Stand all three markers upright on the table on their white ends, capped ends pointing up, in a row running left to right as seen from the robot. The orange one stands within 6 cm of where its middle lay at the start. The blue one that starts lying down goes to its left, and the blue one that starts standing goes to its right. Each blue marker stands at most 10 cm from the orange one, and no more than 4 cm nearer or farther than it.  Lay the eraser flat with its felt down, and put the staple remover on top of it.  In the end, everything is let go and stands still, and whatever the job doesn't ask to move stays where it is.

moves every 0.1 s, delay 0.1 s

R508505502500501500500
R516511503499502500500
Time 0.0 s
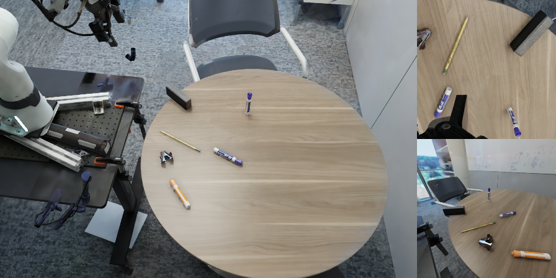C555 R435668463524596511511486598088e300597459

R529518505499503499490
R539524508498505499490
R544527509498505499492
R537521507498505500500
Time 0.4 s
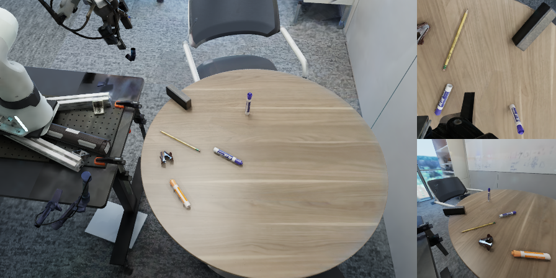C555 R441673464525596509513487598078e305594459

R539520506499505500491
R543518505498505499491
R547520505498506499492
R541517504498505499500
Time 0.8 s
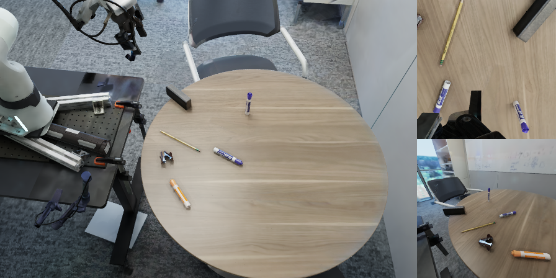C555 R451681466526596507517488598069e317589460

R542519503497505499490
R544520502497505499490
R548522503496505499491
R541518503497505499500
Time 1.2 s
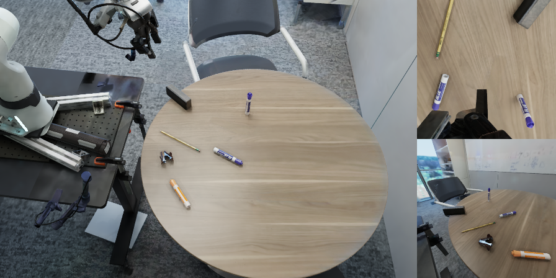C555 R461687468527596505521490597060e330587460

R543519504497505499491
R545520504498505499490
R549522505497505498491
R543519504498504499500
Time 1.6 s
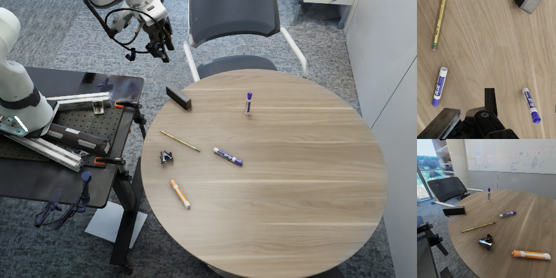C555 R471693470527596501525492596050e344586460

R544521505498505499500
R546521505498505498500
R549522506498505498500
R542519505499504498500
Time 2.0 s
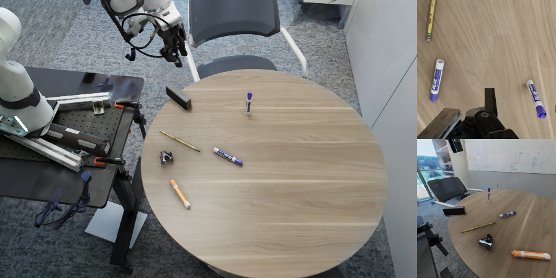C555 R482701471527596497529494595050e358588458

R544520505499504498500
R546521505499505498500
R550523506498505498500
R543519507499505498500
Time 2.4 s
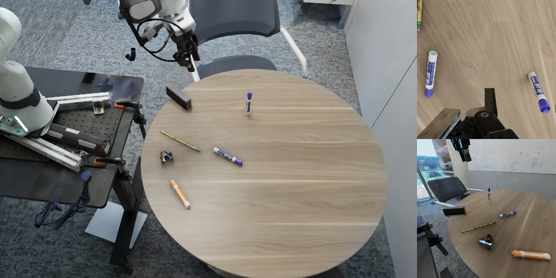C555 R491707472528596495533495594050e369591457

R545521509499504498500
R546522509498505498500
R550524508498505498500
R543520506498504498500
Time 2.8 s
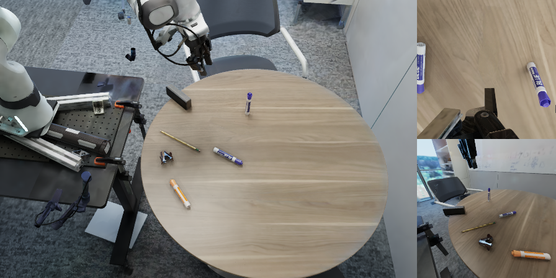C555 R502714475528596493537496593050e382597455

R544521505497504498500
R545522505497505498500
R548523506496506498500
R541520505497505499500
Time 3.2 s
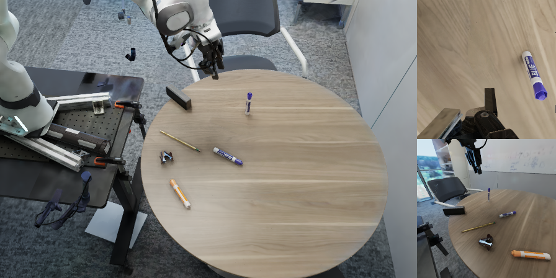C555 R512720477529595491540496592050e392603456

R542522504496505500500
R543523503496505500500
R546524503495505499500
R540521502495504499500
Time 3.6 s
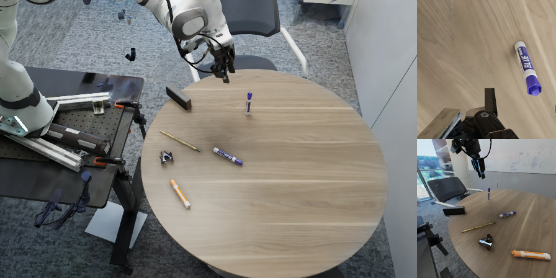C555 R522727479529595490544496590050e401612458

R535522502496504499500
R529521500496504499500
R526519499496504499500
R522516498496503500500
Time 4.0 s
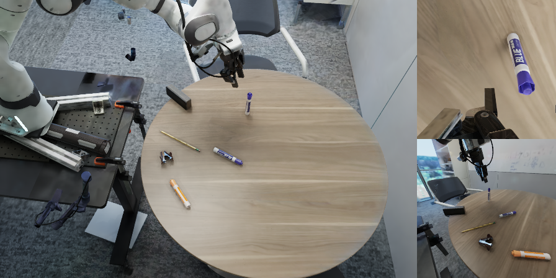C555 R530734480530595488546497589050e408621460

R519512498496502500500
R517509498496502499500
R515507498496502499500
R511504497496502499500
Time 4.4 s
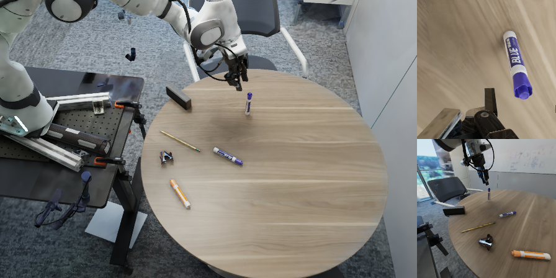C555 R533739481530595487547498588050e411626462

R509504497496502500500
R507504496497502500500
R507505496497502500500
R506505496497501500500
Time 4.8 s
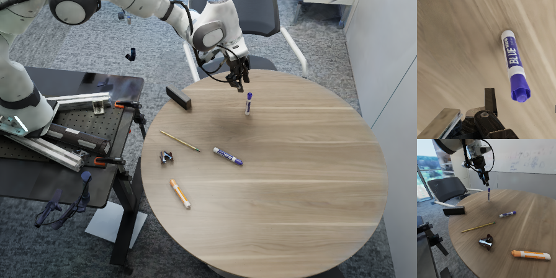C555 R535741481530595486548498588050e413629462

R505503496497501500500
R505500496497501500500
R505498496497501499500
R505497496497501499500
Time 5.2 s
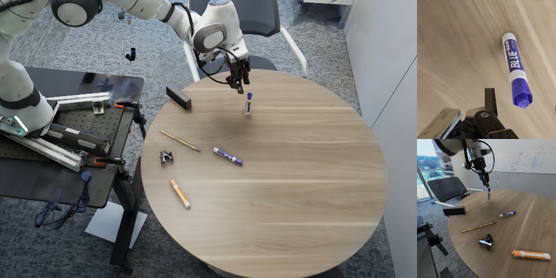C555 R535743481529595486548498588050e413630462

R505497496497501499500
R504498497497501500500
R502499498
hold
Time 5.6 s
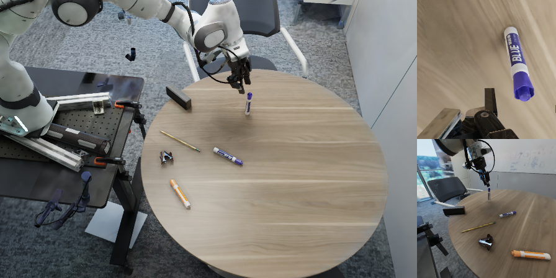C555 R536742480530594484548499587050e413630463

hold
hold
hold
hold
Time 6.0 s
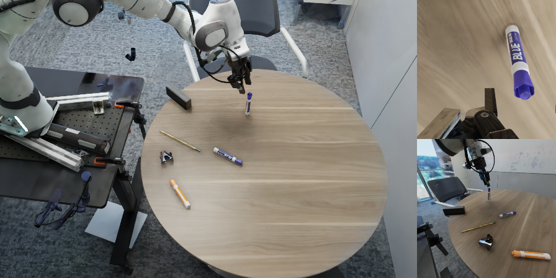C555 R536742480529594483549501587050e414631463

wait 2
R501504502
R502509504
R506520503
R509530501
R512535498
R515537496
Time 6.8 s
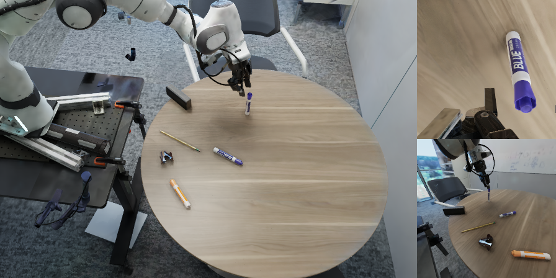C555 R537747480528594483549501587050e415634464

R515531497
R516525499
R514517501501499497500
R512511502501498497500
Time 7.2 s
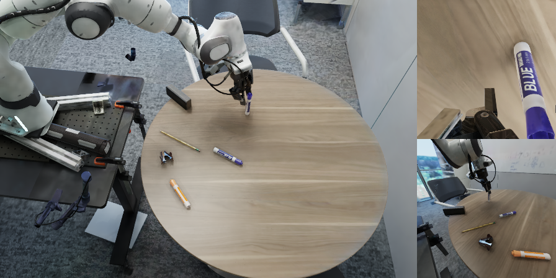C555 R539757478527595482550502587050e418642464

R510505502501498497500
R508502502501498497500
R507500502501498497492
R506500502501498498492
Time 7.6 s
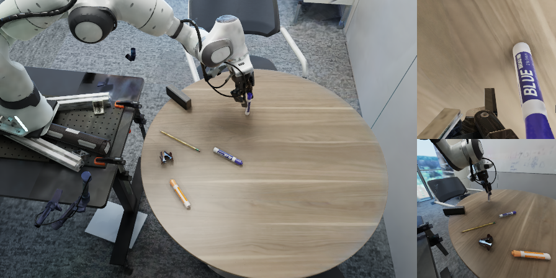C555 R540759478527594482550502587049e419645464

R506500503502498498489
R505501502502498498495
R504502502501498498491
R503502501
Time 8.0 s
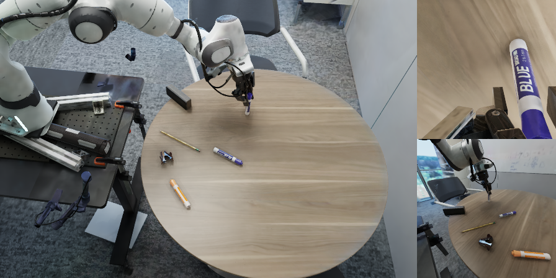C555 R541759479529594482550501587037e419645464

R501501500501499500464
R501500500501499500467
R500499501501500500470
R500500500501500500481
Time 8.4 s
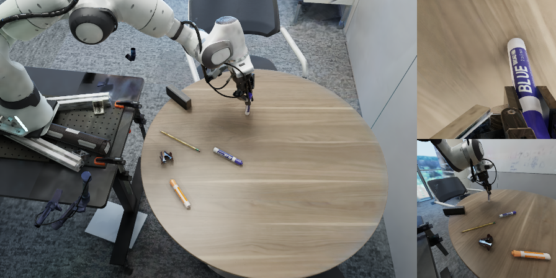C555 R541759479530594483549501587018e419646464

R499496500501500500483
R499491500500500500483
R499481500500501501483
R498470500
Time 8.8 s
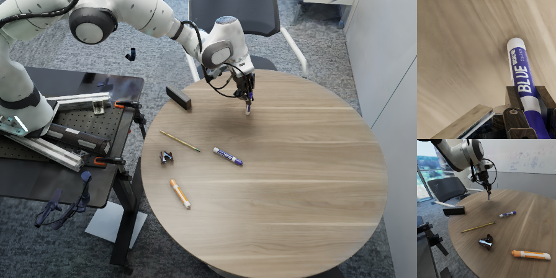C555 R542759479530594483548500588017e419645464

R496468499
R493470499
R489480499500501503490
R486489499500501504490
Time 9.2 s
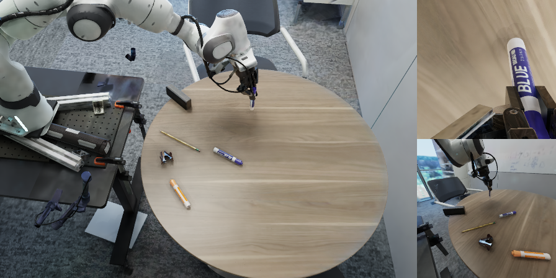C555 R545750479533593483548499588017e418643464

R484496499500501505490
R483498499500501505490
R484498499501501505490
R485497499501502505490
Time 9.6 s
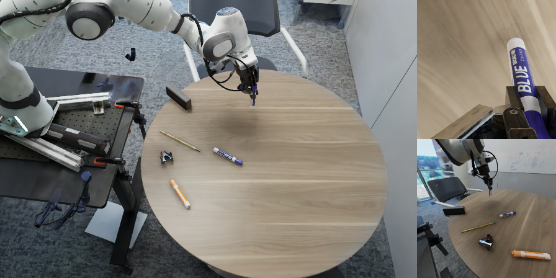C555 R545750479533593483548499588017e418642464

R487496500501501504490
R490495500
R493497501
R496499500
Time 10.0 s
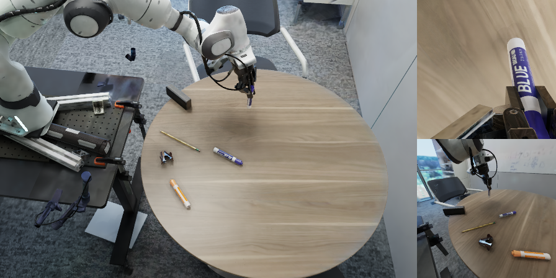C555 R542749479530594483548500587017e417640464

hold
R501502499
R503502500
R503501501
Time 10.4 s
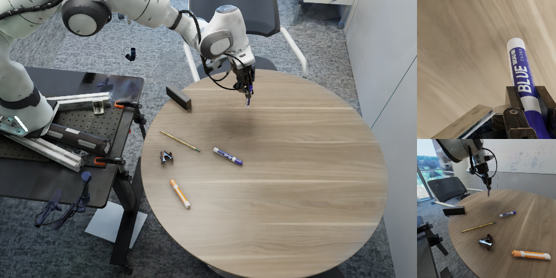C555 R541749478529594484549500587017e417638464

R503501501
R503501501
R503501501
R503501501
R503501501
R503495500
R502489498500501499490
R494477485500505499490
R485467472500509499490
R475470460499513500490
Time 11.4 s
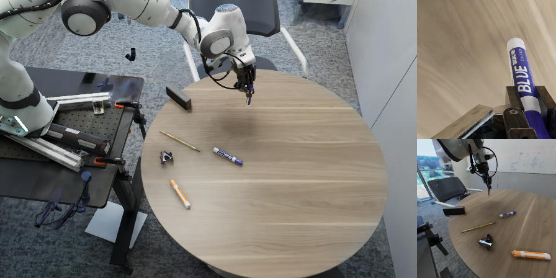C555 R541747478529594484550499587017e416637463

R467476453499515500490
R462484453499516501490
R467491466499513501490
R468495468500513500490
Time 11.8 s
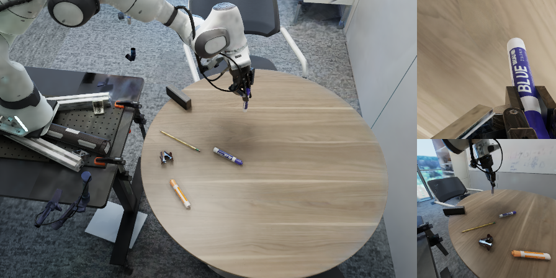C555 R536740465527594480559501580017e413629460

R469496467500514499490
R467497461500515498490
R474496469500512498490
R473495468501512498490
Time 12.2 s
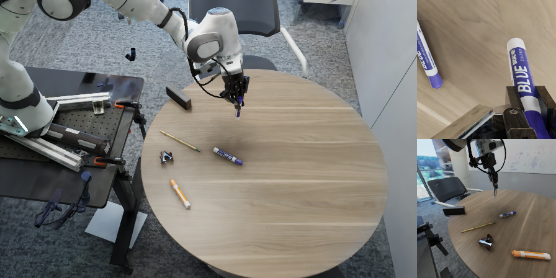C555 R527741454522594475569502572017e409623458

R472494466501513498490
R470494462501515497490
R475495470501512497490
R474495469501512497490
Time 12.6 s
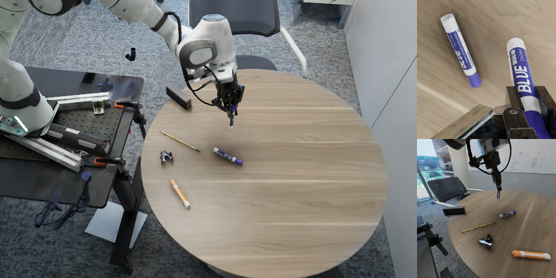C555 R521740445520594473576502565017e407619457

R473495468501513498490
R471495463501515498490
R477495471501512497490
R476494470500512497490
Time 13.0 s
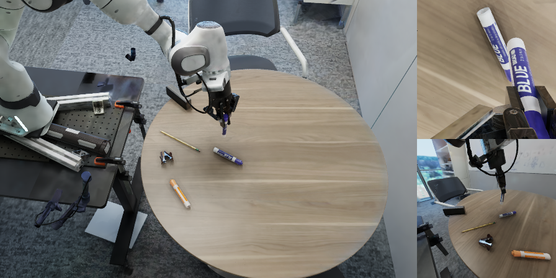C555 R515741435516594471583503556017e404616455

R474495468500513497490
R472495464500515497490
R477495471501512497490
R477495470501512497490
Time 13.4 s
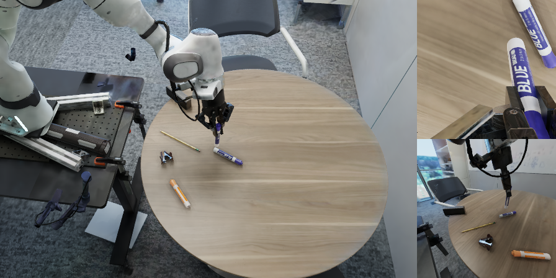C555 R507741424512594468589503545017e402613453

R476495468501513497490
R473495464501514497490
R478495472501512497490
R478495471500512497490
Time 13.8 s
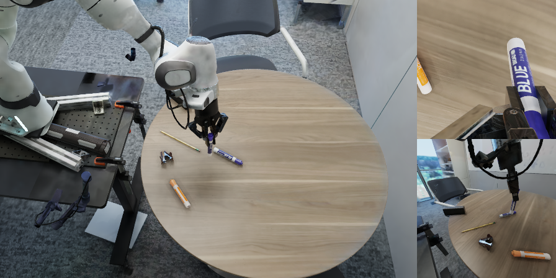C555 R501741415509594468593503536017e400611451

R476495469500513497490
R474495465500514497490
R479495472501512497490
R478495470501512497490
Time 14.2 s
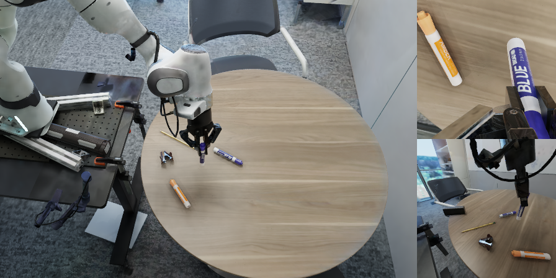C555 R495741405505594466597503525017e399610449

R477495469500513496490
R474495464500515496490
R480495472500512497490
R479495471500512497490
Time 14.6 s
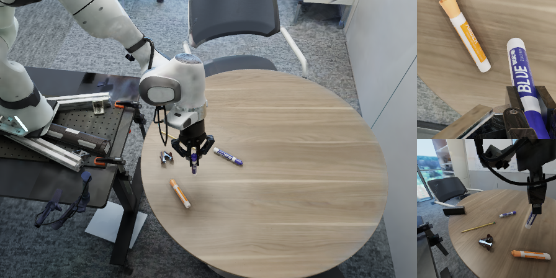C555 R487740394501594466599503512017e397609446

R478495469500513497490
R475495465500514497490
R479495472500512497490
R479495471500512497490
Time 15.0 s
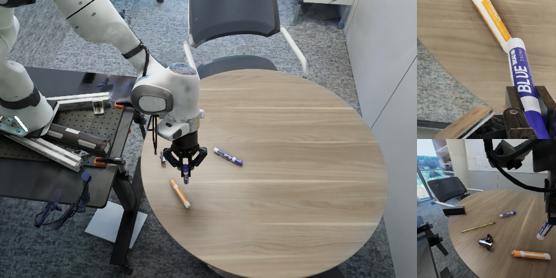C555 R481740384498594466600503502017e396608444

R478495469500513497490
R475495465500515497490
R480495472499512498490
R480499473499511498490
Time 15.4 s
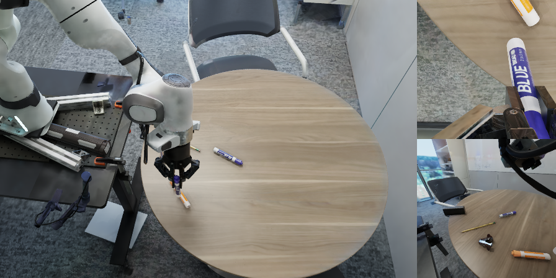C555 R475740374495594467600502491017e395608441

R481503475499511498490
R486514483500509498490
R491525488499507498490
R498533494499505498490
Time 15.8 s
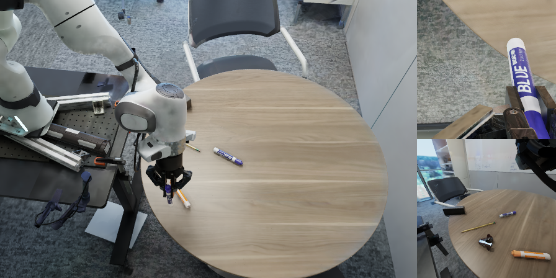C555 R469742369492594468599502483017e396609439

R502536497499503498490
R504530497499502498490
R506525496498502497490
R508519495498502497490
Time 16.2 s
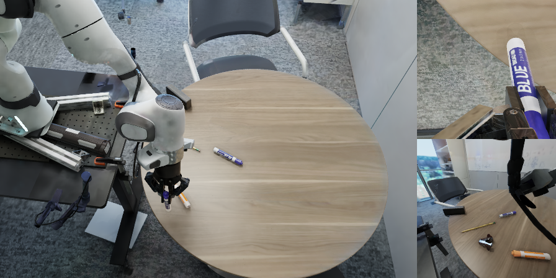C555 R468751369491594468598503483017e399613438

R509515495498502497490
R509512495498502497490
R509510495498502497490
R508510495498502497490
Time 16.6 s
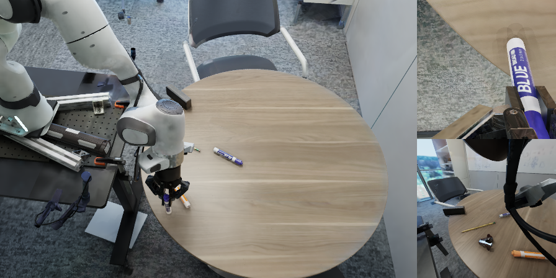C555 R468755369491594468598503483017e401615438

R508510495499502497490
R508509495499502497490
R508508495499502497490
R508507495499502497490
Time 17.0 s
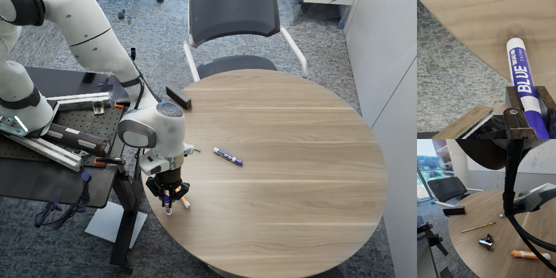C555 R468758369492594468598503482017e403617438

R508505495498502497490
R508504495498502497490
R508503495498502497490
R508502495499502498490
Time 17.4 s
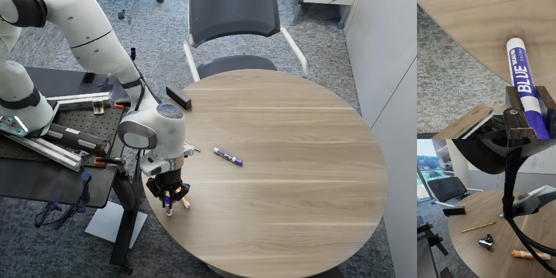C555 R468759369492594468598503482017e403618437

R507501495499502498490
R507501495499502498490
R506501496
R504502497
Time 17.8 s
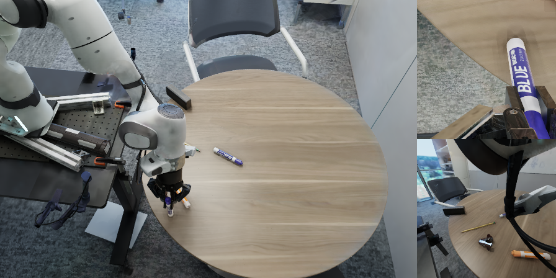C555 R469759368492594467598502481017e404618437

R502501498
hold
hold
hold
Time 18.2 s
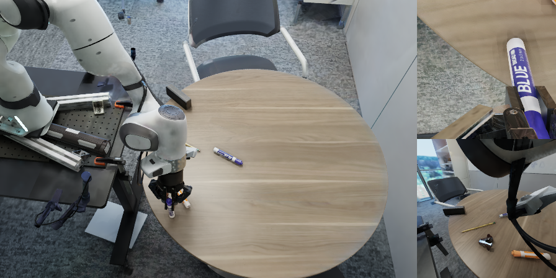C555 R470760368493594467598501480017e404619437

hold
hold
R500500501500499500527
R500499501500499500527
R499499501500499500527
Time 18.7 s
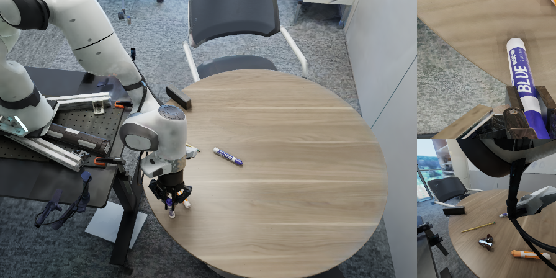C555 R470760368493594467598500480021e404619437

R499499501500500500518
R499494505500500500509
R500488508
R502474518
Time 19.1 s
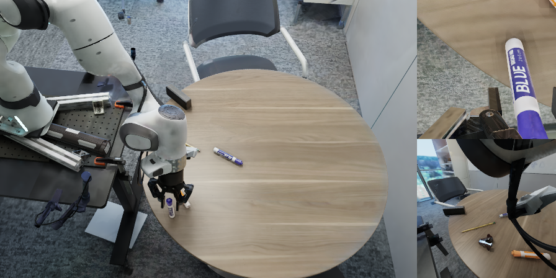C555 R470759368493594467598500480044e404618437

R502460528
R500456532
R494455533
R489466524499497506500
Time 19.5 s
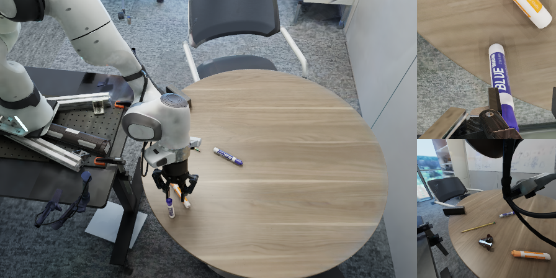C555 R476750375496594467598498481044e401614440

R485478515498493509500
R483488508496487513500
R484494504496482516500
R485495504495478518500
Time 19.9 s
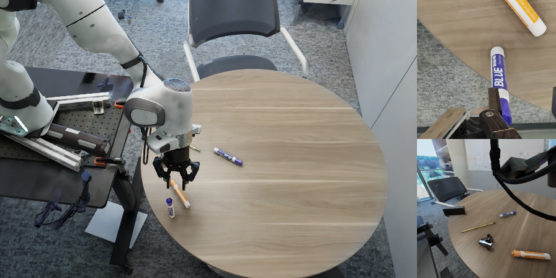C555 R474746379493594465599504491044e398610443

R488494503495477519500
R491494502495476519506
R493493501495475519506
R495494500494475519500
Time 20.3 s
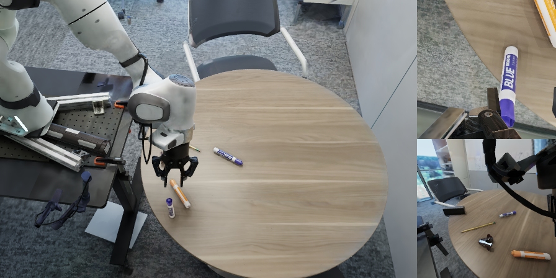C555 R473746380488591461598518511048e399610445

R495494500494475520500
R496495500494475520500
R497496500494475520500
R498496499494475520500
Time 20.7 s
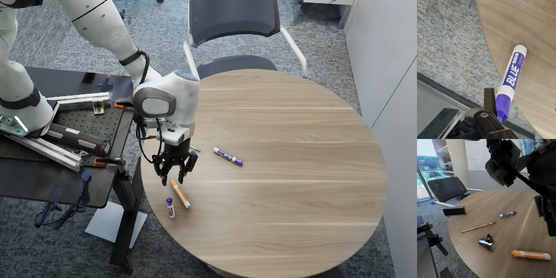C555 R472745382484588454588533533050e399611446

R498496499493476520500
R498496499493476519500
R498496500493475519500
R498496500493475519500
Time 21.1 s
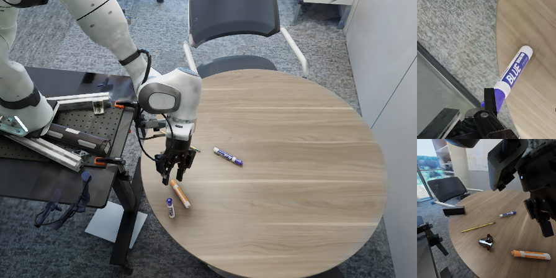C555 R472745383483583447571548551050e400612448

R497495499493475520500
R496495500493476520500
R496494500494476520500
R495494500494476519500
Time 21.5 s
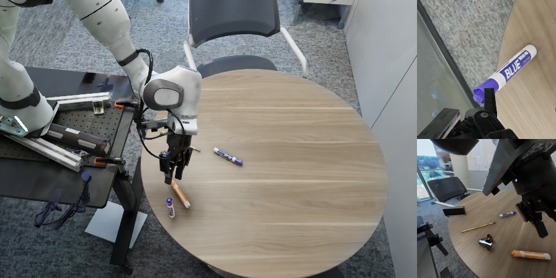C555 R472746384484578439548560564050e401612450

R494494500494476519500
R493494501493475519500
R493494501493475519500
R494493502493475519500
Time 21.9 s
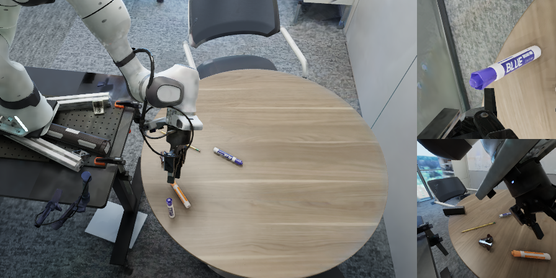C555 R473746384488573433521568570050e402613452

R494493502493476519500
R494492501493476519500
R494491501494475518500
R494491501494475518500
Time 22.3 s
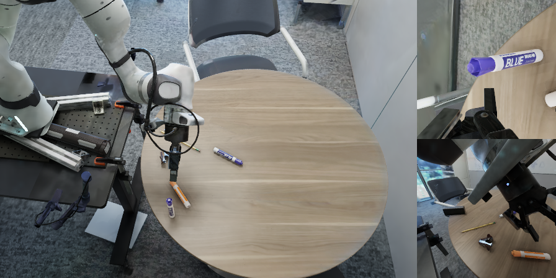C555 R473746386493569428493572569050e402613454

R495490501494475518500
R495490502495475517500
R496489503495475517500
R495489503496475517500
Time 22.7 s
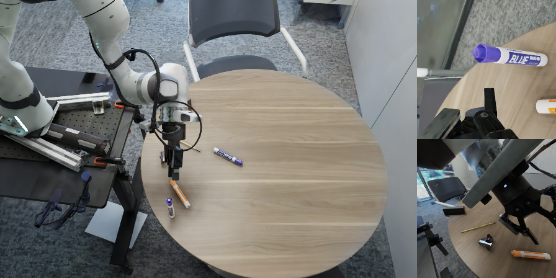C555 R473746387500564423461571559050e401612455

R495489503496475517500
R495490503496474517500
R495490504496474517500
R495490504496475517500
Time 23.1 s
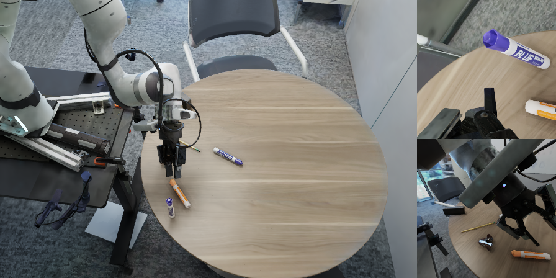C555 R473746387508562422440565546050e400611455

R496490504496475517500
R496489505496475516500
R496489505496475516500
R496489505496475516500
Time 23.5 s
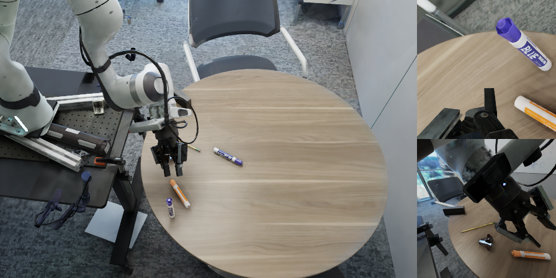C555 R473746389518562423419553525050e399610455

R496489505496475517500
R496490505496475517500
R496490505496475516500
R496490505496474516500
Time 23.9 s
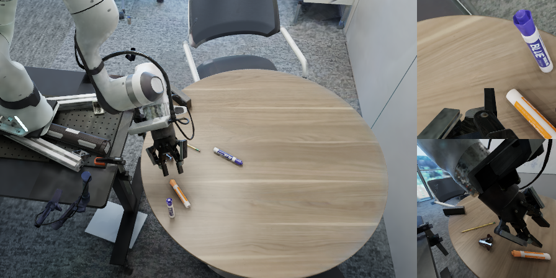C555 R473746390524563426409541505050e397608455

R496490505496474516500
R496490504496475516500
R496490504496475516500
R496492504496475517500
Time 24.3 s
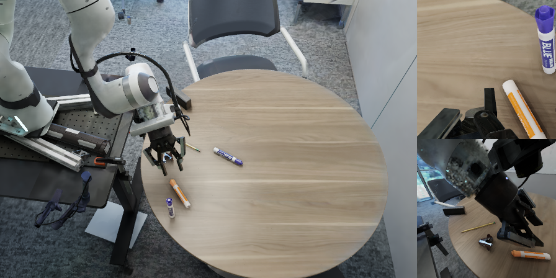C555 R473746391532565431406526480050e396607454

R496493504496475517500
R495505503496476516500
R496516503496477515500
R496524501497482512500
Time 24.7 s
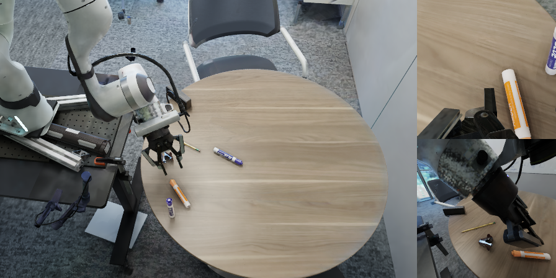C555 R473747393538568437410510457050e396607453

R498528500498488509500
R502527499499492506500
R506523499499494503500
R507519499500495502500
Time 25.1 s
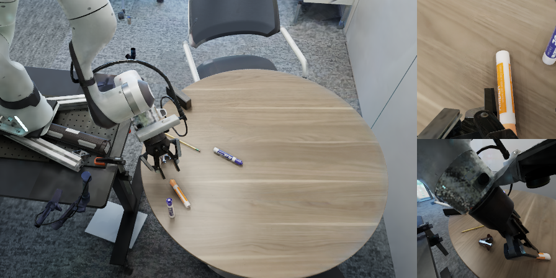C555 R470754394538570440415501447050e399610452

R507514498500497501500
R506511497
R506509498
R506509498
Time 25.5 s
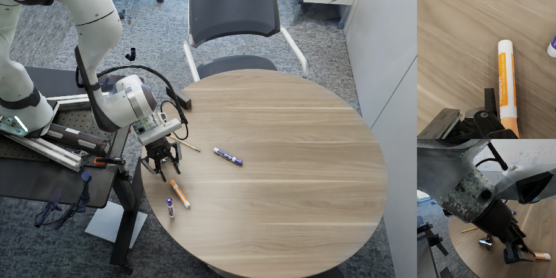C555 R470759394538571441416499445050e402613452

R506509498
R506508497
R506505497
R506502496
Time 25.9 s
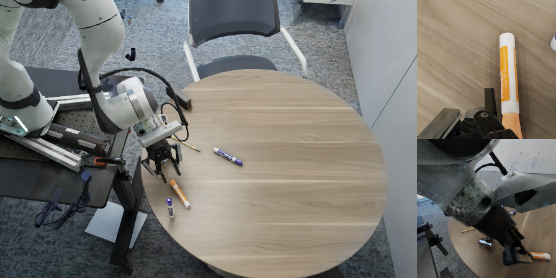C555 R470762394538572441417499445050e403615452

R506500496
R506499497
R506499497
R505499497
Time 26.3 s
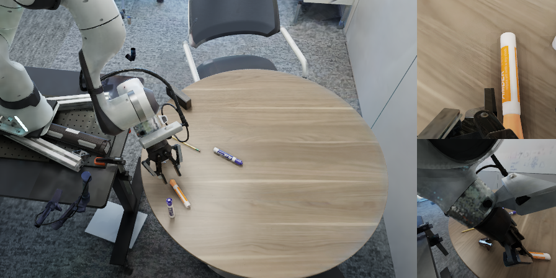C555 R471762394538571441417499445050e404615452

R503500498
hold
hold
hold
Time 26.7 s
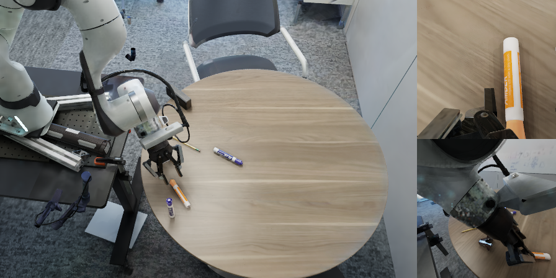C555 R472762393539571441417500444050e404616451

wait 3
R501504500
R502509501
R504519499
R505527496
R505530494
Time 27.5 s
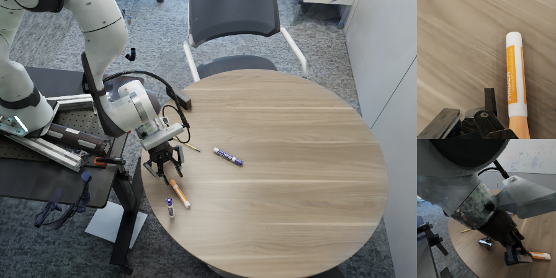C555 R472765394539571442417500444050e406618451

R505529493
R505522494
R505515495
R504508496499500499495
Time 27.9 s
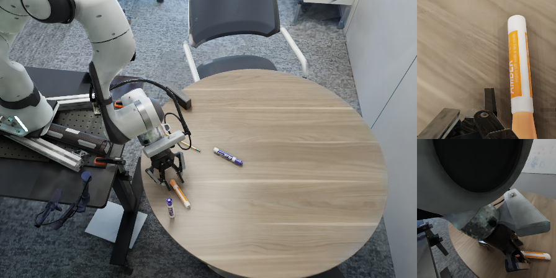C555 R473773393539572442417500444050e410623450

R503503497499500499495
R502500498499500499492
R502499498
R502499498499500499492
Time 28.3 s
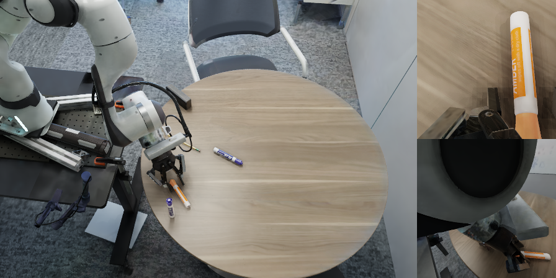C555 R473774392539572442417500444043e411625449

R501499498
R500500499499500500492
hold
R500501500500500500464
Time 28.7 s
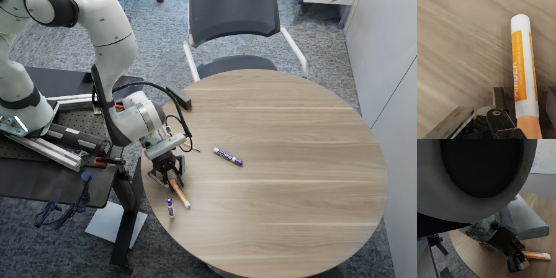C555 R474774392539571442417500444032e411625449

R500501500500500500468
R500501500500501500470
R500500499500501500481
R500495499500501500484
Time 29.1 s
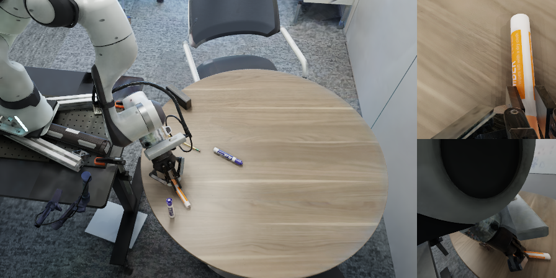C555 R474774392539571441417500444016e411625449

R500490499500501500484
R500478499500501500484
R499466500
R498462500
R494463501
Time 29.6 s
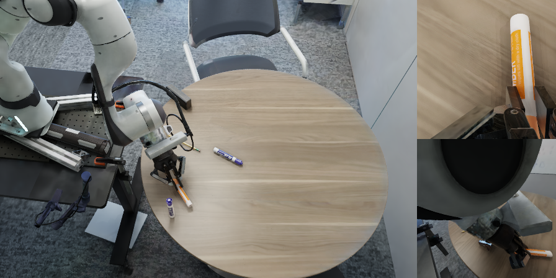C555 R476771391541570441417501444016e410624449

R490473503
R488482505501500503490
R488489506501500503490
R489493506501500503490
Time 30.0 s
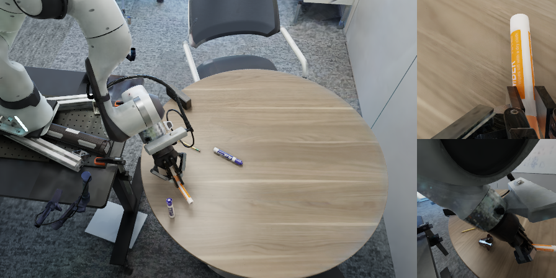C555 R476765390541569441417502444016e407619449

R491494505501500503490
R492493505501500503490
R493493505
R495493503
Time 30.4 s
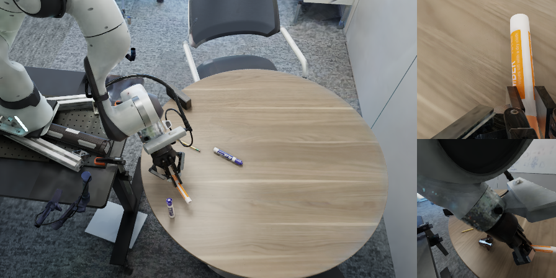C555 R475765391540570441417501444016e406619449

R497496502
R498498500
hold
R500502499
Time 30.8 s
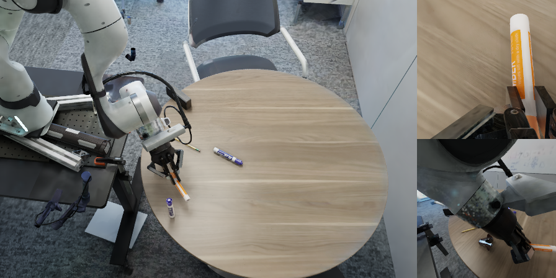C555 R474763392539571441417500444016e405617450

R501502499
R501502500
R501502500
R501502500
R502502500
R501502500
R502502500
R502495500
R502488500
R502470500
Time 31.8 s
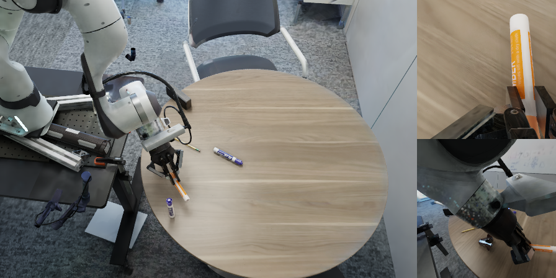C555 R473763392539571441417500445016e404616450

R501453500
R500437500501501498490
R496427501501502497490
R493424502503507493490
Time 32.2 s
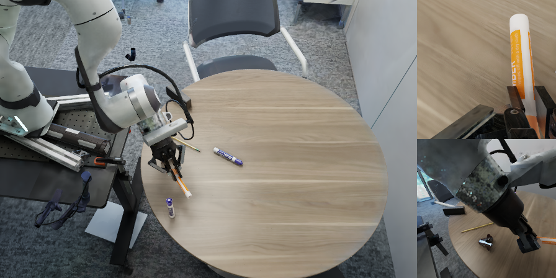C555 R476752391539571441416500445016e400611451

R491424503505511489490
R489434504507515485490
R488443503507517483490
R488461501507519482490
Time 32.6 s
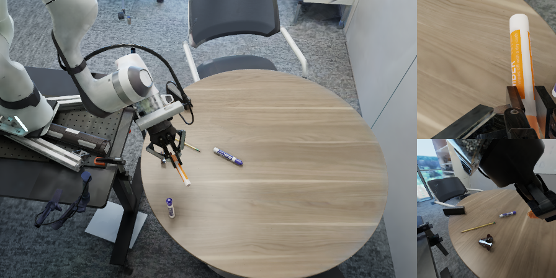C555 R477732391540569440412513455016e387600450

R489475499506521481490
R490488498506522481490
R493494498506523480490
R495496498506523480490
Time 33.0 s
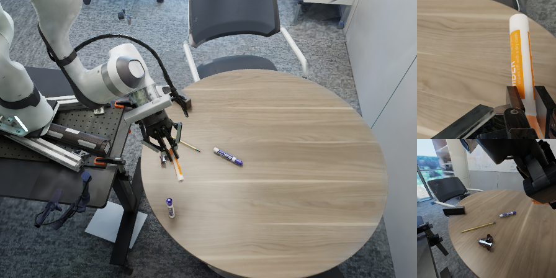C555 R475725391541568439409531474016e379595449

R497496498506523479490
R497495498505523479490
R498495497505523479490
R498495497505523479490
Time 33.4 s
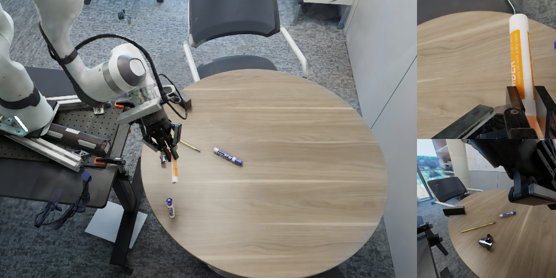C555 R474725391539565435413549496016e379595450

R498496497505522479490
R498496497505522479490
R498497497505522479490
R498497497505523479490
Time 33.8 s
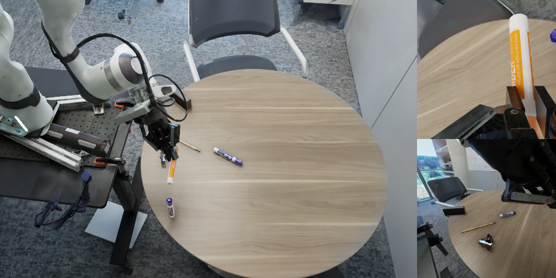C555 R474724391537562431428566521016e379595451

R499498497505523479490
R499498496505522479490
R499499496505522479490
R499499496505522479490
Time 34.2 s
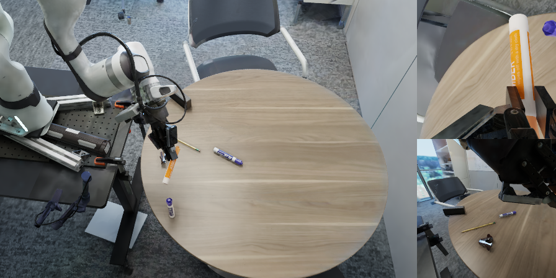C555 R474724390534561429448576540016e380596451

R500498496505522479490
R501498496505522479490
R502498495504522480490
R503498495504523480490
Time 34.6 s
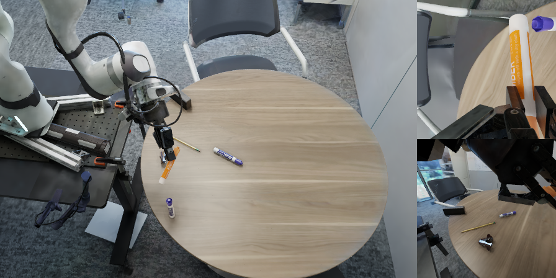C555 R473724390531561427470579553016e380596451

R504498495504523480490
R504498495504522479490
R504498494504522479490
R504498494504522479490
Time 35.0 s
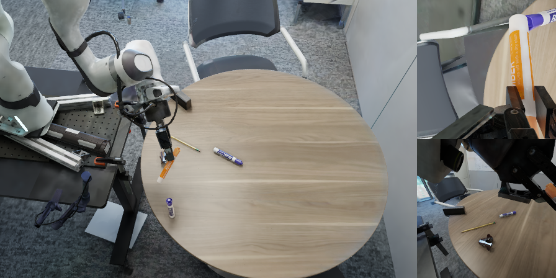C555 R472724390526561426498578563016e381596452

R504498494504522480490
R504498494504522480490
R503499494504522480490
R503499493504523480490
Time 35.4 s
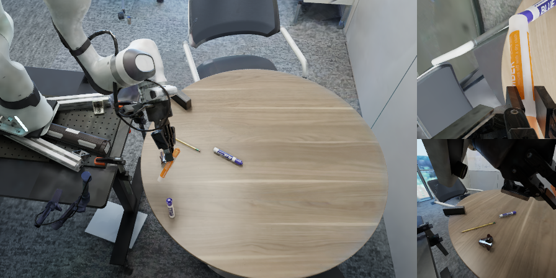C555 R473724390523562425526570566016e381596452

R503499493504523480490
R503499493504523480490
R503499493504522481490
R502499493504522481490
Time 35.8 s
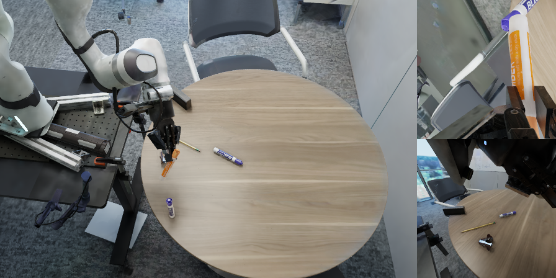C555 R473724390519564426553557563016e382597452

R501499493504523481490
R501500492504523481490
R501500492504523481490
R501500492504523481490
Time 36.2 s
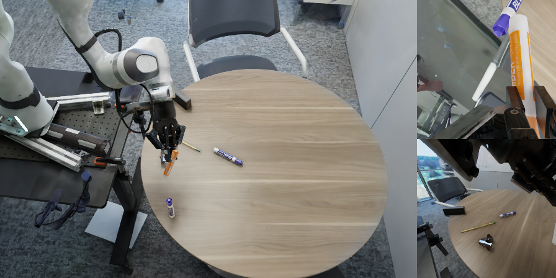C555 R473724389516566427574541553016e382597452

R501500493505523481490
R502501493505522481490
R502501494505522481490
R502509494505521481490
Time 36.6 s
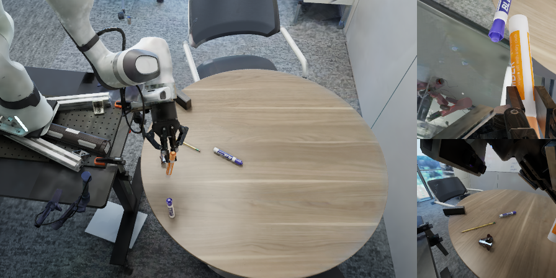C555 R473724388512569428592520534016e382597451

R502517495506520481490
R503532496505516486490
R503544496503512490490
R504544495502508494490
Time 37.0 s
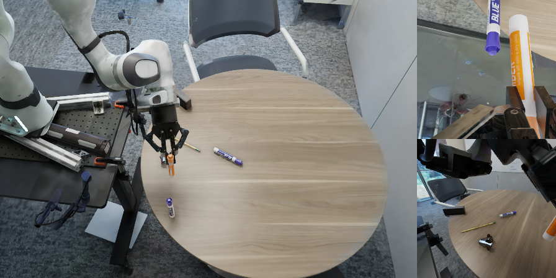C555 R472729388511571431598504519016e385599451

R505548495500505496490
R507548494499502497490
R508542493
R508539493
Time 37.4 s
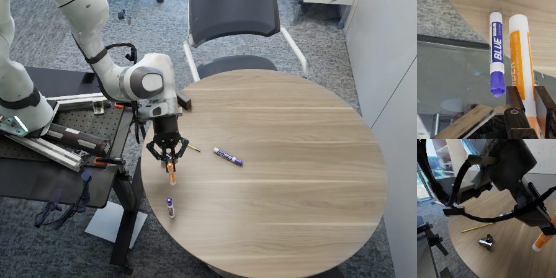C555 R471740389509572431599502515016e392604452

R508533493
R508529493
R507523493
R507519493
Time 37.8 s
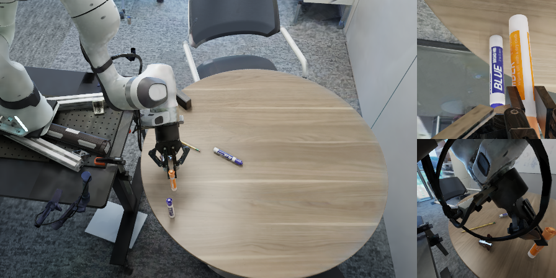C555 R471750389509572431599502514016e399610452

R506516493
R506515494
R505514494
R505513494
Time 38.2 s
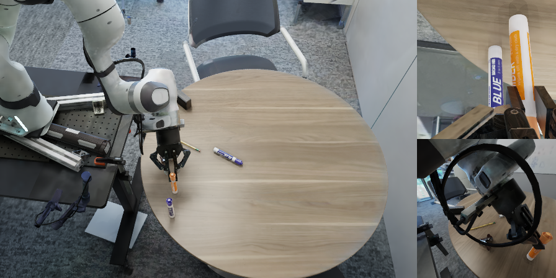C555 R472754389509572431599501514016e402613452

R505513494
R505513494
R505510495
R504508495
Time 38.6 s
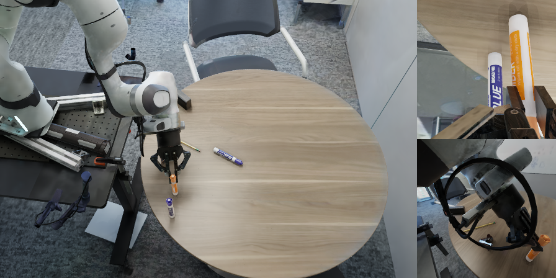C555 R472756389509572431599501514016e403614452

R504505495
R504504495
R504504495
R504504495
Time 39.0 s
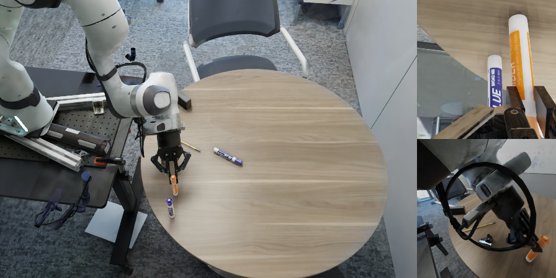C555 R472757388509571430599501515016e404615452

R503504496
R502504498
R502502500
hold
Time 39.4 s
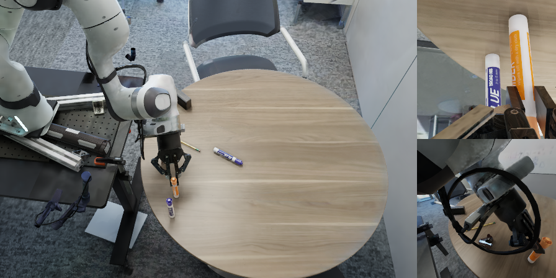C555 R473758387511571430599500515016e404616451

hold
hold
hold
hold
R499500500500500500528
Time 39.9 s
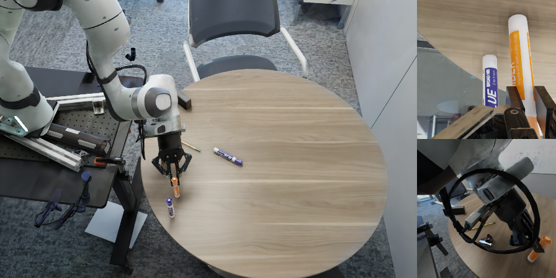C555 R473758387511571430599500515016e404616451

R499500500500500500528
R499500500500500500528
R499499500500500500518
R498494504500500500509
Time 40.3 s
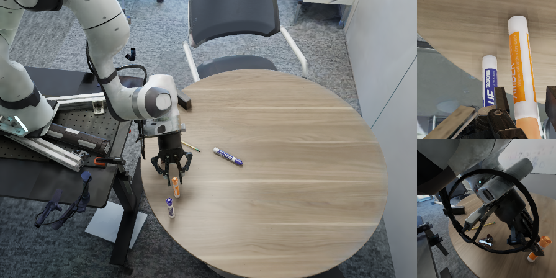C555 R473758388511571430599500515039e404616451

R497490508
R495478520
R493465529
R489462540501499502500
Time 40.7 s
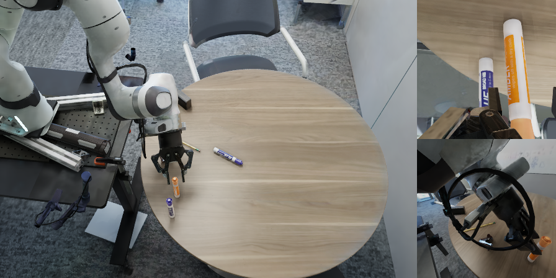C555 R474757390512571431599499516044e404615452

R485463546503499504500
R483472536502499505500
R482480536504497506505
R482487538506496507505
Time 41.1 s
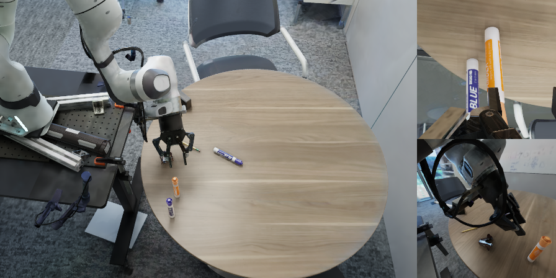C555 R475749403515574434598498520045e397608454

R483491544508495509500
R485493537507495507500
R487493540508494507506
R487494542509494507506
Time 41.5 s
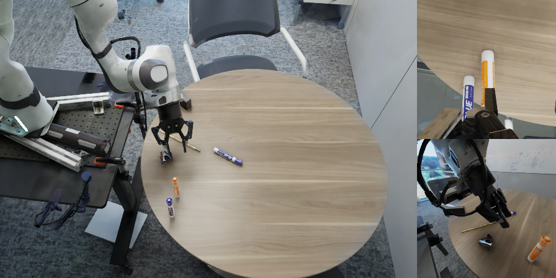C555 R474749414515579440597501525050e394605455

R487494548510493508505
R488494541509494507500
R488494542509493507505
R488495543510493507505
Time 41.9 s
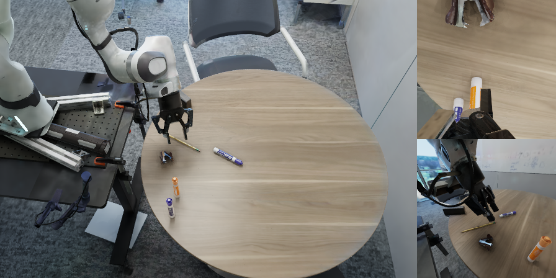C555 R474749425514583447595503531056e392604456

R487495547511492507500
R488495539509494506500
R487495539509493507506
R488495541510493507506
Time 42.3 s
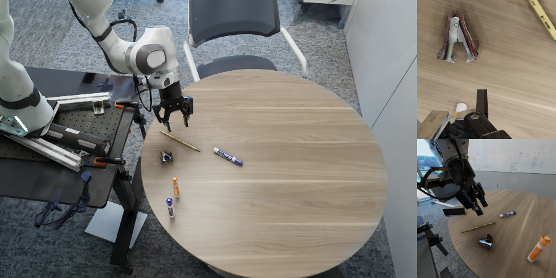C555 R474748438514588455592505538061e390602457

R488496546512492507500
R488495537510493506500
R488495537510493506500
R488496539510493507500
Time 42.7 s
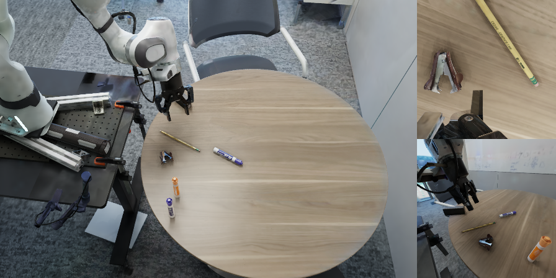C555 R474748452513593465589505546067e389601458

R488496545511492507500
R489496537509493506500
R490496538509493506500
R491496539510492506500
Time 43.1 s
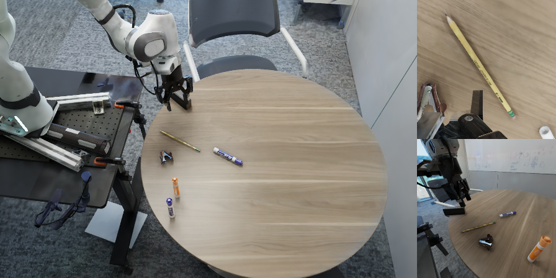C555 R473748465510596475585505552067e389601459

R492497544511492507500
R494497536509493506500
R495498538509493506500
R494501540509492506500
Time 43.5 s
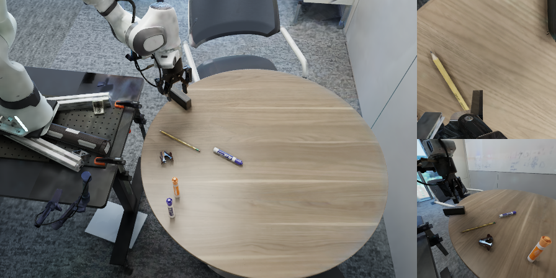C555 R472747476508598483581503558067e389601459

R494503542510492507500
R495504537509493507500
R496509531507494506500
R496513524506495506500
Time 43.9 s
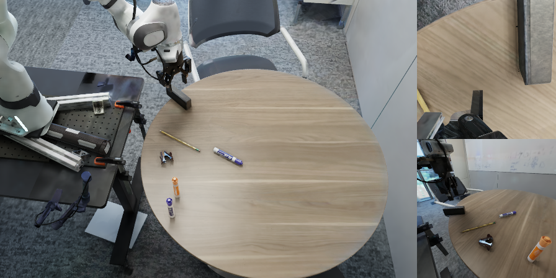C555 R471747488506600492577500564067e389602459

R495515521505496506500
R495515518505497506500
R496513516504497505500
R497511514504497504500
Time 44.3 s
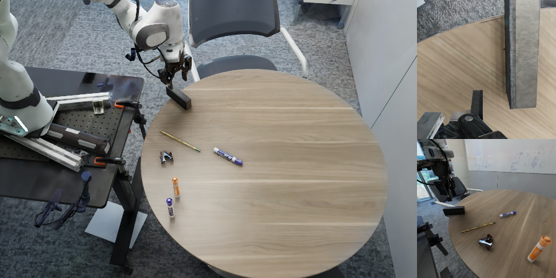C555 R471750494503600497574500567067e392604459

R497509511503498504500
R497509509503499503500
R496511507503499503500
R496512506502499503500
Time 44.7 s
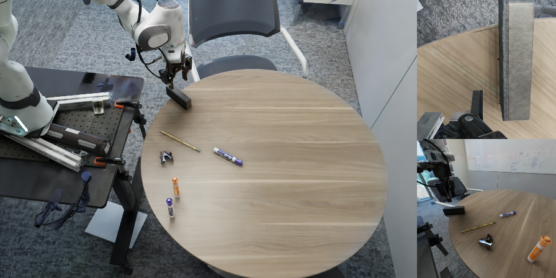C555 R471752496502600498574500568067e394606459

R496510505502499503500
R497508504502499502500
R497505504
R497504503
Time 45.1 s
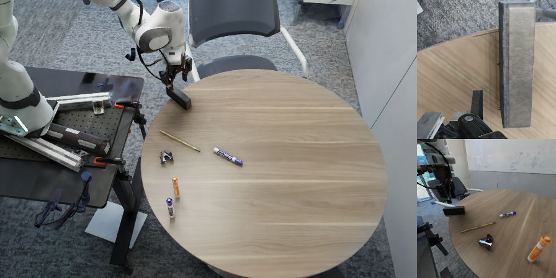C555 R471754496501600499574500568067e396607459

R497503503
R497503503
R497503502
R498502502
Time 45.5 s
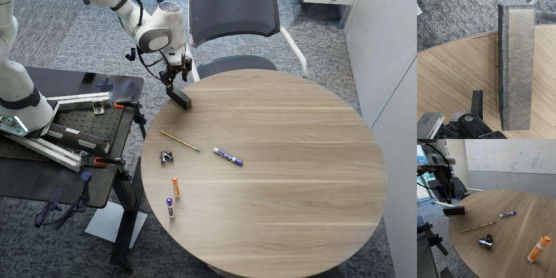C555 R471754496501600500573500568067e396607459

R499501501
hold
hold
hold
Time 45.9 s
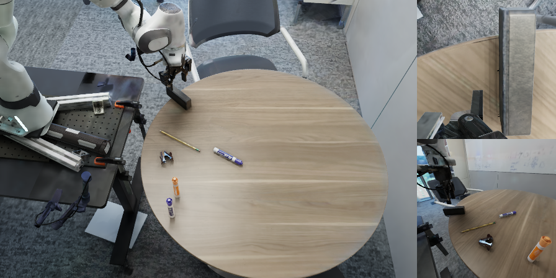C555 R470755497500600500573500568067e396607460

hold
hold
hold
hold
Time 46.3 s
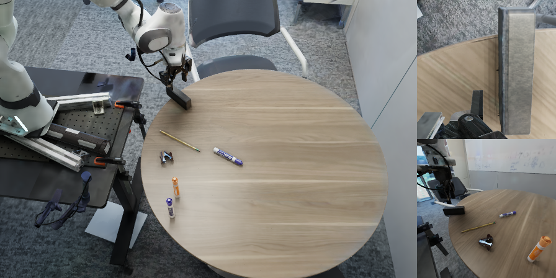C555 R471755497500600500573500568067e396607460

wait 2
R499503501
R499507502
R498516502
R499524502500499500500
R500529501
R501531501
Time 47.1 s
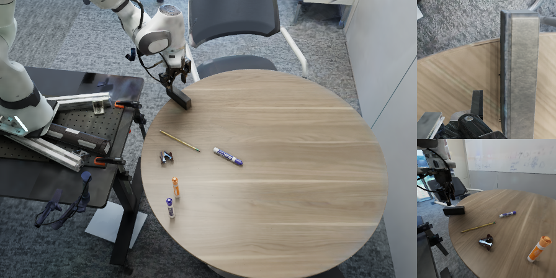C555 R469759497499600500573500569067e398609461

R503528500
R504524500
R504517500
R504512500
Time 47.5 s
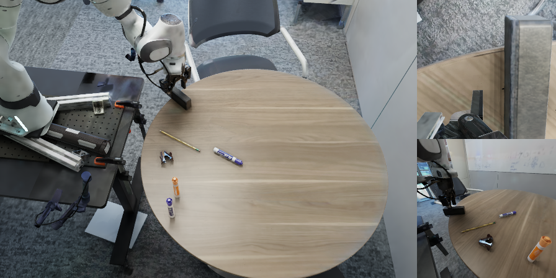C555 R469766497499600501573500569067e402613462

R503507500499500499493
R503504500499500499493
R503503499499500499489
R502502499499500499495
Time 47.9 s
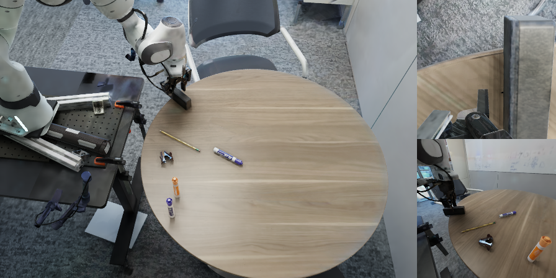C555 R470768498499600501573500569059e403615462

R502503499499500499490
R501503499499500499494
R501503499499500499460
R501502500499500499460
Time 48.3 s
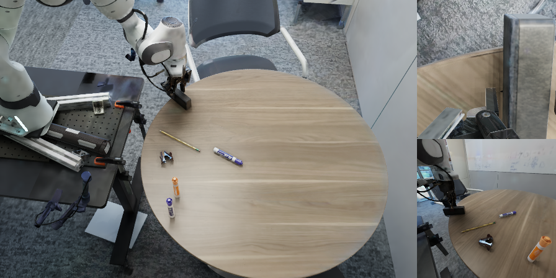C555 R470768497499600500572500569047e403615462

R501501500500500499460
R501500500500500500465
R500497500500500500475
R500494500500500500476
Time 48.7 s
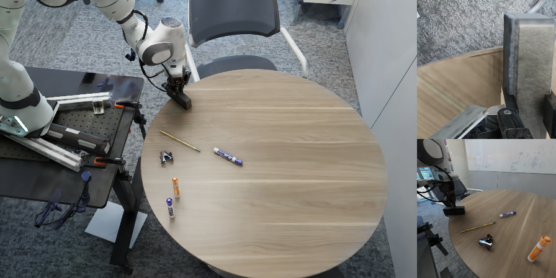C555 R470769497500600500572500569024e404615462

R500488500500500500476
R499481499500500500476
R498479499
R496478499
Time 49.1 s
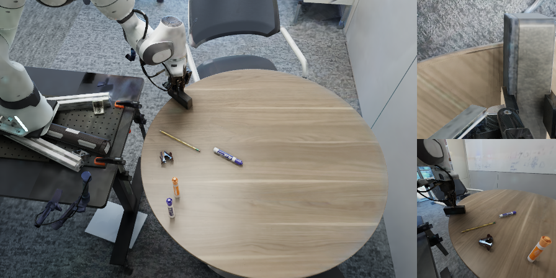C555 R472767498501600500572499569024e403615462

R493482499
R490486498
R488489497499500503490
R487491497499501504490
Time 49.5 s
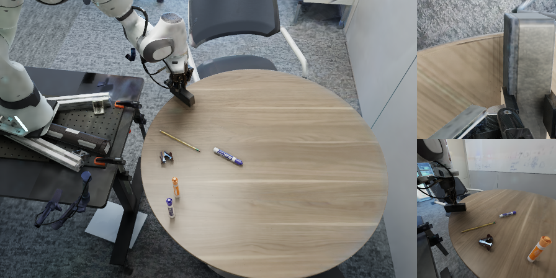C555 R473765498503600500572498569024e402614462

R489491497500501503490
R492493498
R495496499
R497499500
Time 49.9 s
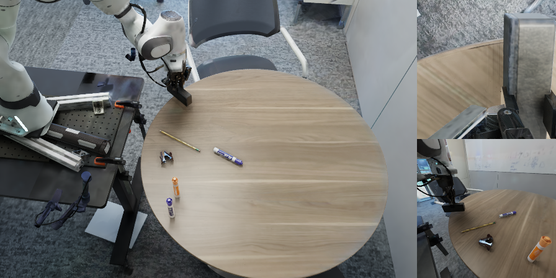C555 R471762497500600500573500568024e400612462

hold
R501502501
R502502501
R502502501
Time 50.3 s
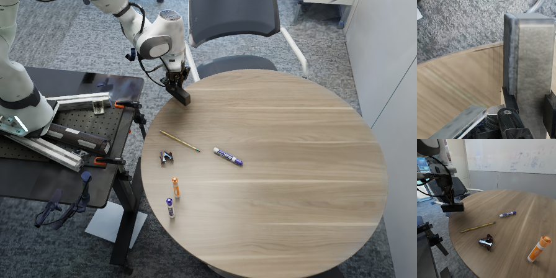C555 R470762497500600500573500568024e400611461

R502502501
R502502500
R502502501
R502502500
R502502501
R502496501
R502490500
R503473500
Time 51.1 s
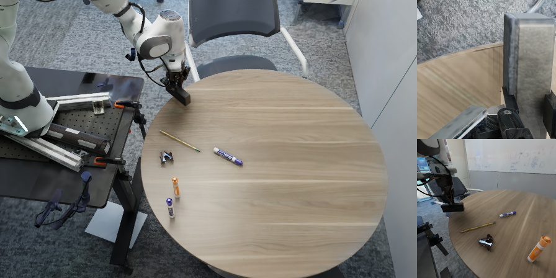C555 R470762497500600500573500569024e399611461

R502456500
R505441500503497498490
R507432500506494496490
R510436498510490494490
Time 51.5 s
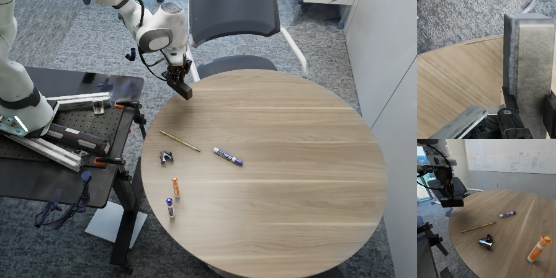C555 R472752499501600503572497570024e395607460

R511444496513487493490
R512463495516486492490
R514479496517485491490
R517491498518485489490
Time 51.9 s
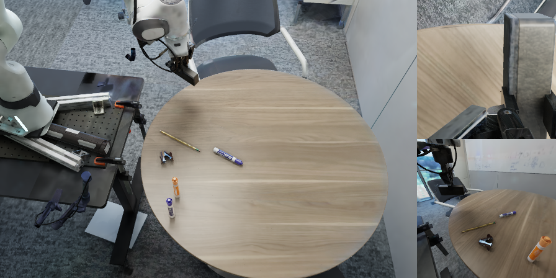C555 R477736499506598519562482576024e388601454

R520498501519485488490
R523502504519485488490
R526503505520486488490
R529503506521486489490
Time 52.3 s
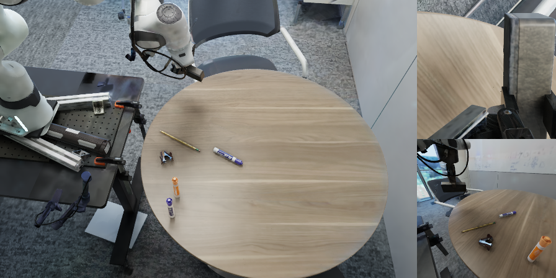C555 R481734499510592538546462580024e389602444

R533501508522486489490
R536503508523486488490
R536505509523486489490
R534518510523486490490
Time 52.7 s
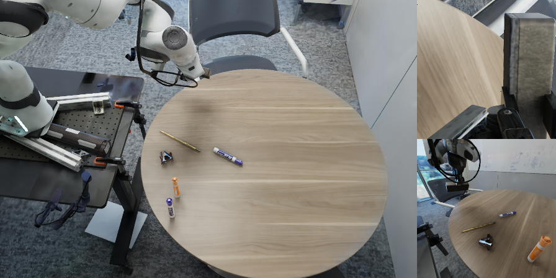C555 R488734499512582556528443577024e394612429

R532529510523486491490
R526527509518490493490
R522534508514493495490
R518539507511494496490
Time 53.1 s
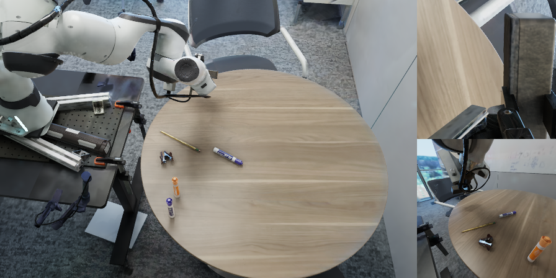C555 R494741500510569572514427567024e400628416

R515540506508494497490
R511545503505496498490
R509546500502497499490
R506544501
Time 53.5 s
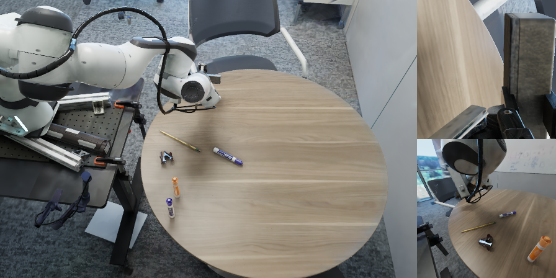C555 R497751502510561579508421560024e405642411

R505536501
R505531501497498500490
R505527500496498500490
R504525499496499500490
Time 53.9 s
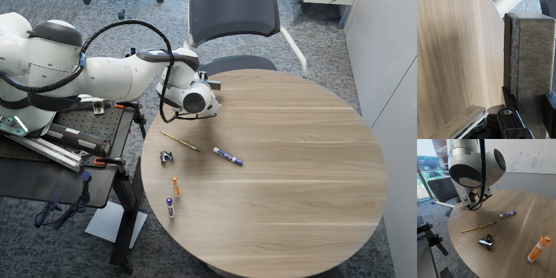C555 R498759502510559580508419558024e407650410

R503524498496499500490
R503523498496499500490
R503521498496499500490
R503521498496499500490
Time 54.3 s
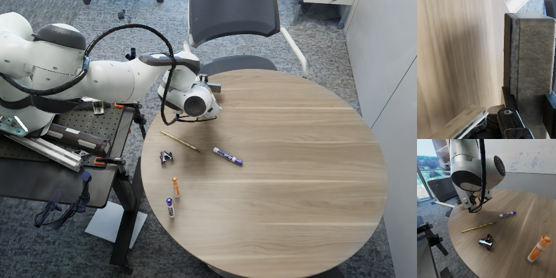C555 R498763502509559580508419558024e408653411

R502521498496499499490
R502520498496499499490
R502518498496499500490
R503516498495499500490
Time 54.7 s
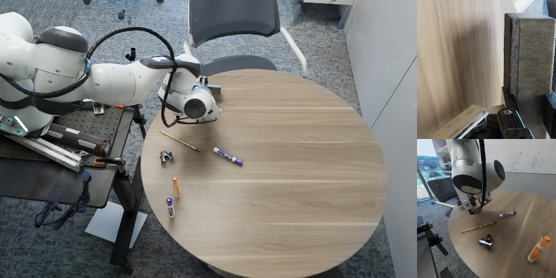C555 R498765502509558581508419558024e408655411

R503514498495499500490
R502513499495499500490
R502512498495499500490
R501512498495499500490
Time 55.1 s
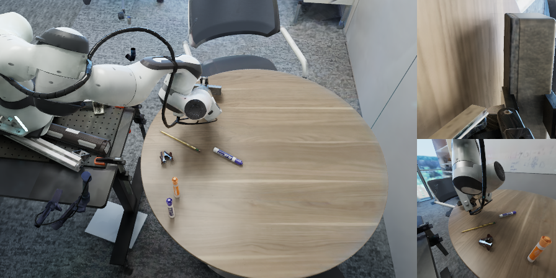C555 R498766502509559580507419559024e409655411

R502510498496499500490
R502507499
R502504500
hold
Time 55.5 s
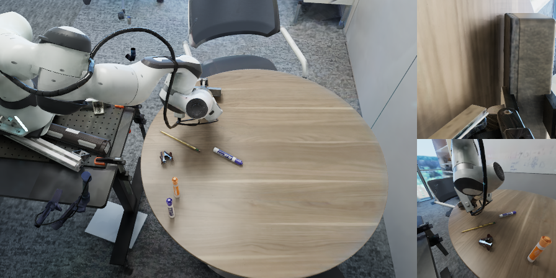C555 R498768502508561578506421561024e410656412

hold
hold
hold
hold
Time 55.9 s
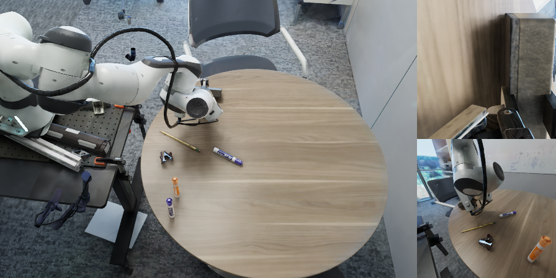C555 R499769502508562578507421562024e410656413

hold
R499499500500500500519
R499499500500500500519
R499499498500500500519
R499499497500500500512
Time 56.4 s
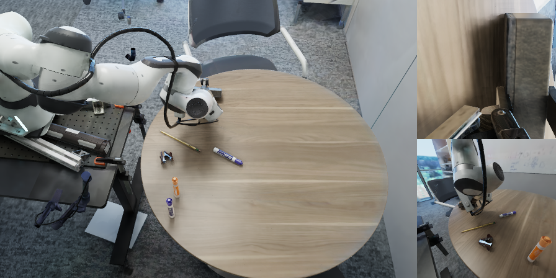C555 R499769502508562578507421562036e410656413

R499499493
R498499490
R498499486
R497498484
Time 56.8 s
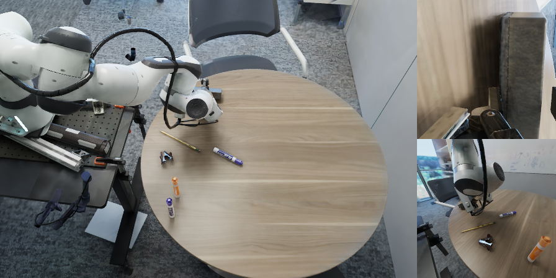C555 R499769500509562578507422562043e410656412

R496497483
R495496484
R493494485
R492493486
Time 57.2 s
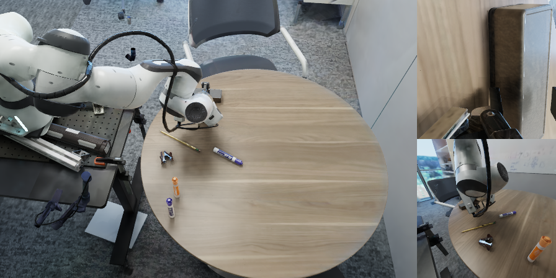C555 R500770496511563577508422562043e409656411

R491486489501497500500
R489480491501496500500
R486464487500492499500
R482450483498487497500
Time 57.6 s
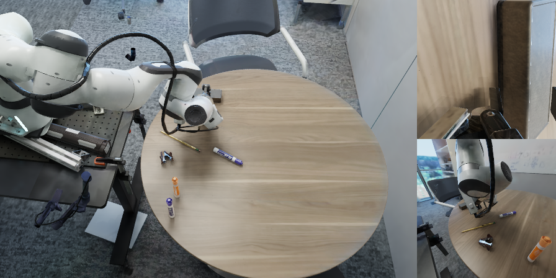C555 R500769493511563577509422562043e407654409

R477448475495481495500
R472452469492476493500
R469467468490474492508
R468480469490473492508
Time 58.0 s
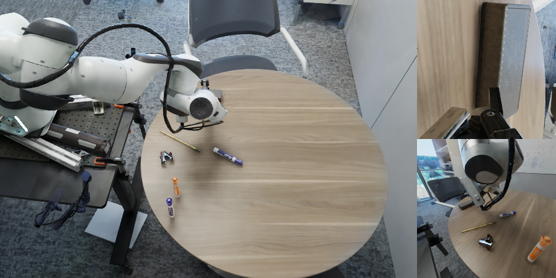C555 R499757487504566575495425566044e404646408

R468490471490472492514
R468496471490472492507
R471496470490471491514
R473495469490471491507
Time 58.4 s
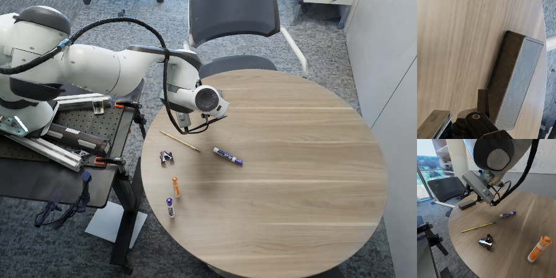C555 R492755478491575566469435569060e402638409

R475494468490471491514
R476493468490472491507
R476493468489472492507
R475494468489471492500
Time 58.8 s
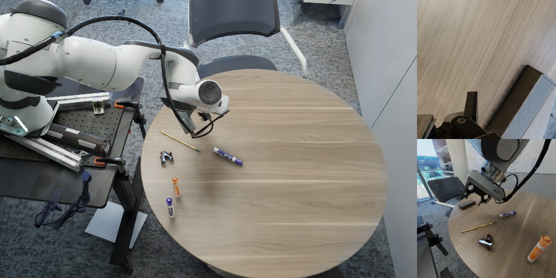C555 R488755471485581556449445566074e401635410

R473494469489471492500
R472494469489471492500
R471494469489471492500
R471493469489471493500
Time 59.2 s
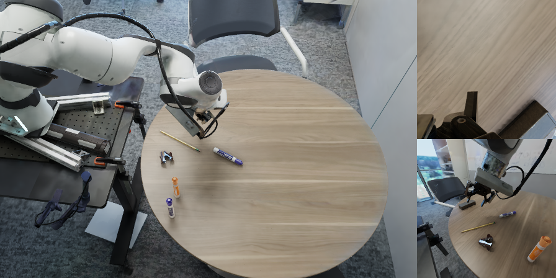C555 R484755462480589541427459554074e399630412

R471493468488471493500
R471493468488471493500
R471493468489472492500
R472493468489472492500
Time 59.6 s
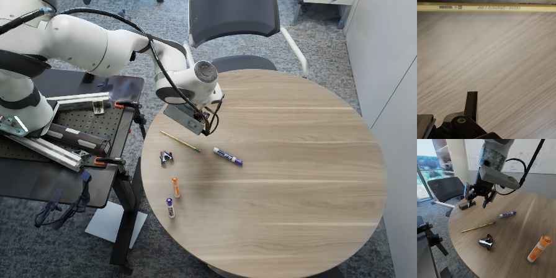C555 R479755454479594527413469540074e397625414

R473494468489472491500
R473494467490472491500
R473494467490472491500
R472494467490473491500
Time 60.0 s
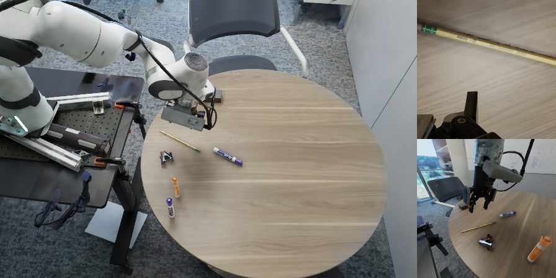C555 R475755446483598511404481519074e394618417

R472494468490473491500
R472494468490473491500
R472493469490473491500
R472493469490473492500
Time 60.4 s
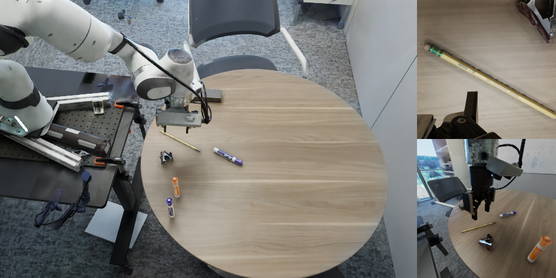C555 R471755438491600498400491495074e389612419

R472495469490473492500
R473496470490474492500
R477497478493480495500
R480501484495485497500
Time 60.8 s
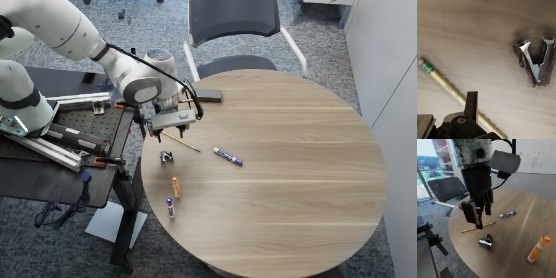C555 R466755430503599486404499472074e385608421

R485503488496489498500
R488506491497491498500
R489507493497493498500
R490507495498494499500
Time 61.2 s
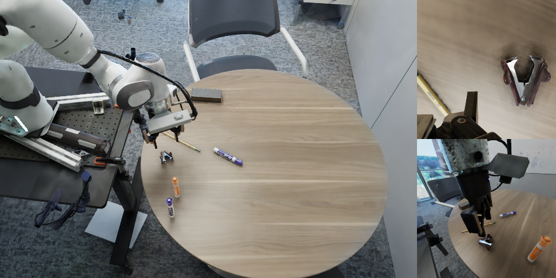C555 R464757426507598483408500461074e384607422

R492504498499496499500
R493505499
R494507500
R494509501
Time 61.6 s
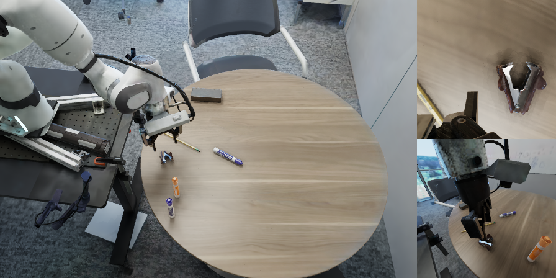C555 R463758424509598481409500458074e385607422

R494508502
R495506502
R497504501
R497502501
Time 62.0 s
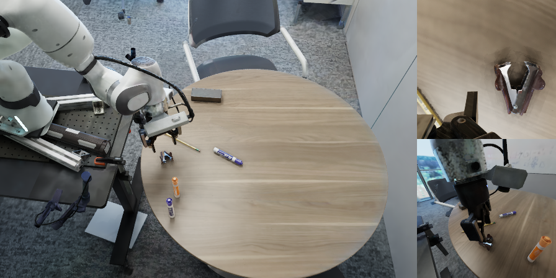C555 R462760425509598481410500457074e385607422

R497502501
R498501501
R498501501
hold
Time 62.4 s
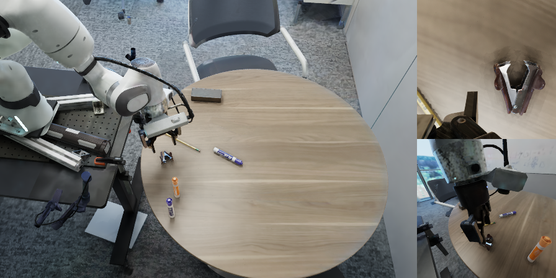C555 R462760425509598482410501457074e386608422

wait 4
R500503500
R501507500
R502516499500501500500
R504525498
R506530496
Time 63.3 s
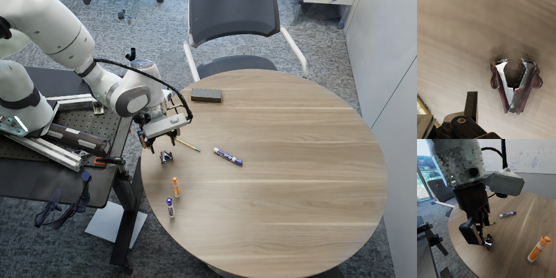C555 R460762425509598481410500457074e387609422

R509533495
R510530495
R511526496
R511519497
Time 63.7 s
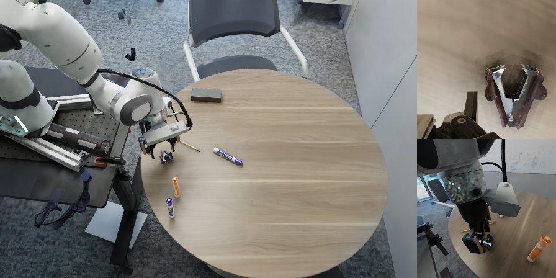C555 R460771423508598482409500458074e392614419

R511513497
R510508498499501499495
R509504498499501499495
R508502499499500499491
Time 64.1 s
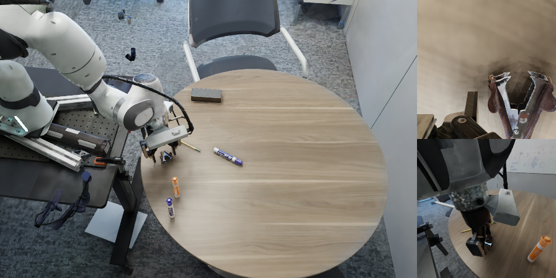C555 R461774423508598482409500458069e394617418

R507502498
R507502498500500499492
R506502497
R506502498500501500460
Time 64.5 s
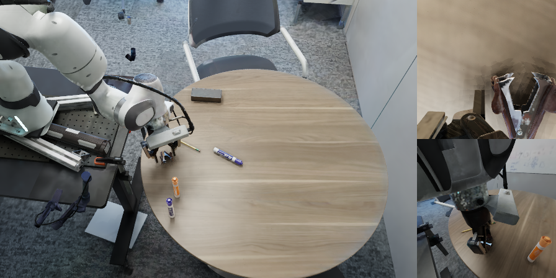C555 R461774423509598481409500458062e394618418

R504502499500500500460
R502502500500500500460
R500501500500500500460
R499501501500500500461
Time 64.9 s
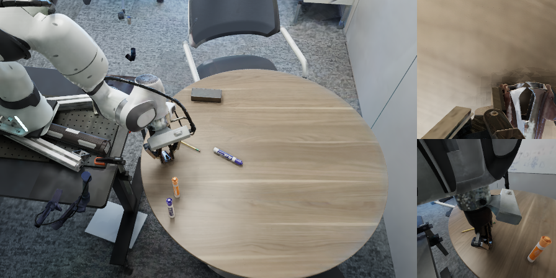C555 R463775422509598481409501458035e394618418

R498501501500500501470
R498496501500500501470
R498490501500500501470
R498476501
R498463501
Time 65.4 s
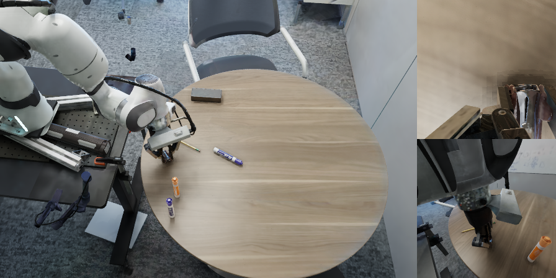C555 R463775423509598482409501458030e394618418

R497458499
R493458497
R488469495
R485479495498500503490
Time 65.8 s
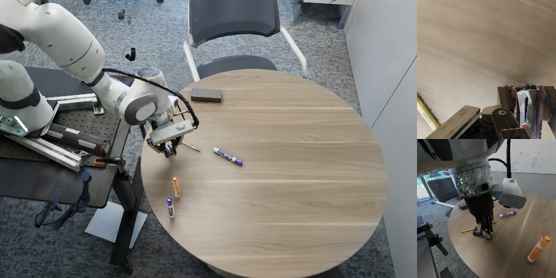C555 R466767424511598483409503458030e392614420

R484486496498500503490
R485490496499500503490
R487491496499500503490
R488490496
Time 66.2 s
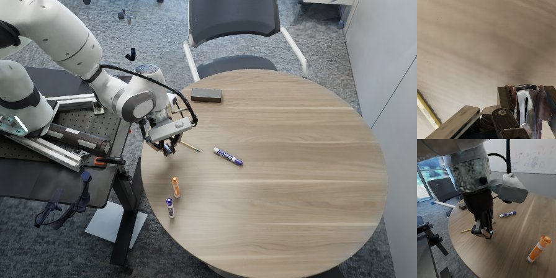C555 R465765424511598482409503458030e390612421

R490490496
R493492497
R496495499
R499498500
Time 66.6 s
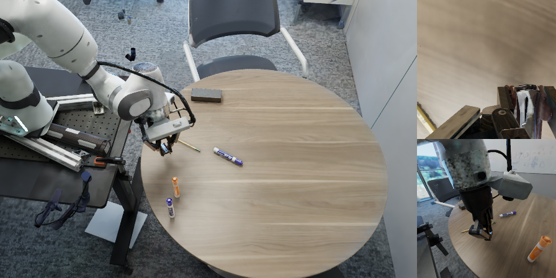C555 R462762422509598481409500458030e388610421

hold
R502502501
R502502500
R502502500
R502502500
R502502500
R502502500
R502502500
R502502500
R506502509500497500490
R510502517500494500490
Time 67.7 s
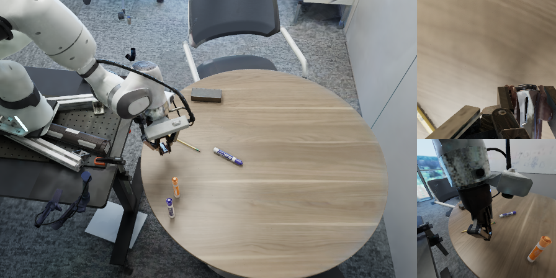C555 R462762423509598481409500458030e387609422

R517501530500489500490
R522500539500486500490
R525500544500484500490
R520501532499488500490
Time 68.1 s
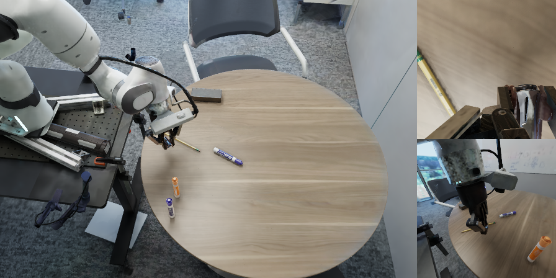C555 R466762431511598483414500449030e389610423

R520501532499488500490
R521502533499487500490
R524501539499485500490
R520502532499488500490
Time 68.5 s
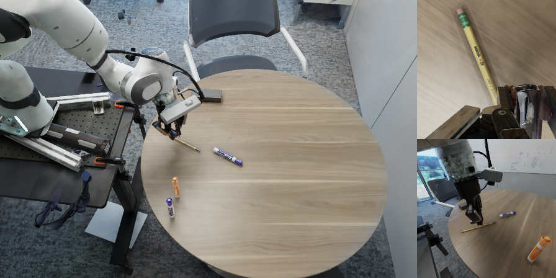C555 R471761441513598484422501438030e392611425

R521502534499488500490
R522502536500487500490
R524501541500485500490
R520502533500488500490
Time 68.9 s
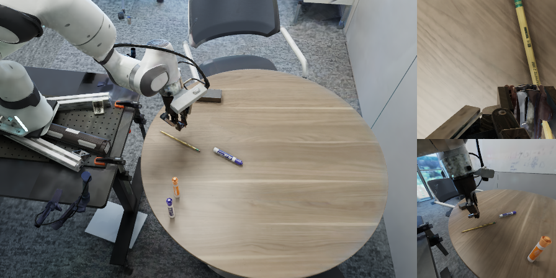C555 R477761451515598486431501428030e395613428

R521502535499488500490
R522502537499486500490
R524502542499485500490
R520502534499488500490
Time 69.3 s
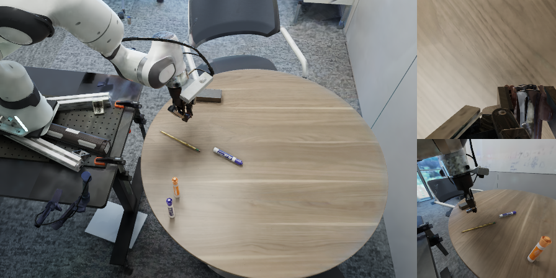C555 R482760462517598488441501419030e399615430

R521503535499488501490
R522503537500487501490
R525503542500485500490
R520503534500488500490
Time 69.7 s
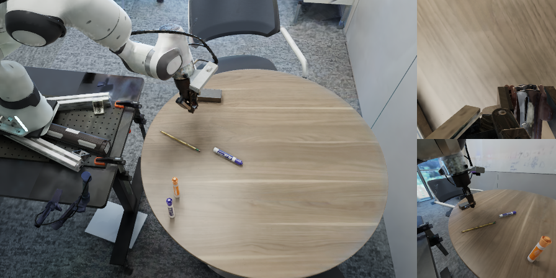C555 R487759472518598491453501412030e402618433

R520504536499488500490
R522503538499487500490
R525503543499485500490
R521503536500488500490
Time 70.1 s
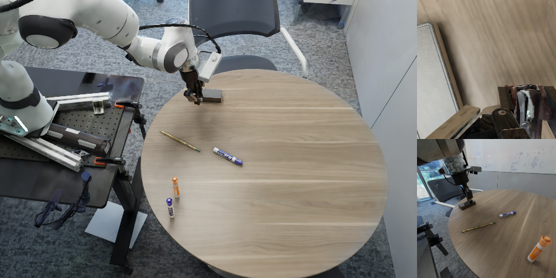C555 R494759484520598494467501406030e406623435

R521504536500488500490
R520505534500488501490
R520506533499488501490
R518506530499490500490
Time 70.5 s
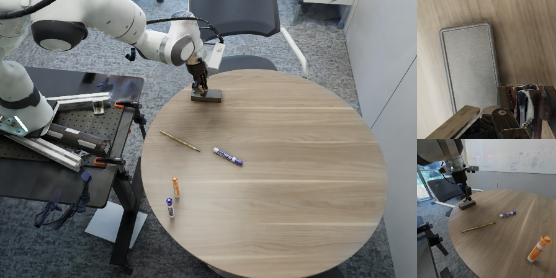C555 R498759492520598496478501403030e409626438

R514511524499493500490
R511515518500495500490
R509516513500496500490
R508514508
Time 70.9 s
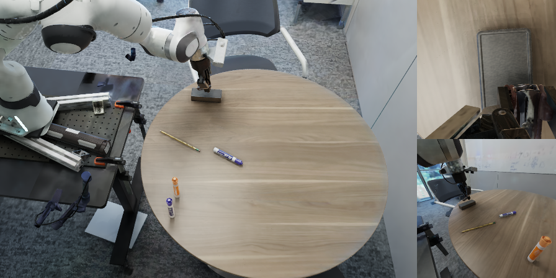C555 R501760499520598498485501401030e412630440

R507513505
R506513503
R506513503
R506513502
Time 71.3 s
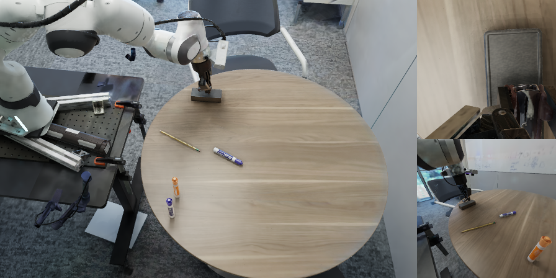C555 R501764500519598499486502401030e414633440

R506512503
R506511503498499498490
R506509503498499498490
R506507502498499498490
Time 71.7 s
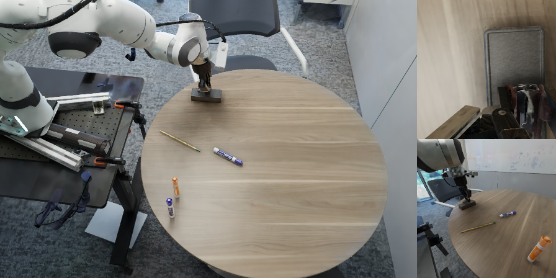C555 R501766500518598499486502401030e414635441

R507505502498499497490
R506504501498499497490
R506504501498499497490
R506504501498499497490
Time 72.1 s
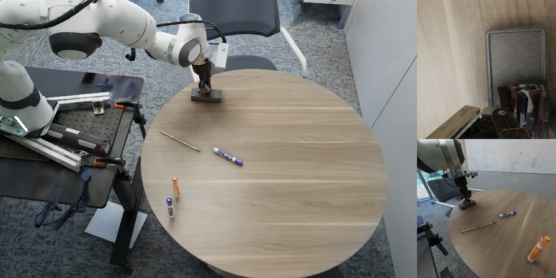C555 R501766500518598499486501401030e415635441

R505503502
R504502502
R503501502
R502501501
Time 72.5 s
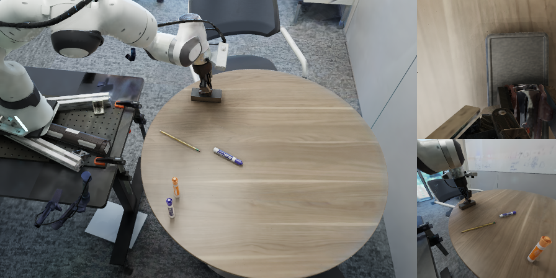C555 R502767500520598497488499401030e415635443

hold
hold
hold
hold
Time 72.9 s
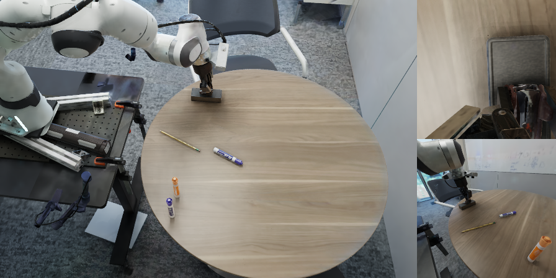C555 R503767500521598497487500401030e415636443

hold
hold
R499499500500500501536
R499499500500500501536
R499499500500500501536
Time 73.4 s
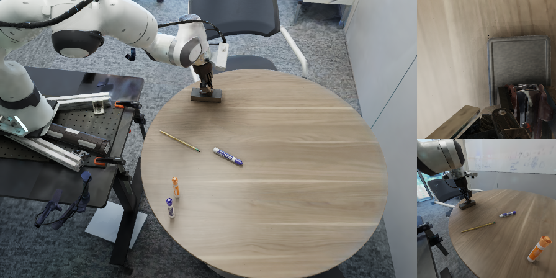C555 R503767500521598497487500401034e415636443

R499499500500500501527
R499499500500500501518
R499499500500500501509
R497493500
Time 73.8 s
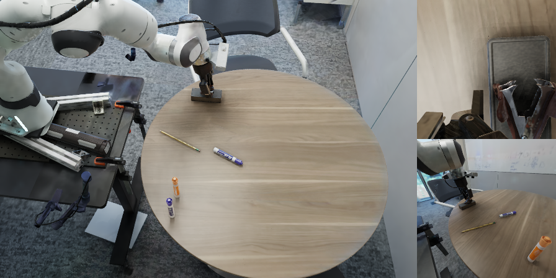C555 R503767500521598497487500401066e415636443

R496487501
R492473500
R488460498
R489459487499501502500
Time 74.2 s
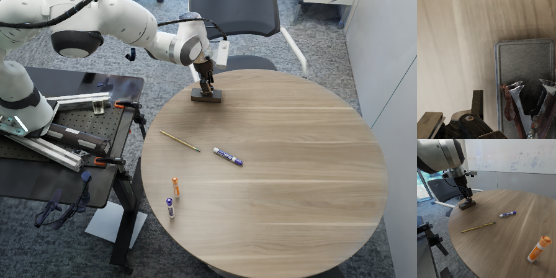C555 R504764502522598499486502401066e415634442

R489464475498502503500
R493477460498503505500
R496488452498504507500
R499496448499505507500
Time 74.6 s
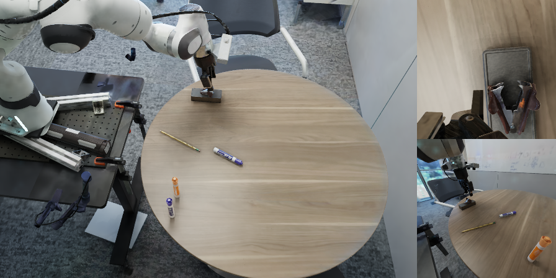C555 R505755497521598499483503402066e411629439

R498498461499504506500
R501499463500504506492
R503499464500505507492
R507499460500505507493
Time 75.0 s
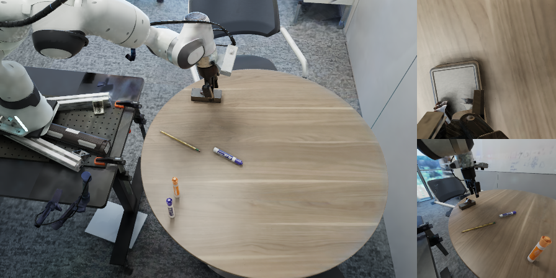C555 R507755483517599499477503403061e410629434

R507499467500504506500
R509502466501504506500
R509504464502505507500
R511504460502505507500
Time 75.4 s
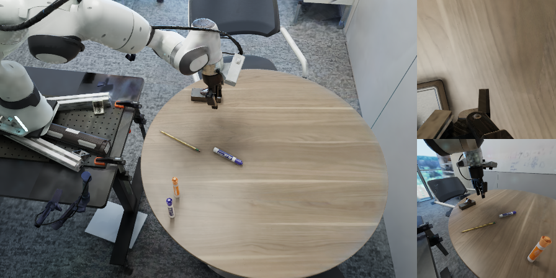C555 R510754471513599498470502405058e409630430

R509504467502504506500
R510504466502504506492
R510505465502505507492
R512504461502505507494
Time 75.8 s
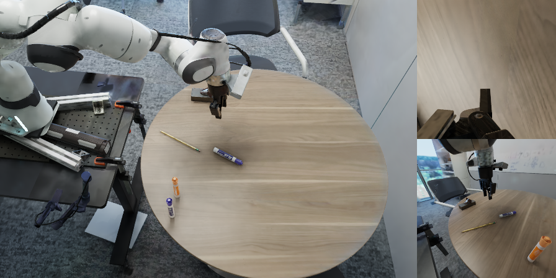C555 R513754460509600499465502406053e409632426

R510504468502504506500
R510504466502504506500
R510505465502505506500
R512504460502505507500
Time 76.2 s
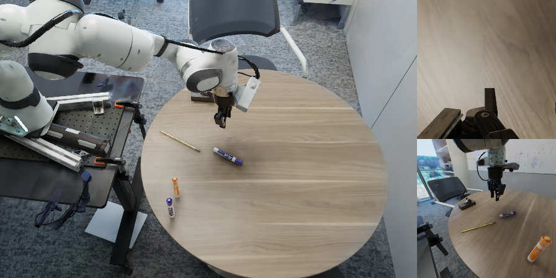C555 R517755448505600500458502409049e410637423

R510504468502504506500
R512505467503504506500
R512506466503505506500
R513507464503505507500
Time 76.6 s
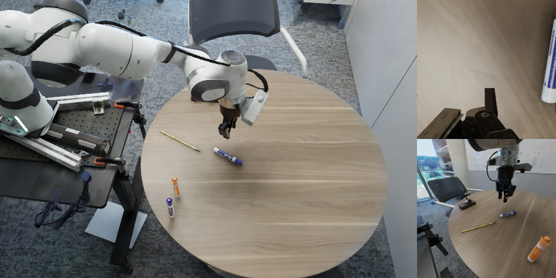C555 R521755436501600501452501412049e411642421

R512506468502504506500
R511510475502503505500
R509513483502502504500
R507514488502501504500
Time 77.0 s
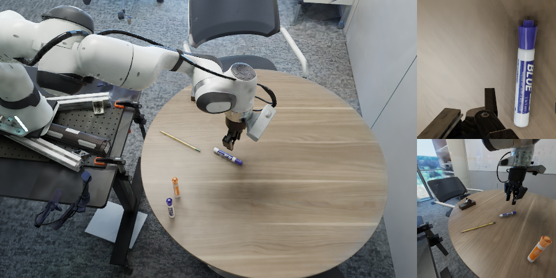C555 R523757426498600502448501415049e412647421

R506513491502500504500
R505510493501500504500
R505508494501500504500
R504506496501500503500
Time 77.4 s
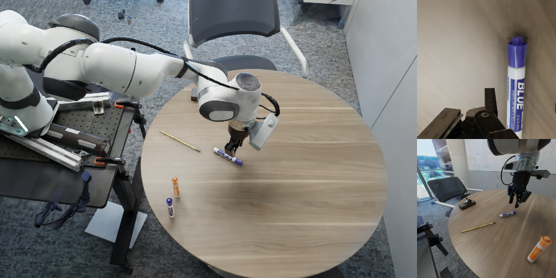C555 R525761422496600503445501416049e414653421

R502506499
R501507500
R499509501501498503500
R499507502500498503500
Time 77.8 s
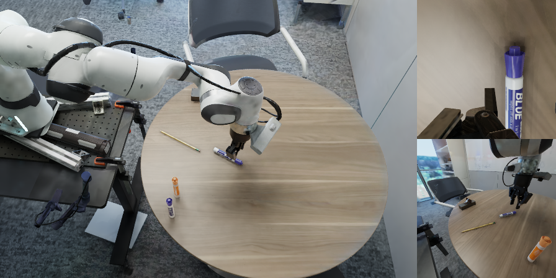C555 R526763421496600504445501417049e415656422

R499504503500498503500
R499501503500498502500
R499499503500498502500
R498499502
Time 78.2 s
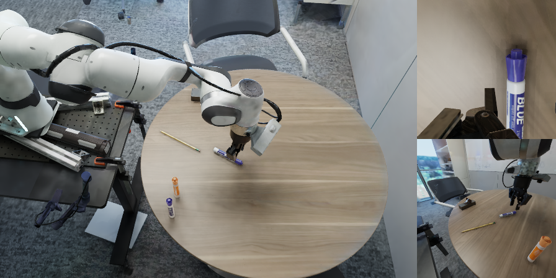C555 R526764421496600504445501417049e415657422

R498499501
R498499501
R499499501
hold
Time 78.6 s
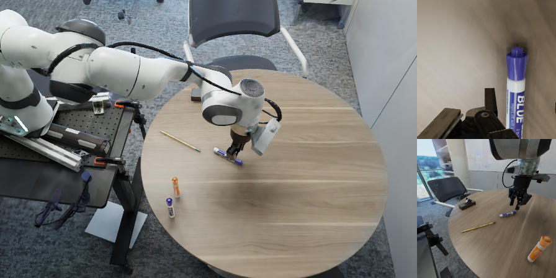C555 R526764421495600504446500416049e416658423

hold
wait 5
R499505501
R500509502501499500500
R499520503
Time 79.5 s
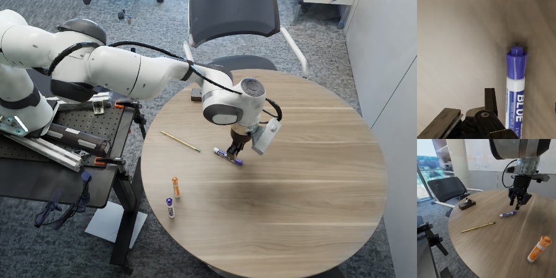C555 R526765421494600504446500416049e416658424

R500528503
R501531502
R504530502
R507523502
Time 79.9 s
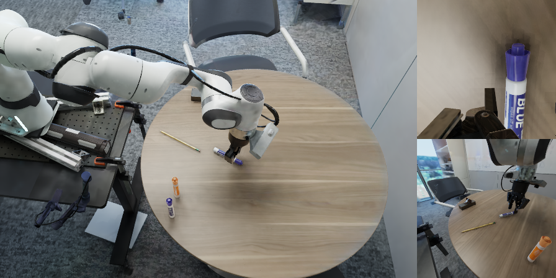C555 R523771422491600504447499415049e416661424

R509516501500500497500
R510509500500500497500
R510505500500500496500
R509503500500500497492
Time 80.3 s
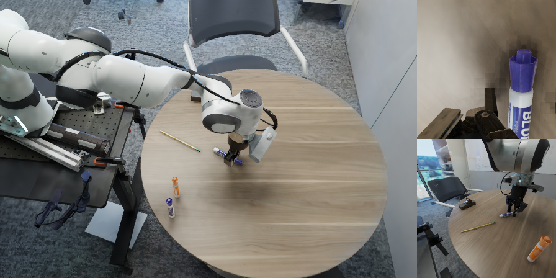C555 R523775422491600504447499415049e417665425

R508503500500500497492
R507503501500500497489
R507504501
R506504501500500497492
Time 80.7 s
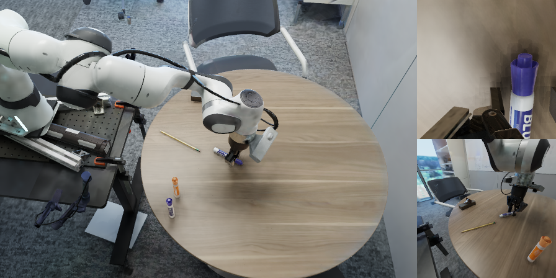C555 R524775422492600504447499415039e417665425

R504503500
R502502500499500499464
R501500500499500500467
R500499500499500500469
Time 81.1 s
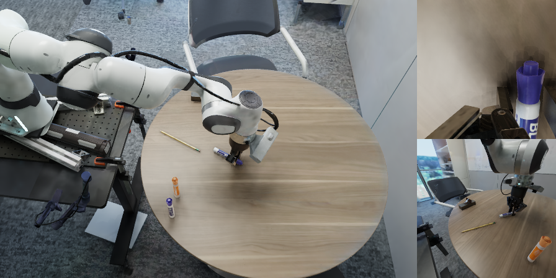C555 R525776422494600504447501415020e417666426

R500500500500500500480e499502496
R499495499500500500483e498498494
R499490499500500500483
R498478498500500500483
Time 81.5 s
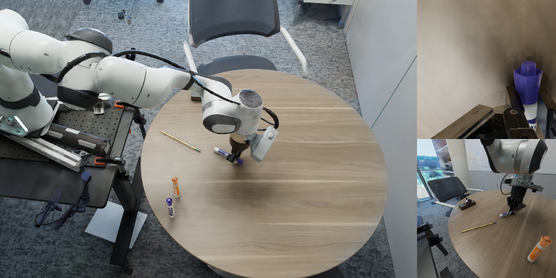C555 R526776423494600504448501415017e417666426

R497467498
R495464498
R492465498
R488475499499500504490
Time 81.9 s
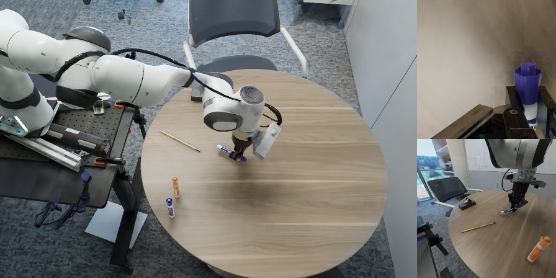C555 R529769422498600505447503415017e417664425

R485484500499500504490
R485491501499500504490
R485494501499500504490
R485494500499501504490
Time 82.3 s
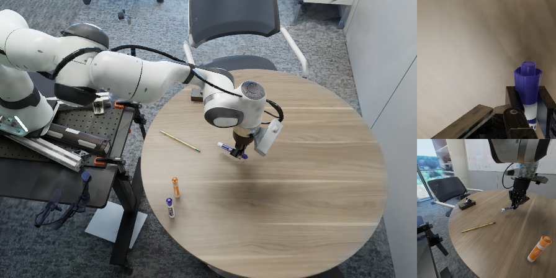C555 R529767422497600505448502415017e417662425

R486493500499501504490
R488493499499501503490
R491494500
R494497501
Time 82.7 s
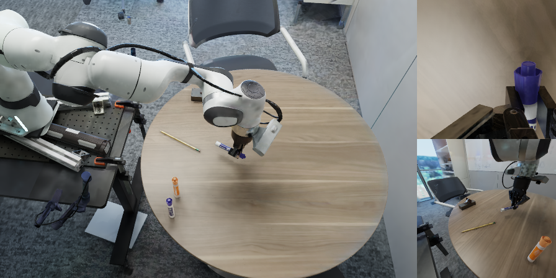C555 R527766422495600504447501415017e416660424

R496500502
R499502502
R500503501
R502502500
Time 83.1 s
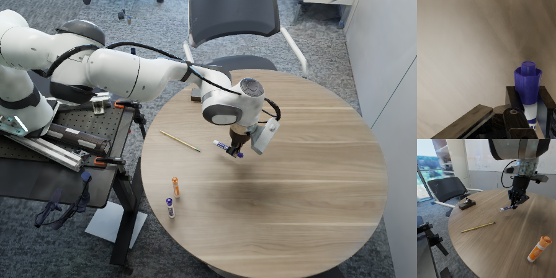C555 R525765422493600504447500415017e415658423

R503501499
R503501499
R503501499
R503501499
R503501499
R503501500
R503501500
R500500498498501498490
R497499497495502496490
R489496495489505492490
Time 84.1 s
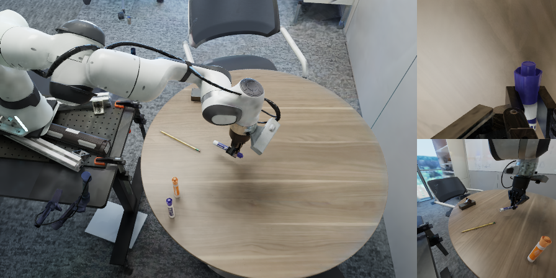C555 R525765422494600503447500416017e415657422

R478493493484508489490
R467490490480509488490
R459487489479510487490
R454485487478510487490
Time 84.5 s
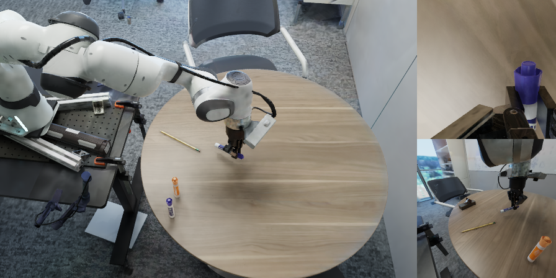C555 R525765420506599488440494420017e413649422

R452483487478511487490
R453482488478511487490
R456480489478512486490
R458479490479511485490
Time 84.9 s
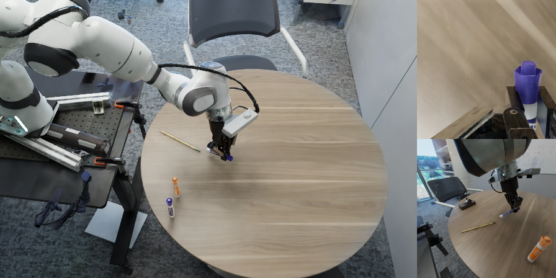C555 R515763416516592465430485430017e410634427

R461479490479511485490
R462480491480511484490
R463480490479511485490
R463480488478512485490
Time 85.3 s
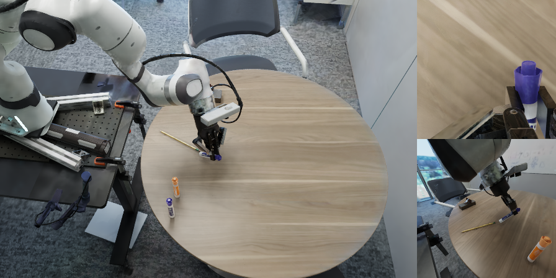C555 R506760414524579444421482441017e409626437

R464479488478512485490
R465479488478512484490
R466479488478511484490
R467480488477511484490e501498535
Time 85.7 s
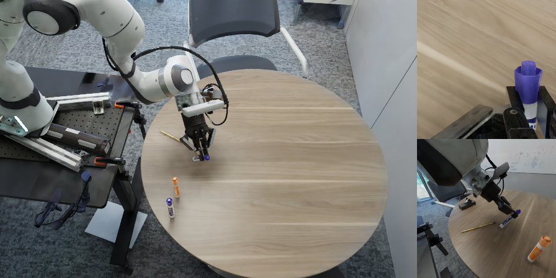C555 R496756411526561425412483456017e409623446

R468481488477510484490e504503535
R469482489477510484490
R470484490477510484490
R471487489477510485490
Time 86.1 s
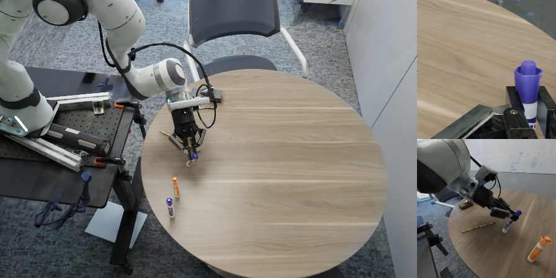C555 R486751408523535409405489471017e410625455

R471489489478510485490
R473492490481510487490
R476494491484509489490
R485501494489507493490
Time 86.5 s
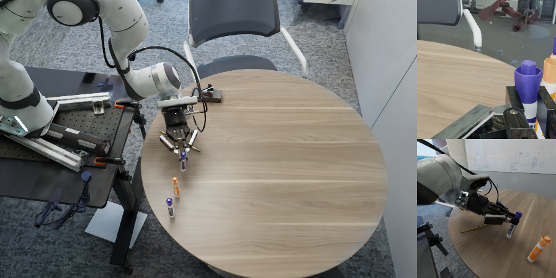C555 R478748405520514403402497479017e413630461

R492507496493506495490
R496511497496505497490
R497511498497504498490
R497511498498504499490
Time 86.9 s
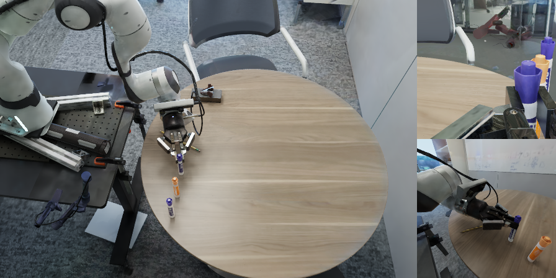C555 R477750404519509402402500481017e415634463

R496508499498503499490
R496508499498503500490
R496508499498503500490
R496506499498503499490
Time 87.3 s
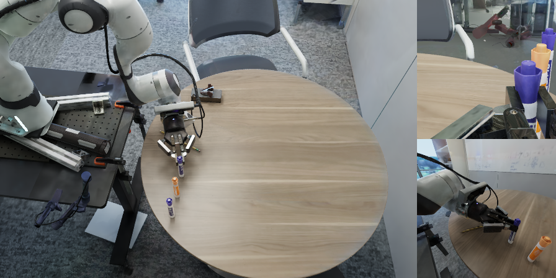C555 R477753404518509402402500482017e416637463

R497505499498503499490
R497504499498503499490
R497502499498503500490
R496501499498503500490
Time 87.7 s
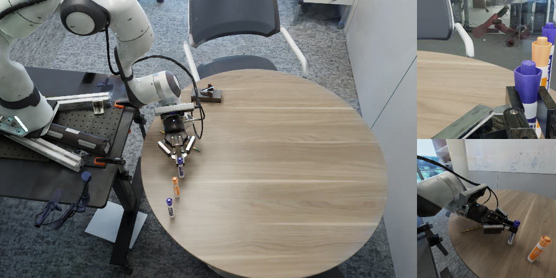C555 R477754404518509402402500482017e417638463

R496500499498503500490
R496500500498503500490
R496500500498503500490
R497500500498503500490
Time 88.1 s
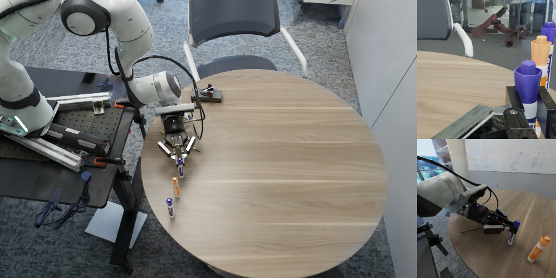C555 R477754404517509402402500483017e417639463

R498500500
hold
hold
hold
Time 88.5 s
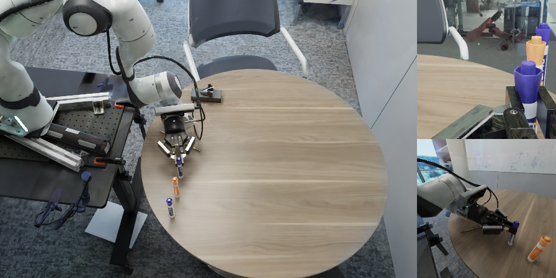C555 R476755404515507401401500485017e417640464

hold
hold
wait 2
R499500500500500500527
R499499500500500500527
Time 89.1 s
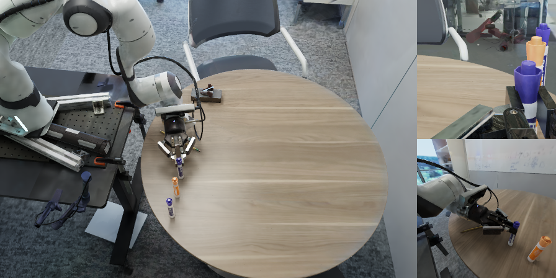C555 R476755404515507401401500485017e418640464

R499499500500500500527
R499499500500500500518
R499497505500500500509
R498495510
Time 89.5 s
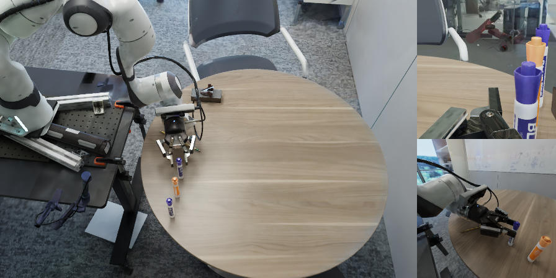C555 R476754404515507401401500485044e417640465

R496490524
R494484536
R495485532
R494479531
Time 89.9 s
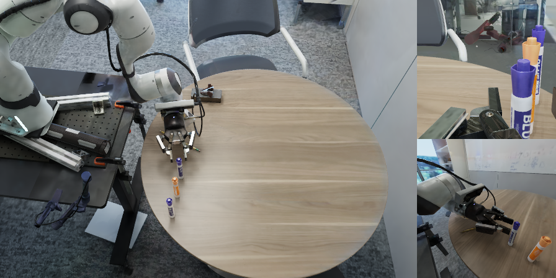C555 R476753410515506401401500485044e417639467

R493474527
R492460518
R493447512
R494448506
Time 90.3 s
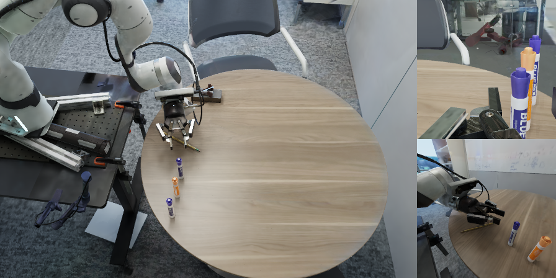C555 R475745418515505401401500485044e414634470

R493453502
R492469500
R492483500
R492493500
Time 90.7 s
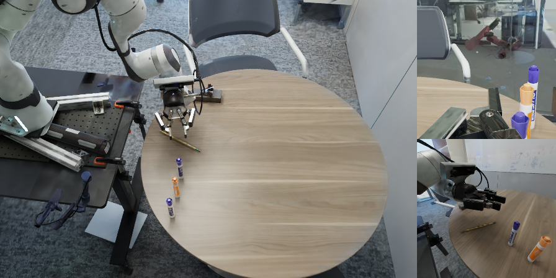C555 R475734418514505401401501486044e410626469

R494498501
R495499501
R496498501
R497498501
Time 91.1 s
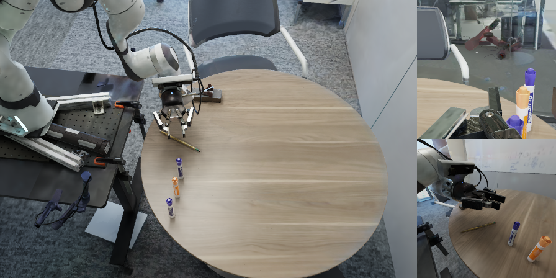C555 R474734418515506401401500485044e409625469

R499498500
hold
hold
R501502498
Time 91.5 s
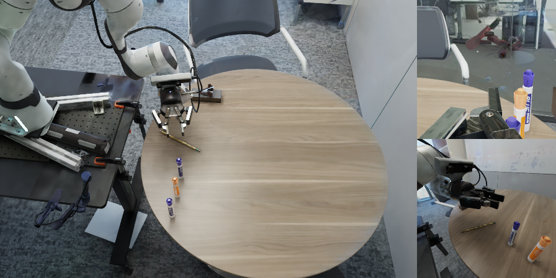C555 R474732419515506401401500485044e408623469

R501503499
R502503500
R502503500
R502502501
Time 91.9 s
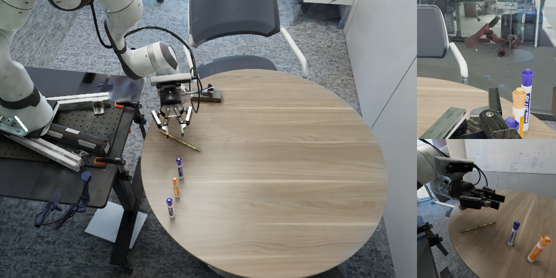C555 R473733418515507401401500485044e408623468

R502501500
hold
hold
hold
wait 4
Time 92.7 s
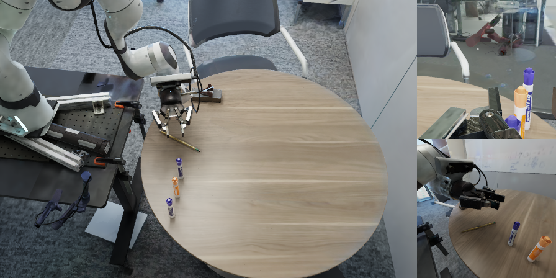C555 R474733419515507401401500485044e408623468

hold
hold
hold
hold
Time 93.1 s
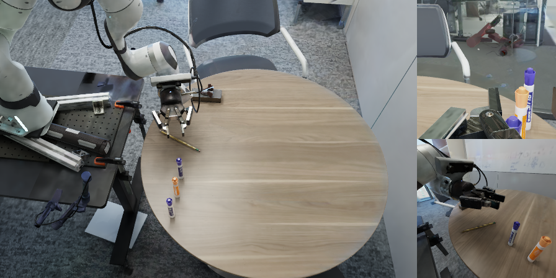C555 R474733418515507401401500485044e408623468

hold
hold
hold
hold
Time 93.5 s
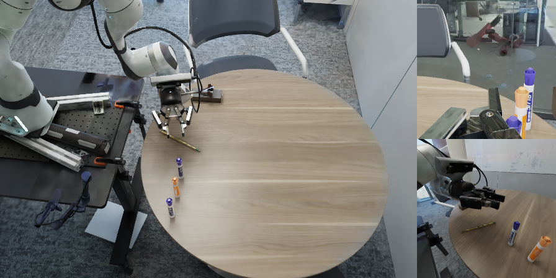C555 R474733418515507401401500485044e408623468

done
